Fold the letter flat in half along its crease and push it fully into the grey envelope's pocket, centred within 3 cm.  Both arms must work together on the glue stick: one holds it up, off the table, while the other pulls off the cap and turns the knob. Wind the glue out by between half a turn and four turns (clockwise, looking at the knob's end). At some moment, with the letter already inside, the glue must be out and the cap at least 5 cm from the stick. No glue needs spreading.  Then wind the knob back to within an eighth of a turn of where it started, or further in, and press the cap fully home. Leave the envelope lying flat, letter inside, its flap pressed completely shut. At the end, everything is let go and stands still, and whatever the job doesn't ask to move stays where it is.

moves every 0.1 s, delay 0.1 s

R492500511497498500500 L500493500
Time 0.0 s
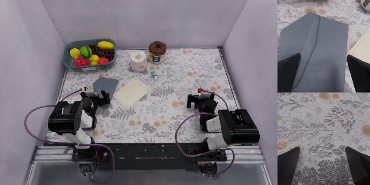C559 R577728375498528596599490505092 L431727380508523597598482496092

R484499522495495500500 L500486500
R469497544491491500500 L507481504495501495491
R457494561488488500500 L514477510490502490491
R445497565484485499500 L525488515481503482478
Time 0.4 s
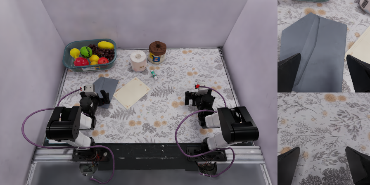C559 R572728382493532594599490511092 L432723380509524597598481496087

R439503560480484498500 L533501514472503477484
R434509547476484497500 L538518505464503473474
R431511540475484496500 L540523497460501472484
R427511529474483495500 L540523491458499472474
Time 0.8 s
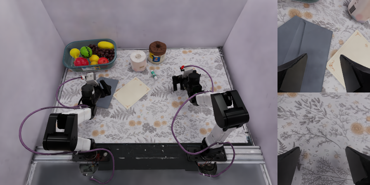C559 R552725404478545587596492528092 L440718387517538591593463498060

R424511521474483495500 L540521487457497472485
R422511508473483493500 L539518482457495474475
R420510499472482493500 L538515479458493475485
R421509484472482491500 L536513475458491478475
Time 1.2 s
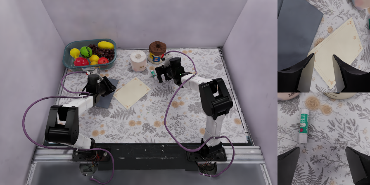C559 R527725415466561571588495547092 L451723386528563572582445516031

R422508474471482490500 L535510473459490479485
R434509461473484489500 L529507475463489483485
R444509455474485489500 L525505476468490486495
R466510457478490490500 L518503480475492490491
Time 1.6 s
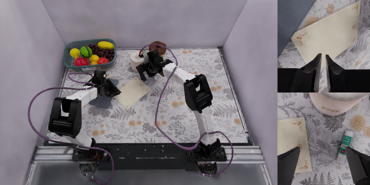C559 R499725413459576550577500564092 L460726381535579550570443542007

R481508466482493492500 L513500485481494492500
R496506477488497494500 L509498491488495494500
R504503487492500496500 L506496495492497495500
R504500493495500498500 L505496498496498496500
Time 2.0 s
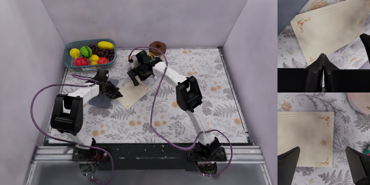C559 R491728403461585534571505570092 L463728377536585538564447556000

R501497497 L505495499497499497500
R499496499 L504495501498499497500
R499496500 L504495501498500498500
R499497500 L504495501
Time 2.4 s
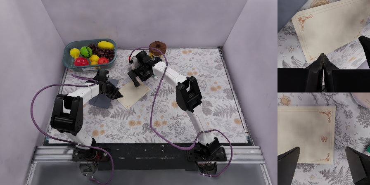C559 R492728402462587532571505570092 L463728376537585537563448558000

R499498500 L503497501
L502499500
hold
hold
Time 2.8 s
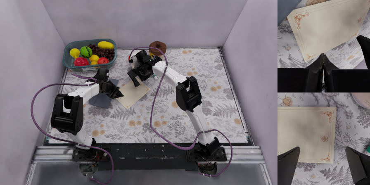C559 R491727402462587531571506570092 L464727377538585536562447558000

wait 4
R497509500 L497509499
R494517499 L494517498
R493520499 L494519498
R494522498 L494524496
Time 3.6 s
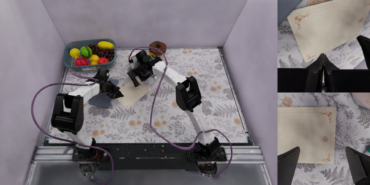C559 R491728402462587531572507569092 L464728377538585535562448558000

R496522498 L493523496
R497518498 L493519498
R496517499 L493517499
R497517498 L494515500
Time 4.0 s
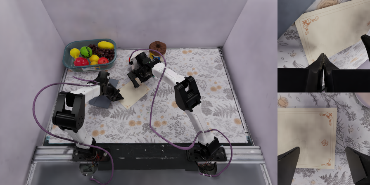C559 R491732402462587531572507569092 L464733376539586534562449559000

R497517498 L495514499
R498516497 L494515498
R497512497 L494515498
R498509497 L494515498
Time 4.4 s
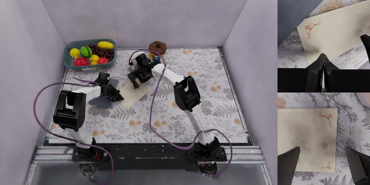C559 R491734403462587531572507569092 L464735376539585535562448559000

R498508497 L494513498
R498508496 L494510498
R498509496 L494507498
R499508497 L494506497
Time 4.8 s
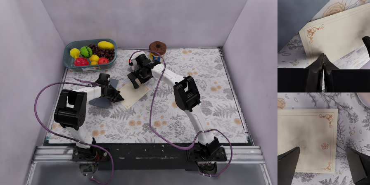C559 R490735402461587531572507569092 L464737376539585535562448559000

R499503499 L494507497
L494507496
L495506497
R502501499 L497504498
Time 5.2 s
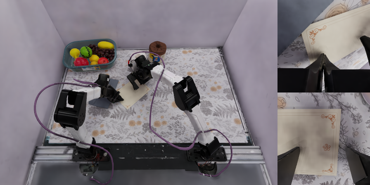C559 R490736402461587532572507569092 L463738376539585536562447558000

R502501499 L497503498
R502501499 L497503498
R502501499 L497503498
R502501498 L497503498
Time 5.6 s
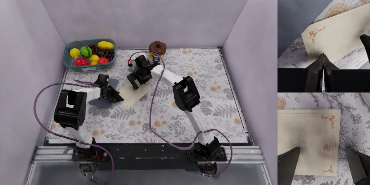C559 R489736402461587532572506569092 L463738376541584536562446557000

R499501496 L497503498
R497502494 L497503498
R495501492 L497503498
R493501490 L498503498
R491501488 L498503498
R489501485 L497503498
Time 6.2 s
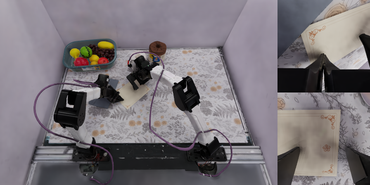C559 R489737402463587534572504569092 L463738376541584536562446557000

R487501483497499501500 L497503498
R485500481497498502500 L498503498
R486500481496498502500 L498503498
R488500482495498503500 L497503498
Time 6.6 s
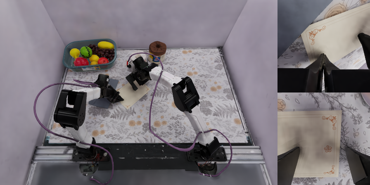C559 R488737402465586536573501568092 L463738376541584536562446557000

R490494483495498503500 L497503498
R490489483494498503500 L497503498
R489484482494498503500 L498503498
R489480481494498503500 L497503498
R488472480491497506500 L497503498
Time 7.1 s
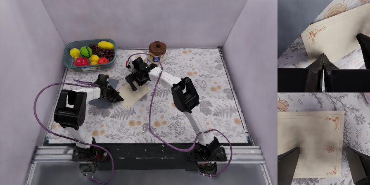C559 R487737401465586536573502568092 L463738376541584536562446557000

R489466483489497509500 L497503498
R489459486485497515492 L498503498
R489456486482497519492 L498503498
R488457486479497523485 L498503498
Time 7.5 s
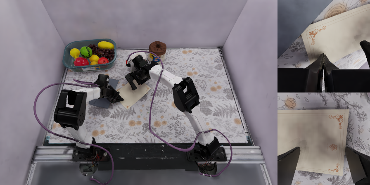C559 R487732399461587530573509568088 L463738376541584536562446556000

R487460485477496525491 L497503498
R487470485481496519493 L497503498
R487481484486496514500 L497503498
R491490485490496507500 L498503498
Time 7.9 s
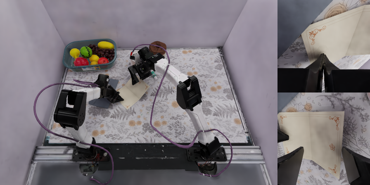C559 R486723399445582518569532565076 L463738376541584536562446556000

R495491490494498505500 L497503498
R496492494496498503500 L498503498
R496491497498499503500 L497503498
R496491498 L497503498
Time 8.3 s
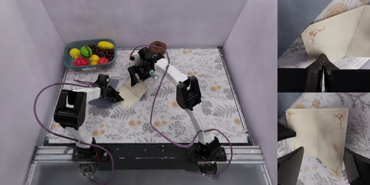C559 R484722396442581511567538564076 L463738376541584536562445556000

R497493499 L497503497
R498494500 L498503497
R499496501 L498503497
R500497502 L498503497
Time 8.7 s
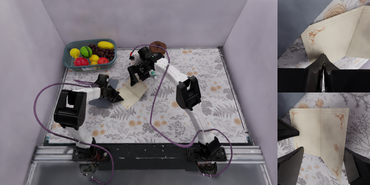C559 R484721395441580510566540563076 L463738376541584537562445556000

R500498501 L498503497
R500498501 L498503497
L498503497
L498503497
L498503497
L498503497
L498503497
L498503497
L498503497
L498503497
L498503497
L498503497
L498503497
L498503497
R499491499495501506480 L498503497
R497483497490502511480 L498503497
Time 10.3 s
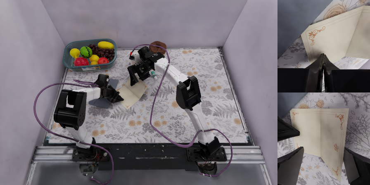C559 R484721395441580510566541563073 L463738376541584537562445556000

R490478489488501513470 L498503497
R486476484488501513483 L498503497
R481483478490500509484 L498503497
R476485473493500507495 L498503497
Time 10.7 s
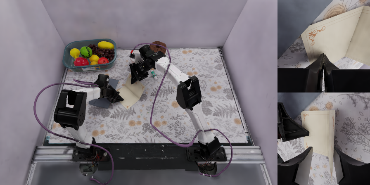C559 R481716394434575505563551559040 L463738376541584537562445556000

R475488472496499505500 L498503497
R473490470498499504500 L498503497
R474489474500499504500 L498503497
R477490479501500504500 L498503497
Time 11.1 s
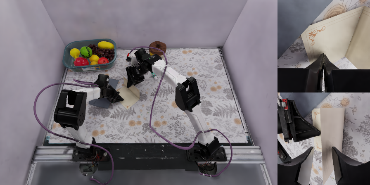C559 R474716386433574501562556556037 L463738376541584537562445556000

R486490489502501503500 L498503497
R493491496502501502500 L498503497
R511479500502502502500 L491488490
R525468501 L484473484
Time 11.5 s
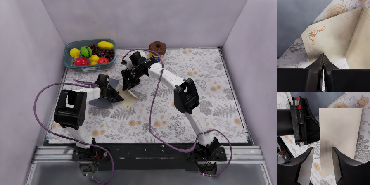C559 R469716381432573500560557556037 L463738376541584537562445556000

R539464501 L483462481499498503514
R549464502 L488452485501498502507
R545474499 L497456491503500501506
R545488496 L503462497503498504504
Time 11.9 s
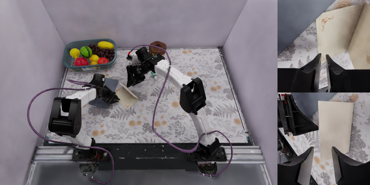C559 R478707383431572504562556555037 L457731371534587536563450559008

R544499493498496499500 L507464503505497507508
R546504491497496499500 L509462507507495509507
R550502494498496500500 L512458510509494510510
R551497495500496501500 L511456513510491510510
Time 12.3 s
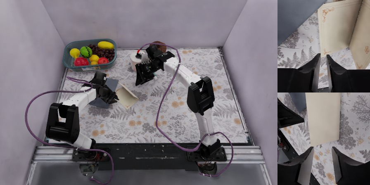C559 R490706383432573504563556554037 L456726369524590537568457560014

R549495494500496502500 L510458514510490510507
R533495492500495502500 L511458514510489512510
R518496489500495502500 L511457515511487514510
R506498488499495501500 L515459519511488512511
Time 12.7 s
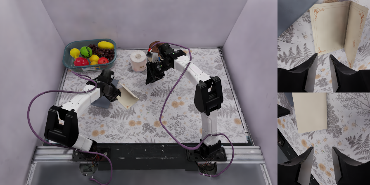C559 R503706385432573505563556554037 L459719370511590543571463560025

R503499487498496501500 L517465521509489508500
R502498488498496501500 L513476519506490504500
R502498489498497501500 L511486517503492501500
R502498490499497501500 L512488515503494498500
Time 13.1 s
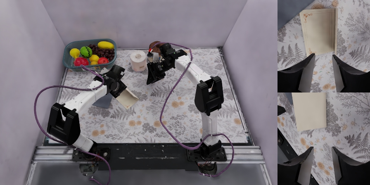C559 R504706384431573504562556555037 L463711374496586550572468562035

R501498493 L515487516503496497500
R500498496 L517486516504497495500
L518486515504498495500
L518486514504498495500
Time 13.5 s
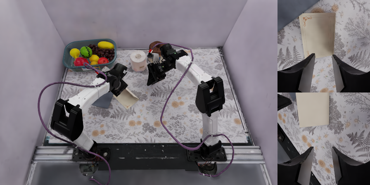C559 R505705382431572502560556556037 L464712377492587549571470564035

R501502501 L519485515504498495500
R501502501 L518485514504499495500
R500502501 L515485511504499495500
L513485509504498495500
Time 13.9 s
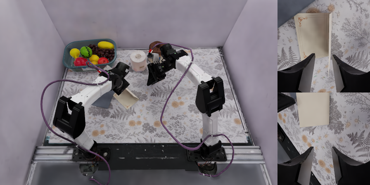C559 R505705382431572502560557557037 L466712379492586550571470564035

L512485508504498495500
L512485508504498495500
L512485508504499495500
L512485508503499495500
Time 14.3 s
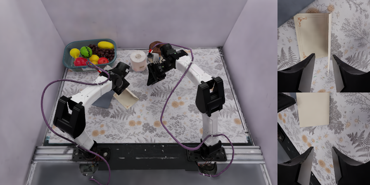C559 R505705382431572502560557557037 L466712379492586550570470564035

L511487507503499495500
L507492504502499496500
L503499499
L502501498
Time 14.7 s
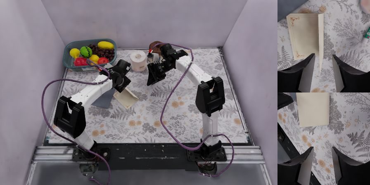C559 R505705382431572502560557557037 L469708382494585553568465564035

L502501498
L501502498
L501501498
hold
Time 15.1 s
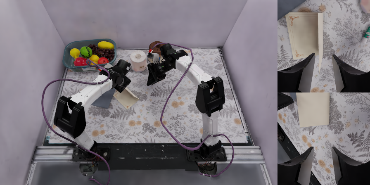C559 R505705382431572502560557557037 L469708381494585553568465564035

hold
hold
hold
R500503499504498501500 L499513500503501497500
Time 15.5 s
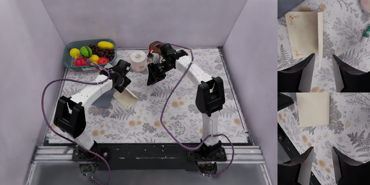C559 R505705382431572502560557557037 L469708381495585552568465564035

R500505498509495502500 L499525500507502494500
R501508495519490505500 L503533505507502494500
R501502495529486507500 L510528515508502494500
R500494495538483510500 L513508524509501494500
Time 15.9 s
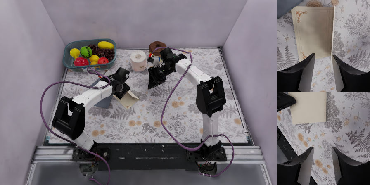C559 R506712379431573500559555559037 L468719377497586551568465564035

R497489498544481512500 L511502521507501496500
R497491498547480512500 L505502512504501498500
R497494497547480511500 L502501508
R497493497544482510500 L501502506502500500465
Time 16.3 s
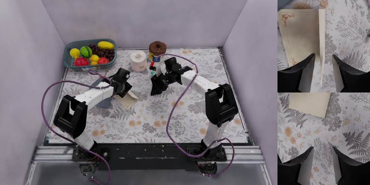C559 R509715373426566511545537582037 L471720381501583556567458561035

R496490498541483510500 L500502504501500501465
R494486502534486509500 L497504502503500498477
R494484505528489508500 L495506499505500495500
R493484508520493506500 L491509494510500490500
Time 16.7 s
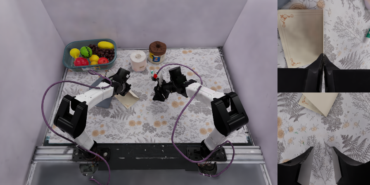C559 R511718369421558518531513594037 L472720383502581559566455560001

R493486507514495505500 L488510490513501486500
R494487505510496504500 L487512489516501483500
R494488503508497503500 L487513489517501483500
R495490502506497503500 L491512490515501484500
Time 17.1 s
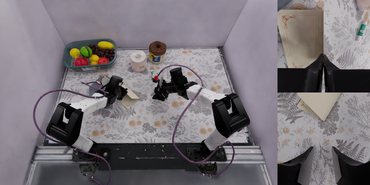C559 R510716370419554521528504596037 L469723380514570570557436552001

R496490501505498503500 L495510491514501485500
R497491502504498503500 L504498493507501492500
R498493501503499502500 L511485495501501498500
R499497501 L507469500495502506500
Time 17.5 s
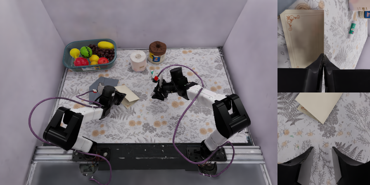C559 R509714370417552522526501597037 L467726378523558579547423543001

L499455505492503510500
L475455513493512515500
L454468513493522520500
L437489509491531524500
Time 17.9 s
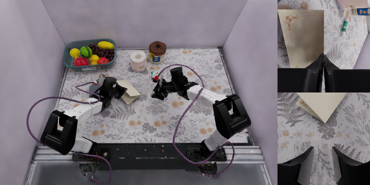C559 R509713371417551522525499597037 L467713382523561576554427542001

L437500504489540525500
L445501503489546524500
L448499503490549523500
L448495502491550522500
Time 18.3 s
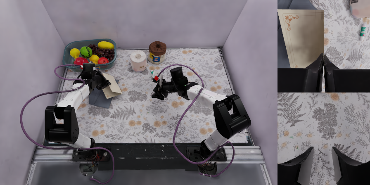C559 R509714371417551522525499597037 L444711390524573564579447531001

L447493502492550521500
L451493499492547519500
L455494496492543517500
L470495489492534512500
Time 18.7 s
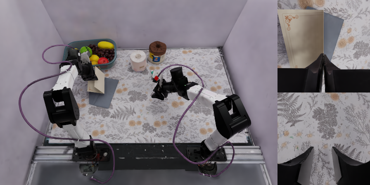C559 R509714371417551522525499597037 L425710397529583548595467499001

L481495487493526508500
L493495484495518503500
L499494487496511500500
L501494490498506499500
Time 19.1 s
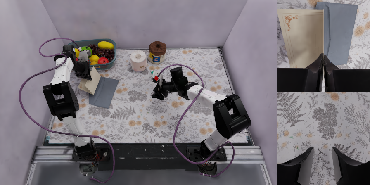C559 R509714371417551522525499597037 L418710397530588537595477478001

L502493494499504498500
L502493496499502497500
L502492496499502497500
L502493497499501497500
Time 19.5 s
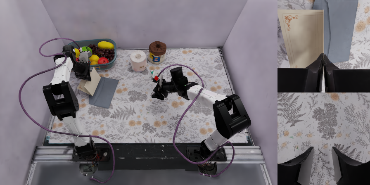C559 R509714371417551522525499597037 L418710395531589535594477475001

L502495499
L502499499
L502501499
hold
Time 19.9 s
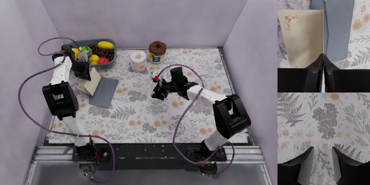C559 R509714371417551522525499597037 L418708395533588534593475475001

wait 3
L500509499
L500518498
L500525497
L499526497502499500500
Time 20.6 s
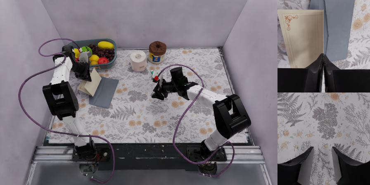C559 R509714370417551522525499597037 L419711394534588532593474475001

R491500506500500499505 L498519502504499501500
R481500511500500499505 L498513505505499501500
R469500519500500499506 L498504507506499501500
R459497526 L498502506505500502500
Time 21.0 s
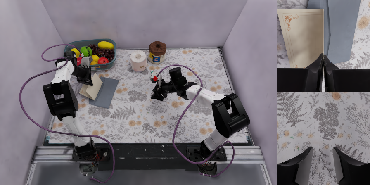C559 R507715370417552520524500597041 L419718392535588531593472476001

R456493531 L499501503504500502500
R465491527502502501500 L499500503504500502500
R464492526503503501500 L499500503503500502522
R462495524503503501500 L499500503503500502522
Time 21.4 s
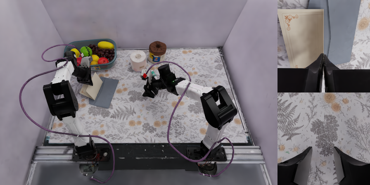C559 R495717376417553518522501597043 L419718393535588532593472475002

R455497525503503501500 L499500503503500502519
R460497521502502502500 L499498501
R461498521502503502500 L495495503502499506509
R460497521503503503500 L491493505503499511509
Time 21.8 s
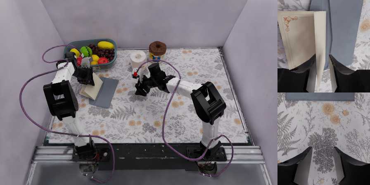C559 R484719379418555518522501598043 L418720394534588534593474475023

R453497522504503503500 L487493507504499514507
R460498518503503503500 L488493507504500513500
R457499514503503503506 L488495507503500514509
R457500514503503504506 L487496507503500515509
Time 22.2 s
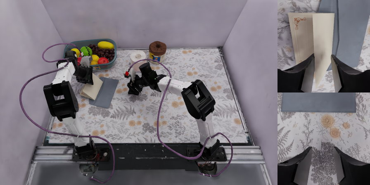C559 R473722382418555517522501598044 L415719395525589537596484475032

R451499516504504505500 L485496508503500517507
R459499514504503504500 L487495507503500515500
R458501510503503504500 L482499507503500513505
R457500510504503505500 L478503507503500511505
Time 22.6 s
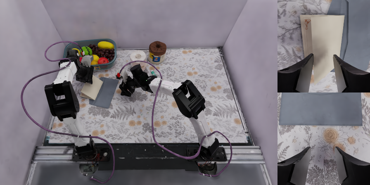C559 R462726383418555518522501598049 L412719398513591539597497475040

R463497511504504505500 L480503506502500509500
R470497509503504505500 L478509506502500508500
R476495508503503504500 L474515505501499508500
R481489512504503505500 L472524505500499507500
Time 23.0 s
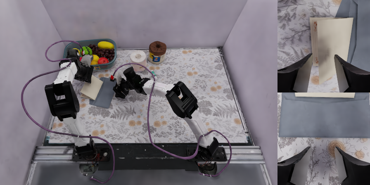C559 R453730382419555518522502597049 L409720400507590542596505473044

R484487513504503505500 L473529504500499507500
R490488511503503504500 L481526504499499505500
R491489510503502504500 L486529503498500504500
R491489510503502504500 L488527504498500502500
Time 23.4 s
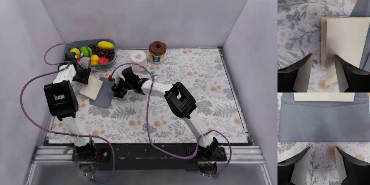C559 R451730383418554519523501597049 L403724400503590544596510474044

R491489510503502504500 L488527503
R492490509503502504500 L489527501497499501500
R495493506503501503500 L491525500497499501500
R497496503 L493522500
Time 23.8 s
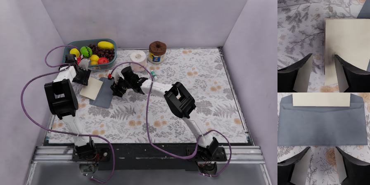C559 R450728385417552521525500597049 L401729401502590544596511474044

R498498501 L494519500
L494519499
L495520498497499500500
L495522497497499500500
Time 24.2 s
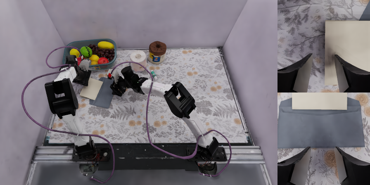C559 R449727386417551522525499597049 L401731402501589545596512474044

L495521497497499500500
L495518498497499500500
L495514498497499500500
L495513498497499500500
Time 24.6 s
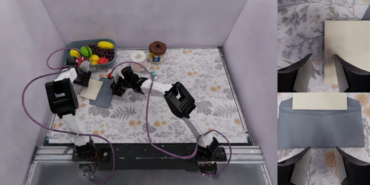C559 R449727386417551522525499597049 L401733402501589545596512474044

L496513497496499500500
L496513497496499500500
L496511497497499500500
L497506499
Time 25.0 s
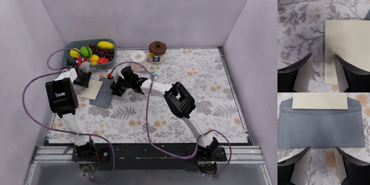C559 R449727386417551522525499597049 L400735402502590544596511474044

L497505499
L497505499
L494496499
L491487500
R501509499 L490486500498499501478
R502517497 L490487500498499501478
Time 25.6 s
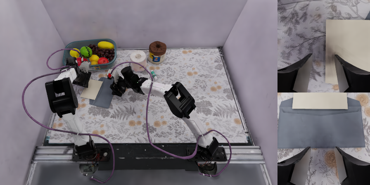C559 R449727386417551522525499597049 L399734402501590544596511474041

R502516497 L495491500498500501483
R503522496 L497496498498501500477
R504524495499499499500 L497498498498501500478
R504521496 L497497500499500500487
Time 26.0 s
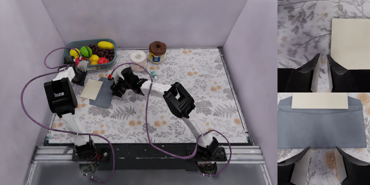C559 R448729386416550522525499597049 L397733402501590544596512475007

R504520496 L498500500
R503516496 L499503501
R503515496 L500505501
R503514496 L500506501
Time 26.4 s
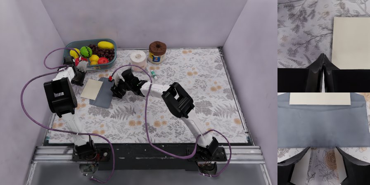C559 R449733386416550522525499597049 L396734401501590543596511475000

R504513496 L499507502
R504512496 L499508501
R504511495 L500509500
R504510495 L500507499
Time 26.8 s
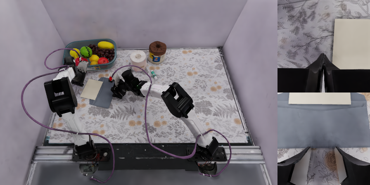C559 R448734386416549522525498597049 L396735402501590543596512475000

R504511495 L500504500
R504509496
R502505498
R501503498
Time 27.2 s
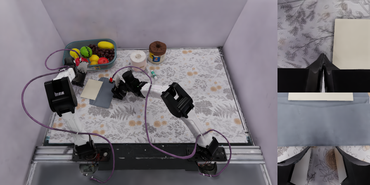C559 R449735385416550522525499597049 L396736402500590543596512475000

R501503498
R501503498
R501503498
R502503499
R502503499
R502503499
R501503499
R501503499
R502503499
R501503499
R501502499
R501502499
R501502499
R501502499
R501502499
R501502499
R501502499
R501502499
R501502499
R501502499
R501502499 L503501498
R501502499 L505501498
R501502499 L510501497
R501502499 L516501495
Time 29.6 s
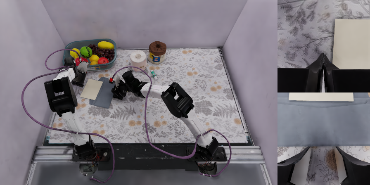C559 R449735385416550522524499597049 L396737402500590543596512475000

R501502499 L522501494
R501502499 L526501491
R501502499 L532501490497500498500
R501502499 L537501489497500496500
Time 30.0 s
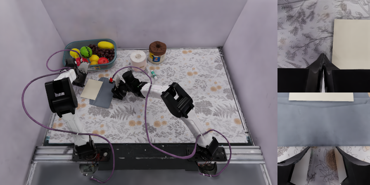C559 R449735385416550522524499597049 L397736402497589545596516475000

R501502499 L538501487496500496500
R501502499 L538501486496499495500
R501502499 L538501485496499495500
R501502499 L537501485496499495500
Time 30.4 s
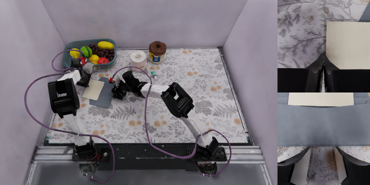C559 R449735385416550522524499597049 L404737401497589546595517474000

R501502499 L537501484496499495500
L537500484496498495500
R501502499 L537500483496498495500
R501502499 L536500483496498495500
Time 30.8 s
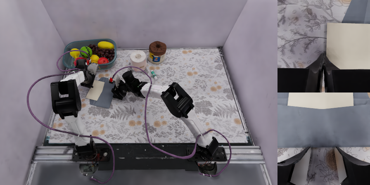C559 R449735385416550522524499597049 L410737400496589546595517474000

L540500482496499493500
L544500481495501492500
L547500481494502490500
L546500482494503488500
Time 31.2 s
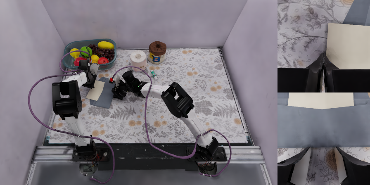C559 R449735385416550521524499597049 L410736400489587548595523478000

L549500482494503487500
L550501481494503486500
L540502481494502489500
L532502481494500491500
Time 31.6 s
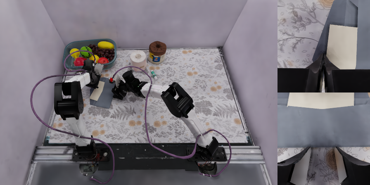C559 R449735385416550521524499597049 L417736399494588548595520476000

L528501481494500492500
L526501482494501492500
L524501483494501493500
L521501483494501493500
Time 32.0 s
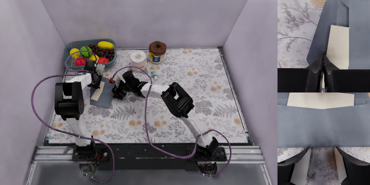C559 R449735385416550521524499597049 L420736399495588548595519476000

L520501483494501493500
L520501484494501493500
L518501484494501494500
L512501488495501496500
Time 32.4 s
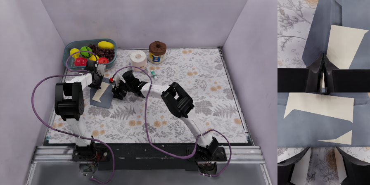C559 R449735385416550521524499597049 L423736397498589546596515475000

L504501491497500498500
L502500494
L502500494
L502500495
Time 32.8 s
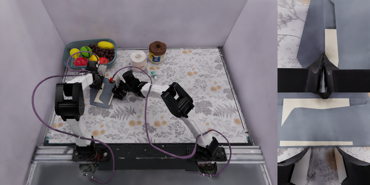C559 R449735385416550521524499597049 L424736396499589545596513475000

L502500496
L502500496
L496494497
L489488499
R505493499 L489471499
R509484498 L491454501
R519471499 L493441506
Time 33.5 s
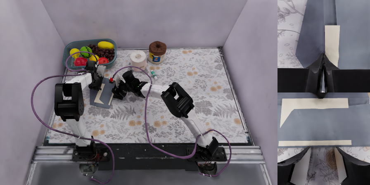C559 R449735385416550521524499597049 L424735393501592540596510475000

R527457501499502499500 L491432512505501502500
R542456521495512496500 L487439516508500504500
R552454544493523493500 L486451516508499506500
R562454565494532492500 L485468513507499506500
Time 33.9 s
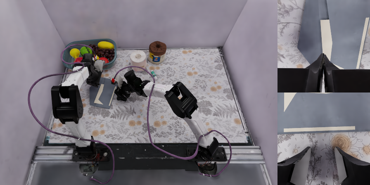C559 R458735381422560517525504597049 L426722392506593537596504473000

R569454576495538491500 L484477514507499507500
R574456573496540491500 L484479518509499507500
R574456567497540491500 L484478522511499507500
R575458559498539491500 L484477524512499507500
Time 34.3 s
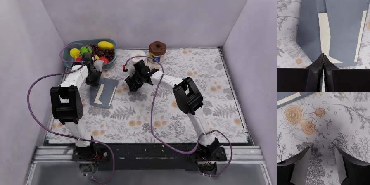C559 R481734397443576530556509583049 L426721389506594533596503473000

R577460554498539490500 L483477525512499507500
R574466546499536491500 L484479523511499507500
R571472540499534491500 L486483519510499506500
R555479532501527494500 L488490513507499504500
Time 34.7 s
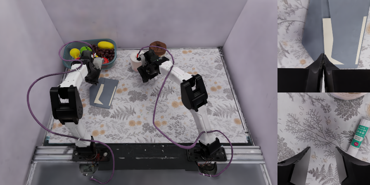C559 R504729408467586538580505559049 L425717393504592538596507473000

R538481527503521496500 L492496507504500503500
R519480524507513500500 L496500503
R505477525510509502500
R498474527512506504500 L502502499
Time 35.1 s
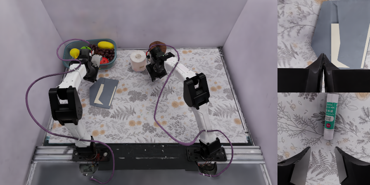C559 R517730408482592534589501545049 L422715396500590543596512475000

R496473529513506505500 L502503498
R495473530513505506500 L502503498
R494474530514505506500 L502503498
R494476528513504506500 L502503498
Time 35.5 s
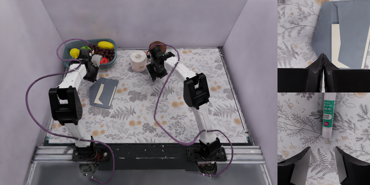C559 R518729409483592535590500544049 L422715396500590544596512474000

R496481524511503505500 L502503498
R496484519509502504500 L502503498
R496487514507501504500 L502503498
R496491507504500502500 L502503498
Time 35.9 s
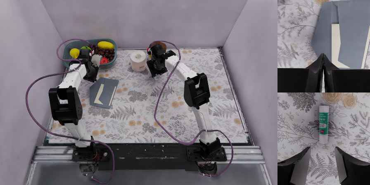C559 R517726414482589542591499540049 L422715396500590544596512474000

R497494502 L502503498
R499496499 L502502498
R499497498 L502502498
R499498498 L501503498
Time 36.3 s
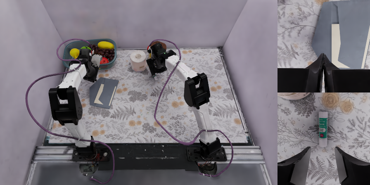C559 R517724416481587545592499540049 L422715396500590543596512474000

R499498498 L501503498
R500498498 L501502498
R499498498 L501502499
R499498498
R500498498
R500498498
R500499498
R500499498
R500499498
R500499498
R498509504
R497518509500501501500
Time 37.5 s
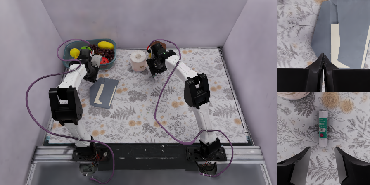C559 R517724416481588544592499540049 L422715395500590543596512474000

R496522512
R495529514
R495535514
R496538514
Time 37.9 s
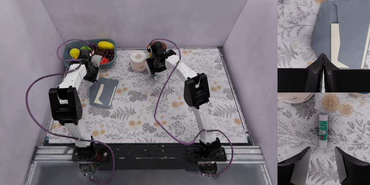C559 R516724418480586546592500540049 L422715395500590543596512474000

R497538511
R497533511
R497529511
R497528511
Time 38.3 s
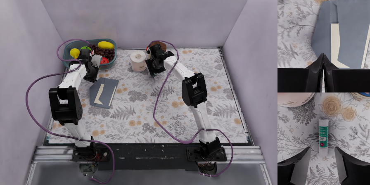C559 R515729419481587545592500540049 L422715395500590543596512474000

R498529510
R498531509
R499529507
R500526506
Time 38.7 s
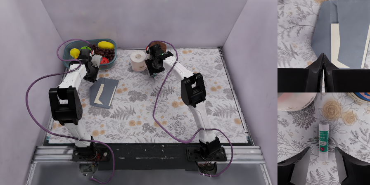C559 R514731421480587546592500540049 L422715395500590543596512474000

R500524505
R500523505
R500523505
R500523505
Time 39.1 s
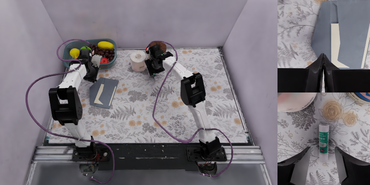C559 R514731421480587546592500540049 L422715395501590543596512474000

R501521504
R501515502
R502505502
R502500502
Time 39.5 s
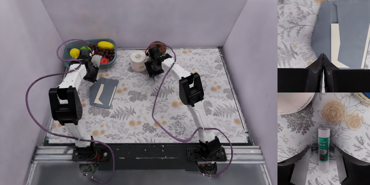C559 R514737422481587545592500540049 L422715395501590543596512474000

hold
hold
R500501498
R499500498
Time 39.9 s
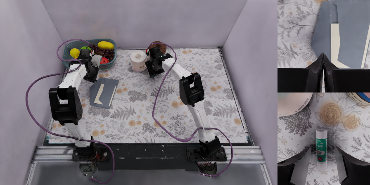C559 R514737423481587545592500539049 L422715395501590543596512474000

R499501498
R499501498
R500501498
R500501498
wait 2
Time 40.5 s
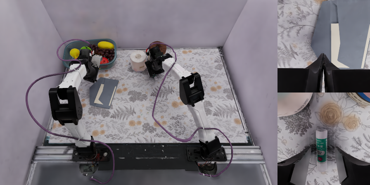C559 R514737423481587545592500539049 L422715395501590543596512474000

hold
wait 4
R500501498500500499460
R500501498500500499460
R500500498500500499463
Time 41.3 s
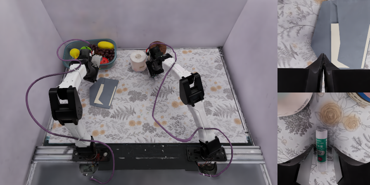C559 R514737423481587545592500539029 L422715395501590543596512474000

R500500499500500500483
R500500499500500500483
R500500499500500500483
R500490499 L512497501504502500514
R500481499 L525494503509504501506
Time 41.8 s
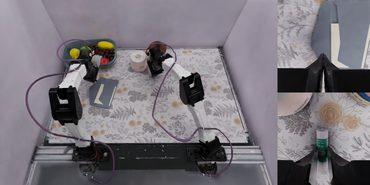C559 R514737423481587545592500539018 L422715395501590543596512474000

R491464493503507505490 L549487504519507501509
R481448487505514511490 L569472510530510500500
R468436477510524522490 L578457510540510497510
R457424470515532530490 L579448513545509494507
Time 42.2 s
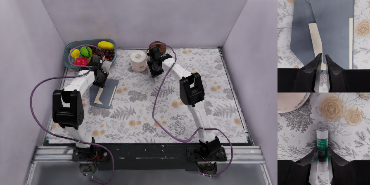C559 R513736419482588544594503533018 L438720390505588547592514464010

R454418467519536539490 L575449505546507489511
R454416472521539545490 L573450499544506485507
R464422472520539550490 L568450488543506480511
R472428471517538553490 L566446480542506475507
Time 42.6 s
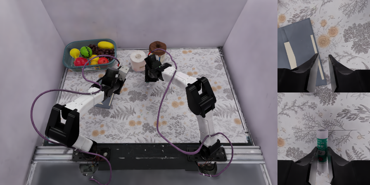C559 R502723401474578556596527506018 L462714383520568570587521455022

R483433468514536555490 L560442470540507469511
R488432466513534558490 L555439462538507465507
R495434470511529556490 L543438462534506463510
R498437472510525554490 L534440461529505462506
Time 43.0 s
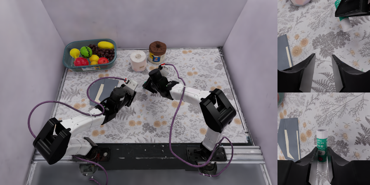C559 R499714384466562571575563480018 L480710367543541581583517447034

R499443485509519544490 L522444474523502467506
R499451493508515535490 L513449483518500472500
R498459503508511524490 L505455497513497479500
R497467506507507516490 L501463502510496484500
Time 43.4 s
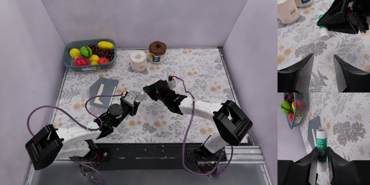C559 R500706376460547579544585472019 L488703356556517581581507442040

R497472507506505510490 L499470505507496488500
R498474507506504507490 L499475504506497490500
R499477506506503506490 L499478504505497491500
R498477506506503505490 L499480503505498492500
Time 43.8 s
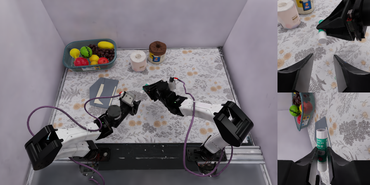C559 R500704376459543581537588472019 L488700356556511582582505444040

R498479505506502504490 L499482502504498493500
R499484504504501503490 L499486501503499495500
R499489503503500502490 L500492501502499497500
R499493502 L500498500
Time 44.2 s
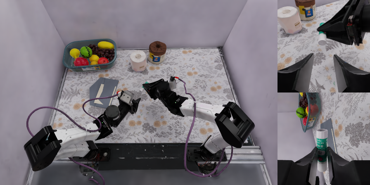C559 R499700377460538583533591475019 L488695357555504584584501445040

R499496502 L500502500
R499498501 L500505500
R499498501 L500505500
R498498501 L501505500
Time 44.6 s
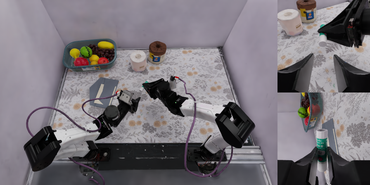C559 R499699377459537583533591475019 L488694357554502584584501446040

R498498501 L501505500
R499499500 L501504500
L500503500
R500502499
R499502499
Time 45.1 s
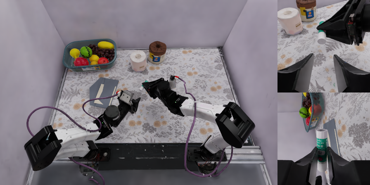C559 R499698377459536584532592476019 L488695357554503584584501446040

R500502499
R500502499
R500502499
R500502499
R500502499
R500502499
R500502499 L504501509
R500502499 L508503516501501500500
L510502519
L511492521503502497500
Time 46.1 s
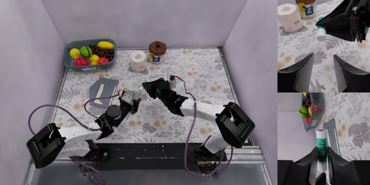C559 R499698377459536584532592476019 L489700359554508584584503446040

L513478519505502495500
L515471518507502493500
L512473514506501494500
L509478512505501495500
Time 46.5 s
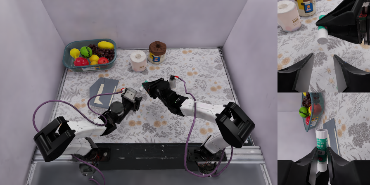C559 R499698377459536584532592476019 L491701363554508583584502445040

L508480512505500496500
L509479514505500496500
L509480515505500496500
L508480515505500496500
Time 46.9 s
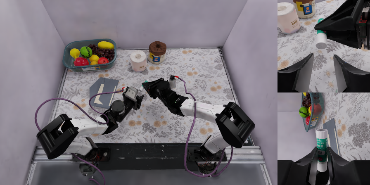C559 R499698377459536584532592476019 L492701364555508583583502445040

L507480512505500496500
L506480510505500496500
L505480508505501496500
L504480507504501496500
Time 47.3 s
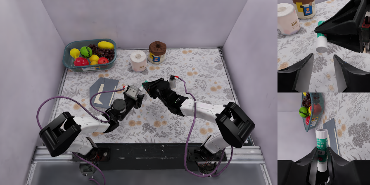C559 R499698377459536584533592476019 L493701366555508583584502445040

L504480507504501496500
L504481507504500497500
L503483506504500497500
L502489503503500498500
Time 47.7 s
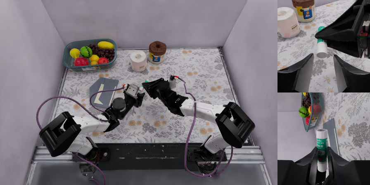C559 R499698377459537583533591476019 L494698367555505583583501445040

L500496502
hold
hold
hold
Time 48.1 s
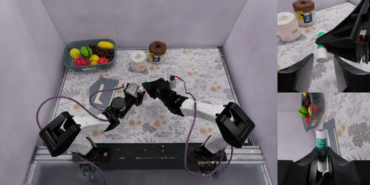C559 R499698377459537583533591476019 L494696368555502583583501445040

hold
hold
L500502500499500501460
L500501500499500501460
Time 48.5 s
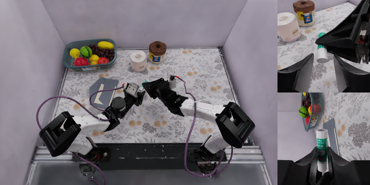C559 R499698377459537583533591476019 L494696368555502583583501445034

L500501499499500500473
L501500499499500500483
L501500499499500500483
L501500499499500500483
R502500502500502500490 L495500490
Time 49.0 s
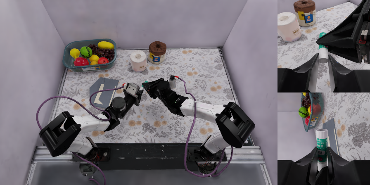C559 R499698377459537583533591476019 L494696368555502584584502445019

R504500504 L490500482
R506500505500504500490 L484501474
R509500508501505499490 L480502469
R517502514501509497490 L480503466
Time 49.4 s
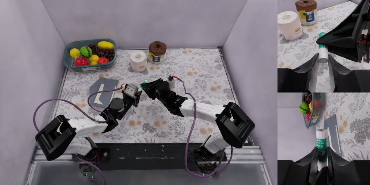C559 R496697375454536581532592477019 L491695365554503584584502446019

R525503521502513496490 L481505465
R534504529502518495490 L482506464
R540505535503522494490 L483507464499503500490
R522505518505511490490 L487512484495500504490
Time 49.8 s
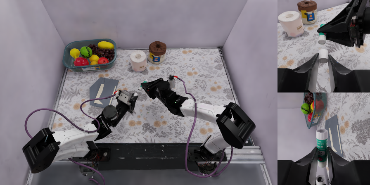C559 R499696377458535584531592477019 L486691356555499583583501445019

R508504507507503486490 L490524503491496510490
R502504503514497475490 L496532527483493519490
R498504501519493466490 L500529544479490523490
R496503501523491459490 L498523555475489524490
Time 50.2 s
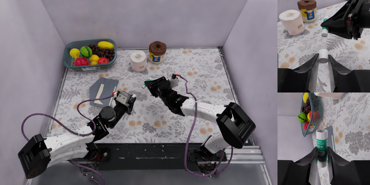C559 R502697379465534587542589482019 L485691357553506584584503447019

R495501502525490455490 L494526554472490524490
R497500504527491453490 L484534549469491524490
R498498505528491453490 L478540546466491523490
R499494505528492453490 L470547539463491522490
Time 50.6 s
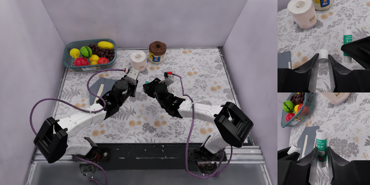C559 R500700377466530589575566506019 L485693378538534586589511456019

R501493505528493453490 L464550534461491521490
R503494505528495453490 L457550526460490518490
R504495505528496452490 L453548520459490516490
R505497503527497452490 L447548511458489513490
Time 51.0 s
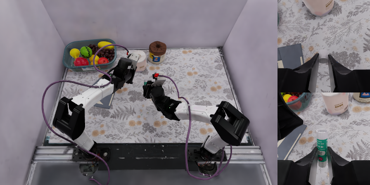C559 R499699376468522592593524527019 L477701396521564574592513463019

R506499502526497451490 L444547504457489511490
R508500500525499451490 L441546493456488509490
R509500499525500450490 L440544486455488508490
R509500497525501450490 L443541477456488505490
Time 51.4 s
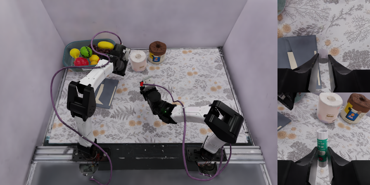C559 R500699376469514594591474533019 L461711406506586550595509472019

R509499495524501450490 L446537470457488503490
R508497495522502455490 L454531465462490501490
R508496495520503460490 L462523463466491500490
R507496496516503470490 L474516465473494500490
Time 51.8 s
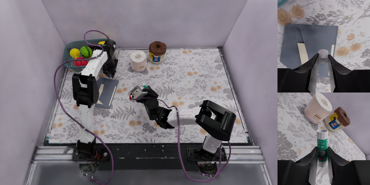C559 R501700374471508596567430526019 L445721407500598521598504483019

R506497497512503478490 L483511469478496500490
R505497499508503487490 L491508473484499500490
R503498500505503493490 L496506477487500500490
R502501500503502497490 L497505481490500500490
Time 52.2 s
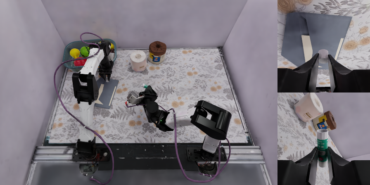C559 R502698373473503596550415516019 L440723403500600508599501487019

R501504500 L497505483491500500490
R501505500 L497506485492500501490
R501506500 L497506486492500501490
R501506500 L497506488493500501490
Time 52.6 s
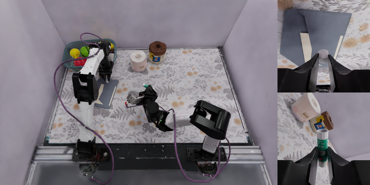C559 R502698373474501597548413514019 L440723402500600505599500487019

R500503500 L497505491495500501490
L498502495
L498500498
hold
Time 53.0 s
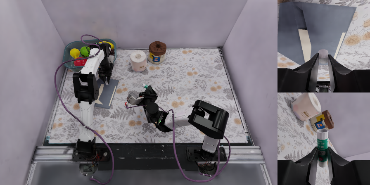C559 R502699373475501597548413514019 L440724400500600500599500487019

hold
hold
L500512498
L500525497
L500527499
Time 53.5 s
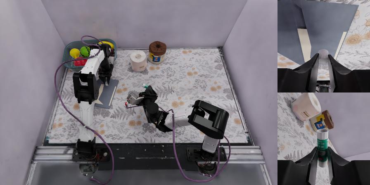C559 R502699373475501597548413514019 L439727397499600496599500487019

L501519507505500499490
L502507515509500499490
L502504516509500499490
L502502515509500499490
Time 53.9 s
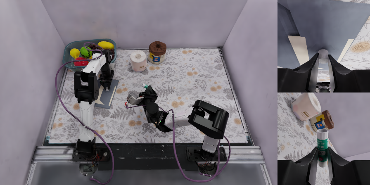C559 R502699373475501597548413514019 L439735394499600491599500486019

L502502516508500499490
L502502515508500499490
L502502515508500499490
L502502515508500499519
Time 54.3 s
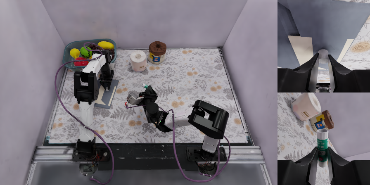C559 R502699373475501597548413514019 L439735394499600492599500486019

L502502515508500499519
L502502515507500499517
L502500514506500499500
L502498513506499500500
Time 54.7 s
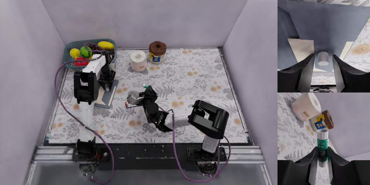C559 R502699373475501597548413514019 L439736395499600494599500486036

L502498513506499500500
L501498513506499500500
L501488513506499500500
L502479512506500500500
L508463509505495497500
L515449505503490494500
L532448488496477486500
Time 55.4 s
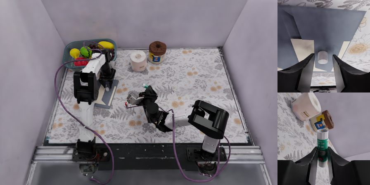C559 R502699373475501597548413514019 L440732399501600501599499487036

L546455462485467479500
L557463444474460473500
L563462441470457470500
L565460443466456470500
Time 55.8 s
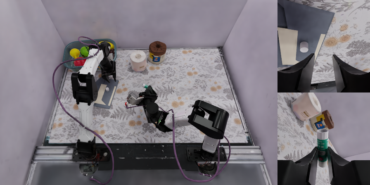C559 R502699373475501597548413514019 L450721399518598504597481513036

L564459445463455470500
L562458450459456471500
L560457452456458472500
L555456457454460473500
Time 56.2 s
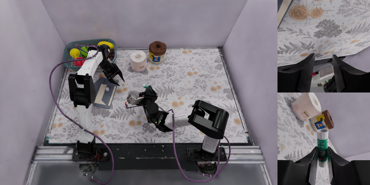C559 R502699373475501597548413514019 L465713390545589494576466556036

L550456459452461474500
L545454464450463475500
L541453468448465475500
L535454473449470477500
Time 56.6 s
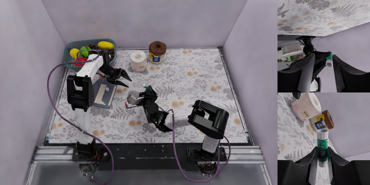C559 R502699373475501597548413514019 L477705382567572485543478588036

L529459475450474478500
L522465479458480482500
L517471481465485486500
L512476485475491490500
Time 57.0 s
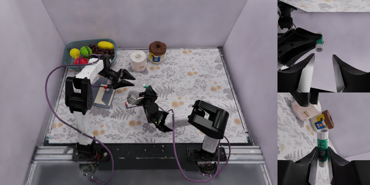C559 R502699373475501597548413514019 L484698378582554482518504598036

L509481486481495493500
L506486486484498495500
L505489485485499496500
L505490484486500496500
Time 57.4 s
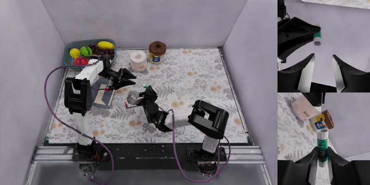C559 R502699373475501597548413514019 L485695379586549483513511599036

L505490485487500497500
L504492485488500497500
L502494486489500499500
L500496489491500500500
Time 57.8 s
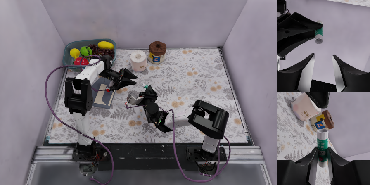C559 R502699373475501597548413514019 L487694377587545481514515598036

L499497492493500501500
L499499495496500501500
L499500497
hold
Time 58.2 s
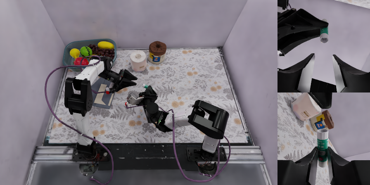C559 R502699373475501597548413514019 L487693375587543478513522597036

hold
hold
L500502501
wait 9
L507506500498500501500
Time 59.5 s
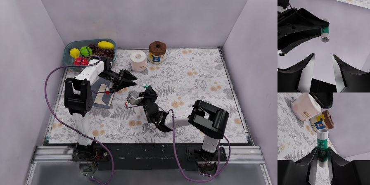C559 R502699373475501597548413514019 L486692375587543478513522597036

L513509499495500501500
L517511498493499502500
L517511499495499501500
L513510501496498501500
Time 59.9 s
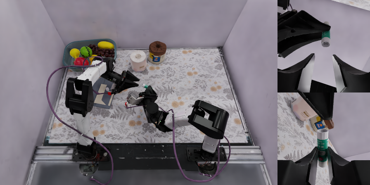C559 R502699373475501597548413514019 L490694373587544476514525596036

L510507502
L506503503
L506501502
L507500501
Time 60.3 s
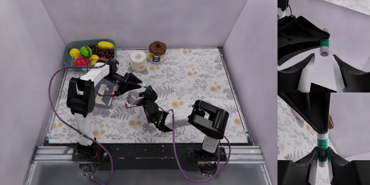C559 R502699373475501597548413514019 L493697373586544475513528595036

L508500500
L509500500
L506499501
L503498502
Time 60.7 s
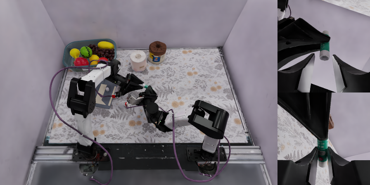C559 R502699373475501597548413514019 L495698372586544475513529595036

L501497502
L500497501
L500497501
L500497500
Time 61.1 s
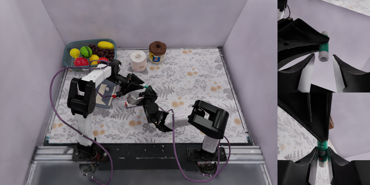C559 R502699373475501597548413514019 L496698373586544476512528595036

hold
hold
hold
L500500500500500500464
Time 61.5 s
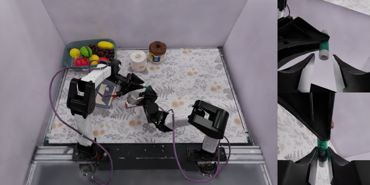C559 R502699373475501597548413514019 L496698373587544476512528595036

L500500500500500500464
L500500500500500500476
L500500500500501499483
L500500500500501500483
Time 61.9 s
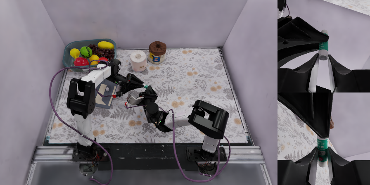C559 R502699373475501597548413514019 L496698373587544476512528595018

L500500500500501500483
L501500501520510494490
L501500503539520489490
L501500504556529485490
L503500505565534482490
L502500504569536480490
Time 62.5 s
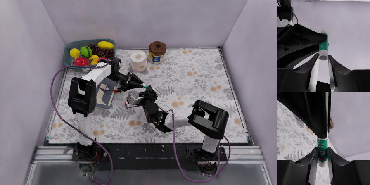C559 R502699373475501597548414513019 L496697373586545476528496596018

R500502499 L502500503571537480490
R500502499 L502499503572538479490
R500502499 L502499503572538479490
R501502500 L502498502572538479490
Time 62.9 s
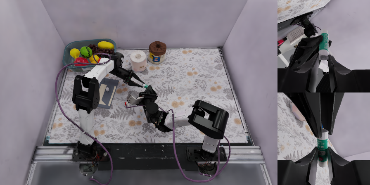C559 R502698373476501597549414513019 L497697374585546476551437559018

R501502500 L502498502572538478490
R501502500 L503498501571539478490
R501502499 L503498502571539478490
R501502499 L504497501571539478490
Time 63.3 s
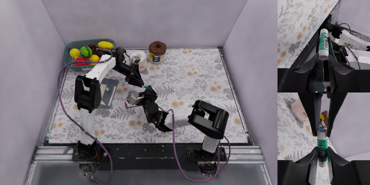C559 R502698373475501597549414513019 L497696375585547477545412488018

R501502499 L504497500571539478490
L503495499573539478490
L502493498575539478490
R501498500 L502493498575538478490
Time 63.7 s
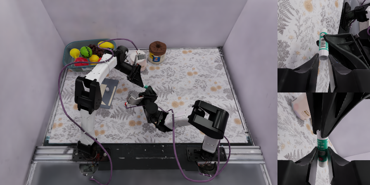C559 R502699373475502597546413514019 L497696374585546475514434426018

R501498500 L502494497575538478490
R501498500 L503494498574539478490
R502498500 L503494499574539478490
R502498501 L504495500554529484490
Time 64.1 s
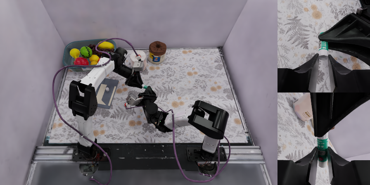C559 R501699372474502596547413515018 L497695373585547477476497403018

R502500501 L504496500535519489490
L504496501518510493490
L504497500509506496490
L503497500505504497490
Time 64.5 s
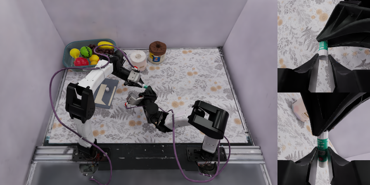C559 R502699372474501597548413514019 L497695372585547477460532414018

L503497499503503497490
L502497499502502497490
L502498499
L502498499
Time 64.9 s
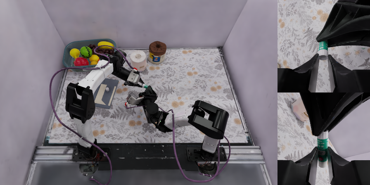C559 R502699372475501597548414513019 L497695372585547477458536417018

L502498499
L502498499
L502498499
L502498499
L501498499
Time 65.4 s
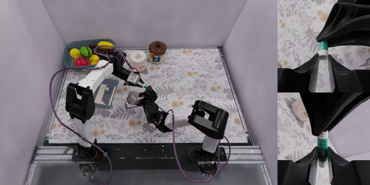C559 R502699372475501597548414513019 L497695372586546477458537417018

L501498499
L501498499
L501498499
L501498499
L501498499
L501498499
L501498499
L501498499
L501498500480490505490
L501498501460480510490
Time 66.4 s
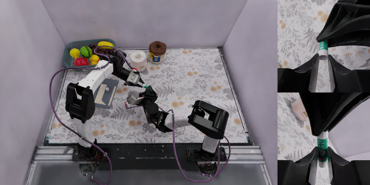C559 R502699372475501597548414513019 L497695372586546477458536417019

L502498503443471515490
L503498504434467517490
L502500504429465519490
L501500503427464519490
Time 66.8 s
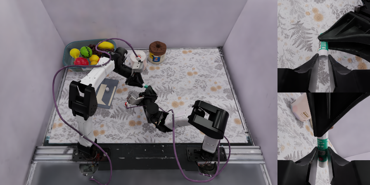C559 R502698373475500597549414513019 L498694373586546477479489403018

L501501503426463519490
R499502499 L500502502426463520490
L500502502425463520490
L500503502424463520490
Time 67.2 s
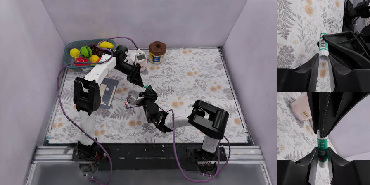C559 R502699373475501597548413513019 L498695374586545476516431429018

L500503502424463521490
L500503501424463521490
L500504500423462521490
L499504499423462521490
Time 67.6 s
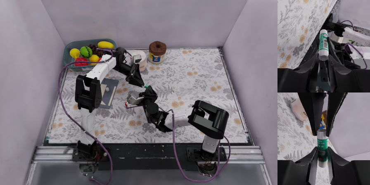C559 R502699373475501597548413513019 L497696375586544476545411496019

L499503499423462521490
R500498500 L499501499425463522490
R500496500 L499498499427464523490
R500495500 L499497498428464523490
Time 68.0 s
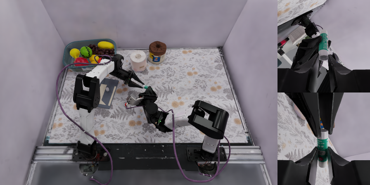C559 R502700372475503597546413515019 L496699374588541475546445569019

R500495500 L499497498428465523490
R500496500 L499496498428465523490
R501497501 L500497499448474518490
R501498501 L501499500467484513490
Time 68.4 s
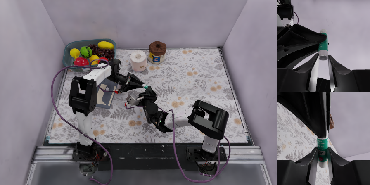C559 R502699372475501597548413514019 L496698373588541476522510597018

L501501501484492508519
R501502500 L501502501493496506519
L500503500497498505518
L498507500499499507500
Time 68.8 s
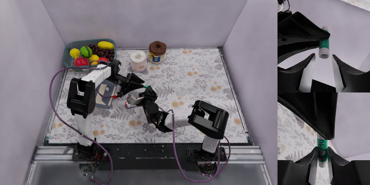C559 R502699372474501597548414514019 L497696373589538475513531594035

L497511501500499507500
L496513502501500507500
L497513502502500507500
L492509503502500506500
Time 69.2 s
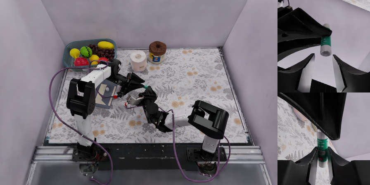C559 R502699372474502597548413514019 L497695372589539476512532594036

L489505503501500505500
L478496506501500503500
L468489510
L464492512508504504500
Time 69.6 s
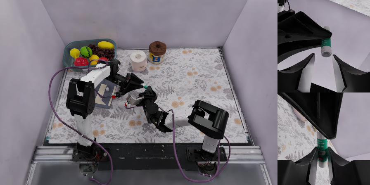C559 R502699372474502597548413514019 L494695373587542476510532594036

L466502510511508506500
R500499502497500506490 L474517505518514510500
R499499503494500512490 L479526501523519512500
R497498506489499525490 L479530501528522514500
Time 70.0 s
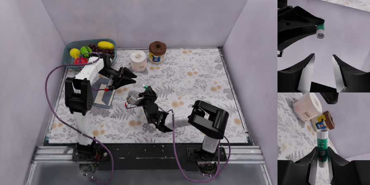C559 R502700372474502597549414515019 L485692377584549479514519597036

R495495509485498537490 L477531504530524514500
R493491511482499546490 L474532507530525515500
R490489511480499551490 L471534509530526515500
R486489508478499553490 L468534510529528516500
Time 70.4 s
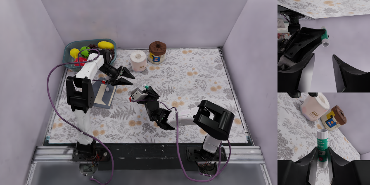C559 R503701374473508596570433525019 L481696379573565479532493594036

R485491507477499553490 L465534511528530517500
R486492505476500553490 L463534512527531518500
R486492504475501553490 L460534513525532518500
R486491503474503552490 L457535513523533519500
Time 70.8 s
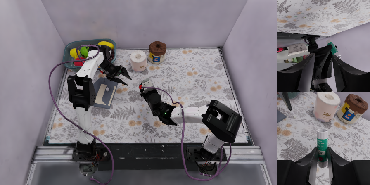C559 R501701376470515594592478533019 L474702382559579484557474578036

R486488502474504552490 L454534515522534520500
R487487502474505552490 L451534516521535521500
R489487501474506552490 L449533517519536521500
R492487501473507552490 L447533520518537522500
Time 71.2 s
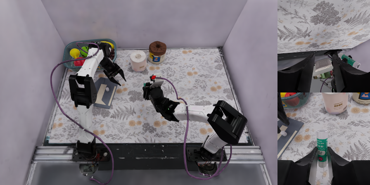C559 R499702376467524591592528526019 L465708387541590489580470552036

R492486502473509551490 L446533522516537523500
R494484502473510551490 L445532522513537523500
R495484502473511550490 L445531523512536523500
R496483503475511546490 L449528523510533521500
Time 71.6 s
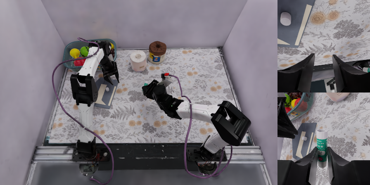C559 R499703376464532588573569505019 L454714392521597494596480520036

R498483503477510542490 L454525521508529519500
R498484503482508533490 L463521520506522515500
R498484502487506525490 L471518518505517512500
R497485502493503516490 L478515516504511509500
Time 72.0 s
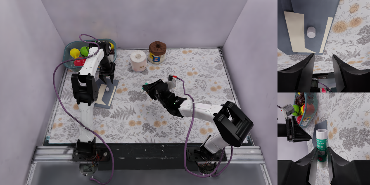C559 R499702376461538584544588481019 L444718394506600496600493495036

R497486502497502511490 L483512514503507506500
R498486503499501507490 L486512512502505505500
R499486504500501505490 L488511510502503504500
R499486504501500504490 L489511510502503504500
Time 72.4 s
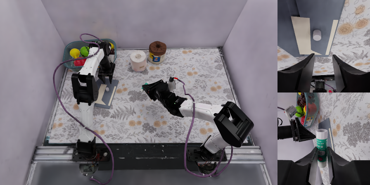C559 R499702376460539583536590475019 L443718395503600498599497489036

R499486504501500503490 L490511510501502503500
R499486504502500503490 L491511508501502503500
R498487503502500503490 L493509506
R498491502 L497503504
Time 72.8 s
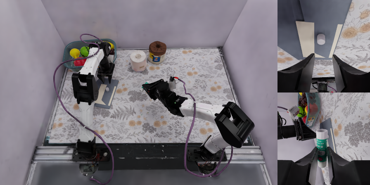C559 R499700376459538583534591475019 L440721397501600499599499487036

R499496501
R500498501 L501498499
L502498499
L502498499
L502498498
L502498498
L502498498
L502498498
L501498498
L501498498
L501498498
L501498499
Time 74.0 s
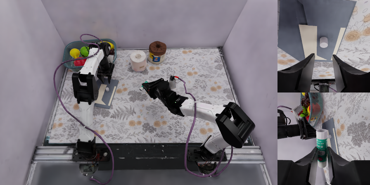C559 R499698377459537583533591475019 L439722398500600499599500486036

L501498499
L500497500
L500497500
L500497500
L500497500
L500507495
L499516490
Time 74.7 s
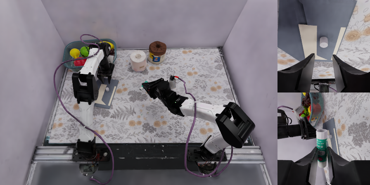C559 R499698377459537583533591476019 L439722398499600499599500486036

L500522488
L500516497
L501515505504500499500
L501514508504499499500
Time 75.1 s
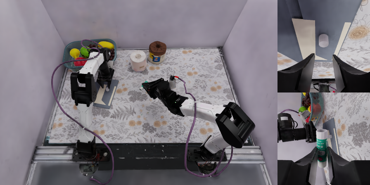C559 R499698377459537583533591476019 L439728392499600496599500486036

L501514505503500499500
L501512503
L501511504
L501509505
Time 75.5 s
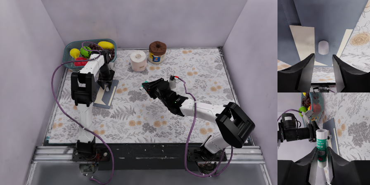C559 R499698377459537583533591476019 L439732392499600497599500486036

L501509505
L501510504
L501508503
L501506503
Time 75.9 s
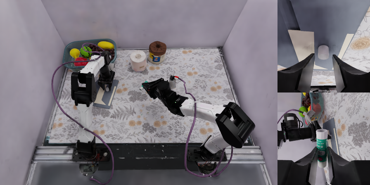C559 R499698377459537583533591476019 L439734393499600498599500486036

L501503503
L501503503
L501502502
L501502502
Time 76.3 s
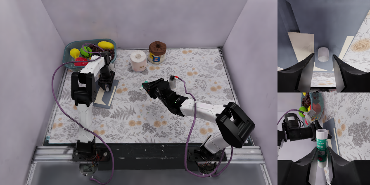C559 R499698377459537583533591476019 L439735393499600499599500486036

L501502501
L501502501
hold
hold
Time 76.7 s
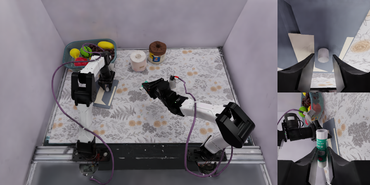C559 R499698377459537583533591476019 L439735393500600499599500486036

hold
L501501499500500500464
L501501499500500500464
L501501499500500500476
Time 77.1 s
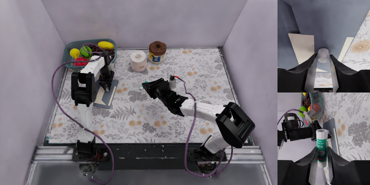C559 R499698377459537583533591476019 L439735393500600500599500486022

L500501499499499500483
L500501499499499500483
L500501499499500500483
L500492499
L500483499
L508469501505502500490
L516456504511504500490
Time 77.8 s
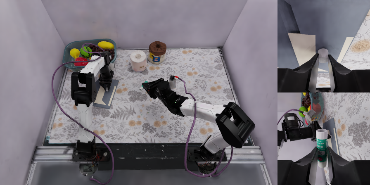C559 R499698377459537583533591476019 L439734393500600499599500486019

L536453507524509499490
L553453508536514498490
L563461503544516496490
L567465508550516493490
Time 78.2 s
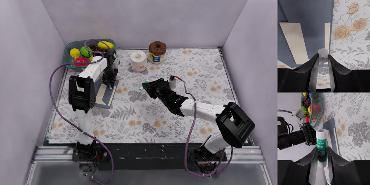C559 R499698377459537583533591476019 L450723390503599517597501475019

L563465509553514489490
L561462508554513485490
L556457499555511481490
L554450491555511477490
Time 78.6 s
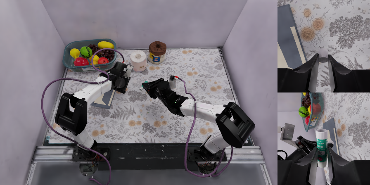C559 R499698377459537583533591476019 L468718380519584552590506457019

L546445479554510472490
L540439471553510468490
L528438463550509463490
L519437458547509459490
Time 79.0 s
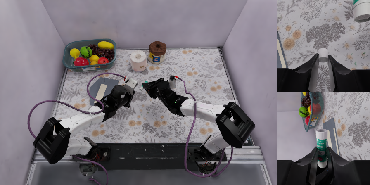C559 R499698377459537583533591476019 L480713364544549575583508445019

L516443479536505466490
L517447500526501473490
L520452521517498481490
L517466526511496487490
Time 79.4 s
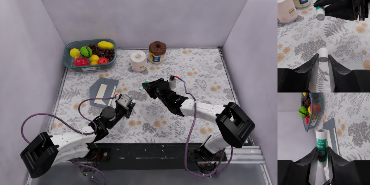C559 R499698377459537583533591476019 L484704354561512578579504438019

L514472523508497491490
L511466521509497490490
L508464518509497490490
L505471514507497492490
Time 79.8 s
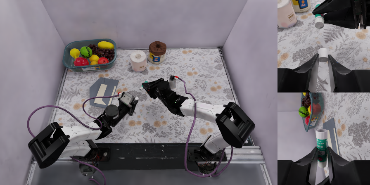C559 R499698377459537583533591476019 L488704358561509579579503439019

L504477512505497493490
L503478511505497494490
L503478511505497494490
L503479511505498494490
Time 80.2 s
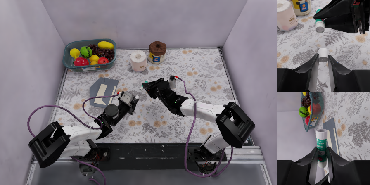C559 R499698377459537583533591476019 L488702358561507579579503439019

L503481510504498495490
L501488507503498496490
L500495503
hold
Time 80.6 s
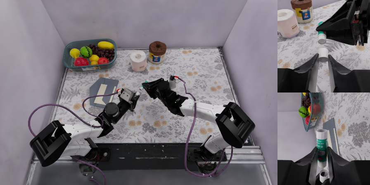C559 R499698377459537583533591476019 L489697361559501580580502441019

L499502500
L499503499
L499503499
L499503499
L499503499
L499503499
L499503499
L499503499
L499503499
L499503499
L499503499
L499503499
L499502499
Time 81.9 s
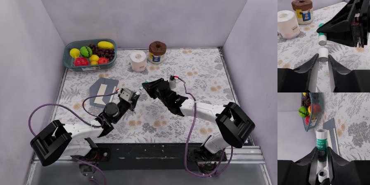C559 R499698377459537583533591476019 L489697361559500581581501441019

L499502500
hold
L500502499
L501502499
L501502499
R497501497500499500490 L501502499
R493501494500498500490 L501502499
R491501491500497500490 L501502499
R488500488500496500490 L501502499
R487500486500495500490
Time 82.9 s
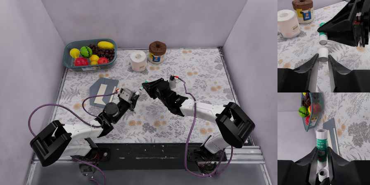C559 R498698377458537583533591476019 L489697361559501581581501441019

R486500485500495499490
R486500485500495499490
R486500485500495500490
R485499485500495500490
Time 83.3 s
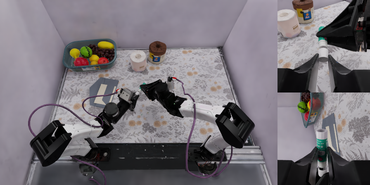C559 R495698374456537582534591477019 L488697361559501581581501441019

R485498485500495500490
R484499483500495501490
R483499481499494502490
R484499481498494502490
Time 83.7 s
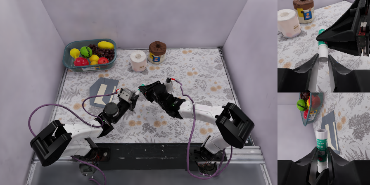C559 R494699372456537582535591477019 L488697361558501581581501442019

R484499481498494502490
R483499479497493502490
R481499477497492503490
R480499475497491503490
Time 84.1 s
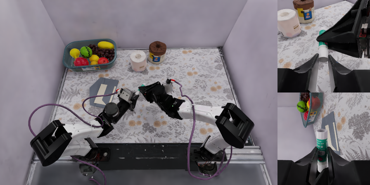C559 R494699371458537583534591476019 L488698361558501581581501442019

R479498473497490503490
R479498474497490503490
R478497474497489503490 L501498500
R478497475497489503490 L501498500
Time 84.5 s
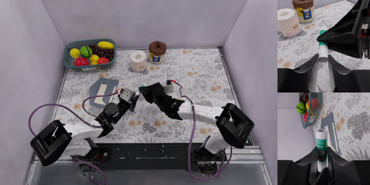C559 R494699371460538583534591475019 L488698361558501581581501442019

R478497475497488504490 L501498500
R477497475498488504490 L500498501
R477497475498488504490 L500498501
R477497475498488504490 L500498501
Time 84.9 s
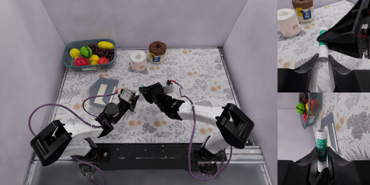C559 R494699371460538584534591475019 L489698361559501581581501441019

R478497477498488504490 L500497501
R478496477498488504490 L500496501
R478496477498488504490 L504494505501501499490
R478496477498488504490 L509491509503502498490
R478496477498488504490 L513489513504504497490
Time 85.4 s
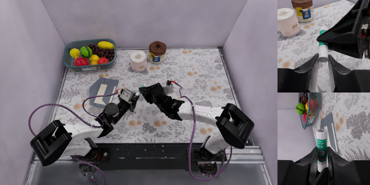C559 R495700370461538584534590474019 L489698361559502581581501441019

R476494477498487504490 L516484516505505496490
R473490476498486506490 L517478519506505495490
R469488475498484507490 L517473520507504494490
R466487473498482508490 L518470520508504494490
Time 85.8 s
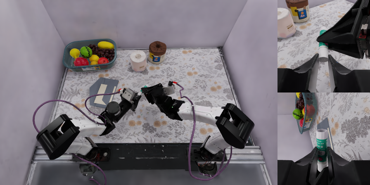C559 R498702372467540586536589472019 L492701363563502578578501437019

R464487471498481508490 L516468519508504493490
R461486469498480509490 L516466519509503493490
R458486467498478510490 L513465516508502493490
R456486465498477510490 L513464516509502493490
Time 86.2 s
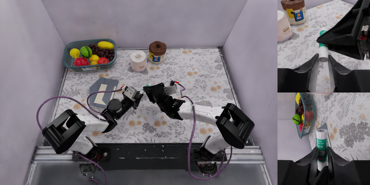C559 R501702374472540587536588471019 L494701365566501575575501434019

R453486464498476510490 L513463516509502492490
R453486464497476510490 L515462517509502492490
R452486463497475511490 L515461518510502492490
R449486461497474511490 L514461517510502492490
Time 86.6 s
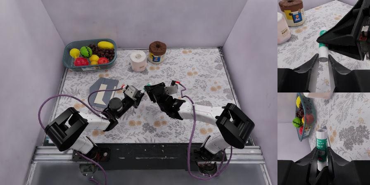C559 R502702375475540588536588471019 L496701367567500574574501433019

R448486460497473511490 L512461515509501492490
R446486458497472511490 L510461514509501492490
R445486458496471512490 L509461513509500492490
R445486458496471512490 L509461513509500492490
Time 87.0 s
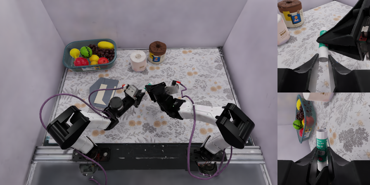C559 R503702375477539589536588470019 L497701367568500573573501432019

R445486458496471511490 L509461513509500492490
R445486458496471511490 L509461513509500492490
R445486458496471511490 L509461513509500492490
R445486458496471511490 L509461513509500492490
R449486462497474511490 L502465506507497494490
R453486466498476511490 L495469500505495495490
R457486471498478510490 L488474494504493497490
R462488475498480509490 L481480489502491498490
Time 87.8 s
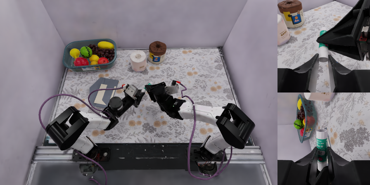C559 R503701375475538589535589472019 L496700367567500574574501433019

R469492481498483507490 L478490485500490500490
R479495489499488505490 L477496484498489501490
R485496493499492503490 L482498490499492501519
R491497497500495502490 L488499495499494501519
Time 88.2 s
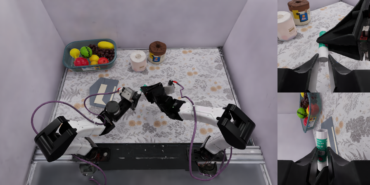C559 R496699371463537585533591475019 L490698362561500579579501439019

R496498501 L493500500499497501517
R499497503 L496501500
R500497504 L496500501
R501497504 L497498500
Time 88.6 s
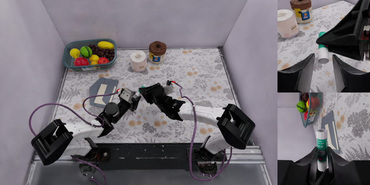C559 R494699369459538583533591475019 L489698361560501580580501440036

R501497504 L497497501
R500497504 L493494494
R500498503 L489493488
R505499510 L485495495497498505500
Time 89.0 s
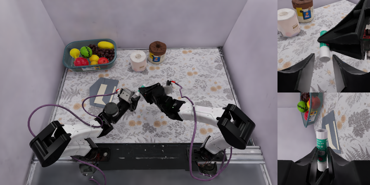C559 R494698369459537583533591475019 L488697361559501581581501441036

R510500517 L482502505492496510500
R509506523500495488490 L482517530485494520506
R505513525500490476490 L483522549481493526506
R496522521500482464490 L480525557478494527508
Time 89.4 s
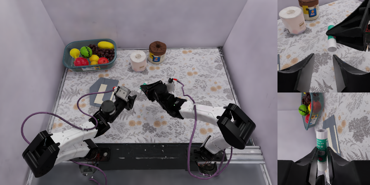C559 R497697374460537584535591477018 L483694363554509584584503446039

R493534515498477455490 L477532554474496526500
R498545509496473450490 L469535546472498523507
R504550505495470447490 L465533542471499520505
R510551503494468448490 L459532536469500517507
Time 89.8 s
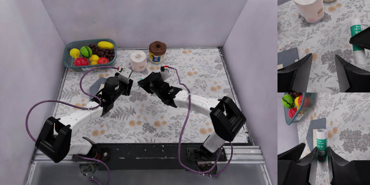C559 R493700382459548578566574489018 L474700383539539584588511454047

R514550501493466448490 L456531531468500515500
R518550499492463450490 L451530524467500511506
R522550498491461452490 L448530517466500507500
R526549496490458455490 L445531509465500503507
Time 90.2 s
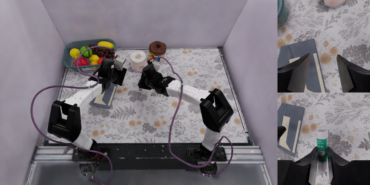C559 R492708385462564567589544508019 L462705396528562574589511457053

R529548495488457457490 L444530503464499501505
R527547492488461464490 L444529495465499497507
R524546490489467470490 L444527489465499493500
R520547487490477479490 L444527481465498489507
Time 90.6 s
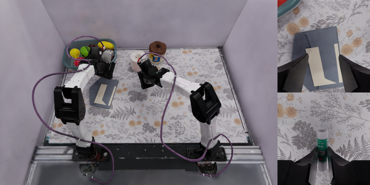C559 R497720388468581549589508544019 L440713404521583551593500463062

R516545489492486486490 L445525477466497485500
R512537492494493492490 L453522473469497484506
R510533493495496495490 L462519470472497483500
R509531494495498496490 L478513472478499485500
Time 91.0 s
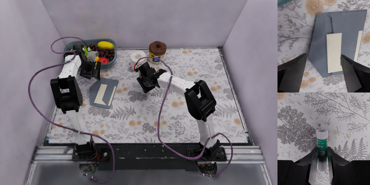C559 R499729386472587541582500557019 L419719403524593529595483475068

R508531495495499497490 L489508477484501486500
R508528495495500497490 L501503482489502489500
R509524494495500497490 L506501488493503491500
R509519494495500497490 L507500492496503493500
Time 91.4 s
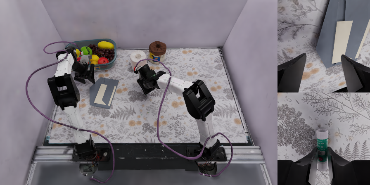C559 R499732386472587541582499558019 L413722398531594516594472481069

R509517494495500497490 L506501494497503494500
R510518493495500497514 L505502496498502494500
R510518493495500496505 L505502496498502494500
R510517493495500497500 L504502497498502495500
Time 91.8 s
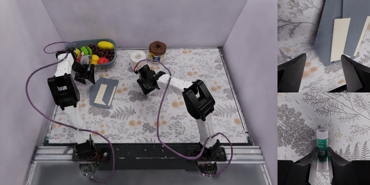C559 R500733386472587541582500558023 L414722397533593515593470480069

R507512495496500497500 L502502498499501497500
R504506496497500498500
R502502498
R501500498
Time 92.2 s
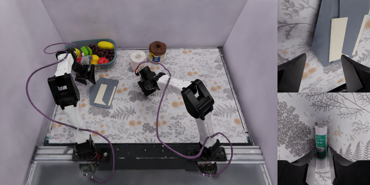C559 R501737385473589538582500558023 L415722397536592513592467480069

R501499498499500499522
R501499499499500500522
R501499499500500499517
hold
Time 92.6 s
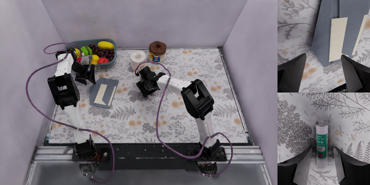C559 R501737384473589537581500558044 L415722397537592513592466479069

R502499500
R502499500
hold
R502486500500501499506 L500499498
R502474500500501499506 L500499498
R500458500
R496444503
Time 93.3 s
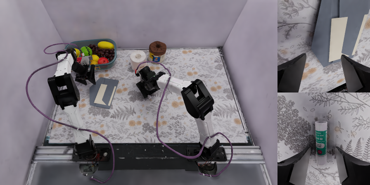C559 R503736383476591535581499558050 L415723397537592513592466480069

R476446506506495508500
R459453507509489514500 L499498500
R436468504512482520500 L499498500
R416476504515476526500 L499498500
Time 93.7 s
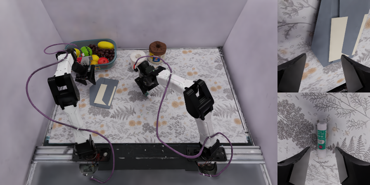C559 R500728385474590535580500560050 L415723397537592513592466480069

R399480502519470532500 L499498500
R392486499520468534500 L499498500
R394493492521466534500 L499498500
R398498483522465534500 L499498500
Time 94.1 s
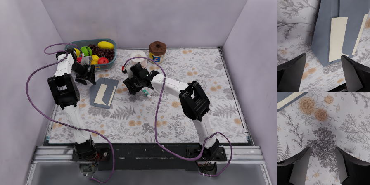C559 R476725384446576536562507578050 L415723396537592513592466480069

R409495476522466533500 L499498500
R417489473522467532500 L499498500
R436481478519474528500 L500498500
R450476484516480524500
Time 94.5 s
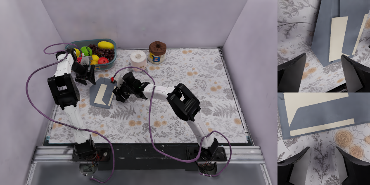C559 R454732377422557526535506593050 L414722396537592513592466480069

R467476490512486519500
R477478493509491514500
R485483495506493510500
R489488495504495508500
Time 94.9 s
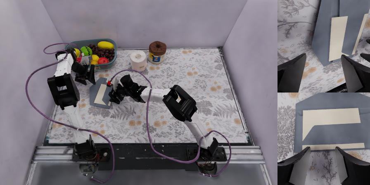C559 R446728375413545521524501597050 L414722396536592513592467480069

R491491494503495507500
R491491494503496506500
R492492495502496505500
R494493498502498504500
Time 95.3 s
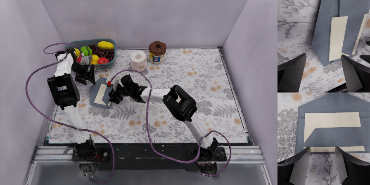C559 R445727374411542520522500598050 L414722396536592513592467480069

R496495500502499503500
R498497500
hold
R500502499
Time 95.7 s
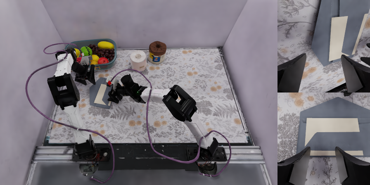C559 R443725375410538519521499598050 L414722396536592513592467480069

R500502499
R501502499
R501502500
R501502500
hold
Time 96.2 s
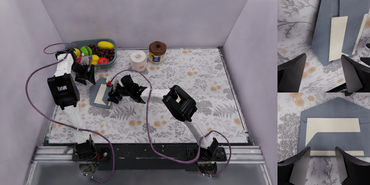C559 R443725374409538519520499598050 L414722396536592513592467480069

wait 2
R500511501 L500508500
R499521501 L501516500
R499525501 L501522501
R499524501 L501524505
R498516501 L501520509503500501500
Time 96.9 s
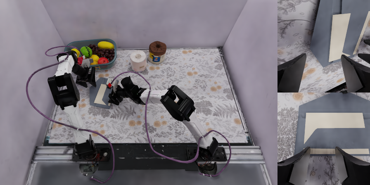C559 R444732374410540518520500598050 L415726394537592510592465481069

R497507503502500503500 L502518510504500501500
R498507502 L506513509504500501500
R500507501 L509511507
R501507500 L513505506
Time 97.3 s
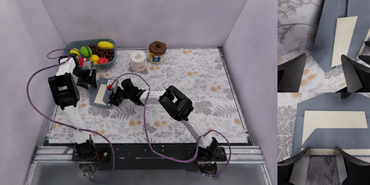C559 R443734374409538519520499598050 L415731394537592510592465481069

R502507500 L517498507503500501500
R502507500 L516488507504500501500
R502507500 L514480507504499501500
R502507500 L515475505504499501492
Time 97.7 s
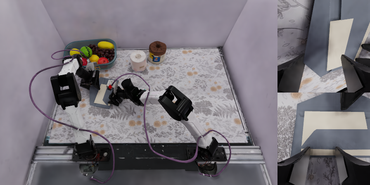C559 R442734374409537519520499598050 L420732393537592509592465481069

R502506500 L517473503503499500492
R502506500 L523476500502499500488
R502506499 L527479499502499500493
R502506499 L529487498502499500485
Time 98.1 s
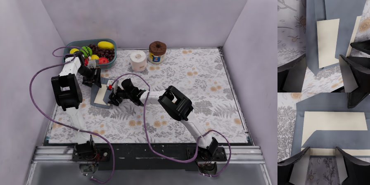C559 R442734375409537519520498598050 L425726394537592512592466480059

R502506499 L530496496501499500489
R508493498 L527508497500499500488
R513480496 L524515502502499500494
R526474493 L518517506503498500495
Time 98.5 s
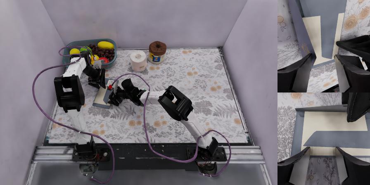C559 R442734374409536519520498598050 L434725390537592509592465480044

R537469490498500498500 L514516508504498501500
R538466492 L510510511506498501500
R535460497 L508508512506499501500
R528454501503499504500 L507507511506499500500
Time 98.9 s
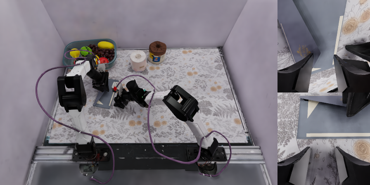C559 R453735370412543518521502598050 L438731389537593508592465482041

R524451500505499506500 L506506511505500500500
R518449501506498507500 L506506510505500500500
R510449502507498508500 L505505510505500500500
R506449504507498508500 L505508510504500500500
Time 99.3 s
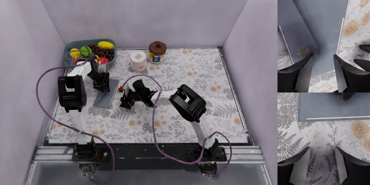C559 R462734368413546518522504597050 L439732389537593510592465482041

R505450504507498508500 L506509510504500500500
R506453504507498508500 L506510510504501500500
R505453505507498508500 L506511510504501500500
R501454505507498508500 L506512509504501500500
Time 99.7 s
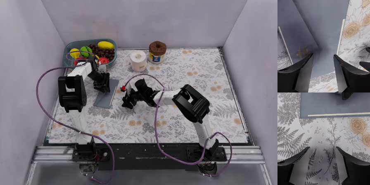C559 R465732368413546518522504597050 L439733389536593510592466482041

R498455505507498508500 L506514509504501500500
R496456505507498508500 L507516509504501500500
R496457505507498508500 L507515509503501500500
R496457505507498508500 L507514509
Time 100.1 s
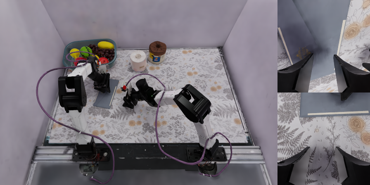C559 R466732368413546517522504597050 L439734389536593511592466482041

R496457505507498508500 L507514509
R496459505507498508500 L507514509
R497467505506499506500 L507514509
R497480504504500504500 L506514509
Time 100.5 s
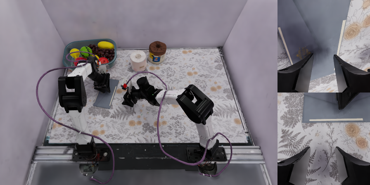C559 R465724368411542518520502598050 L439734389536593511592466482041

R497492502 L507514509
R498499502 L507514509
R498500502 L507514509
R498500502 L507514509
R498500502 L507514509
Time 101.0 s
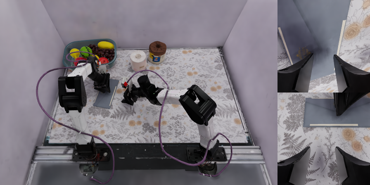C559 R465721369410539518520500598050 L439734389536593511592466482041

R498501502 L506514509
R498501501 L507514509
R499502501 L507514509
R499502501 L507514509
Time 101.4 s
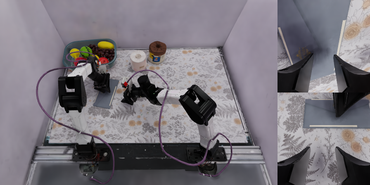C559 R465720369410538519520499598050 L439734389536593511592466482041

R499502501 L507514509503502500500
R499502501 L506514509
R499502501 L507514509
R499502500 L506514509
R499503500 L507514509
R500503499 L507514509
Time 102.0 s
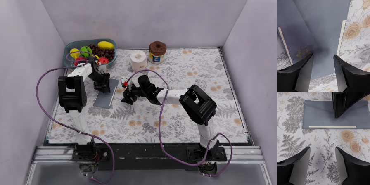C559 R465720369410538519520499598050 L439734389536593511592466482041

R500503499 L507514509
R500504499 L506514509
R500504499 L507514509
R500503499 L507514509
L506514509
L507514509
L506502509503501499500
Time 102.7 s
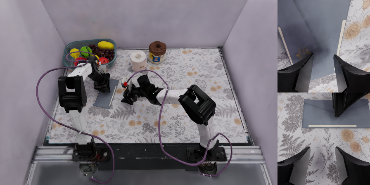C559 R465721369410539519521499598050 L439734389536593511593466482041

L506490509
L502474509
L498459510
L492445511503501499500
L488438508502502499500
L490453503
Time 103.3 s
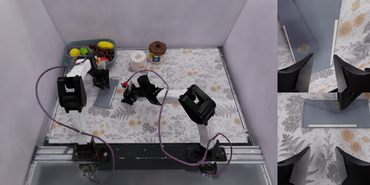C559 R465721369410539519521499598050 L439725392536592513593467482040

L492471498
L498490494
L501496495
L500496501
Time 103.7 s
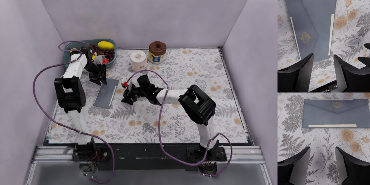C559 R465721369410539519521499598050 L436716392536593512593467482040

L500496503502502499500
L500496504503502499500
L501496505503501499500
L500497504
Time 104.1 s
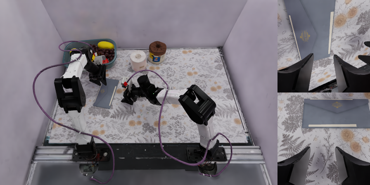C559 R465721369410539519521499598050 L436716391536593511592466481040

L500497504
L500498503
L499499503
L500499502
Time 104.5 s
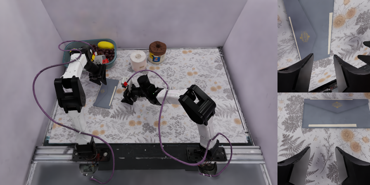C559 R465721369410539519521499598050 L436716391537592512592466480040

L500499502
L500499502
L500499502
hold
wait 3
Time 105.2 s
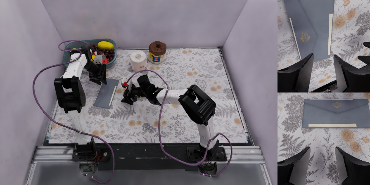C559 R465721369410539519521499598050 L436715392537592513592466480040

hold
hold
hold
hold
hold
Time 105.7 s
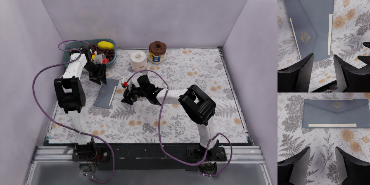C559 R465721369410539519521499598050 L436715392537592513592466480040

hold
hold
hold
hold
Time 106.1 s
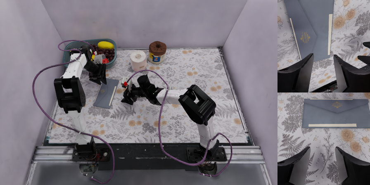C559 R465721369410539519521499598050 L436715392537592513592466480040

hold
hold
hold
hold
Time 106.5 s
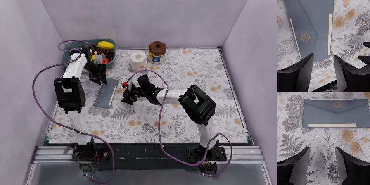C559 R465721369410539519521499598050 L436715392537592513592466480040

hold
hold
hold
hold
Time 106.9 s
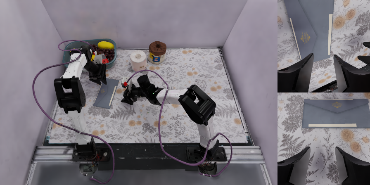C559 R465721369410539519521499598050 L436715392537592513592466480040

done
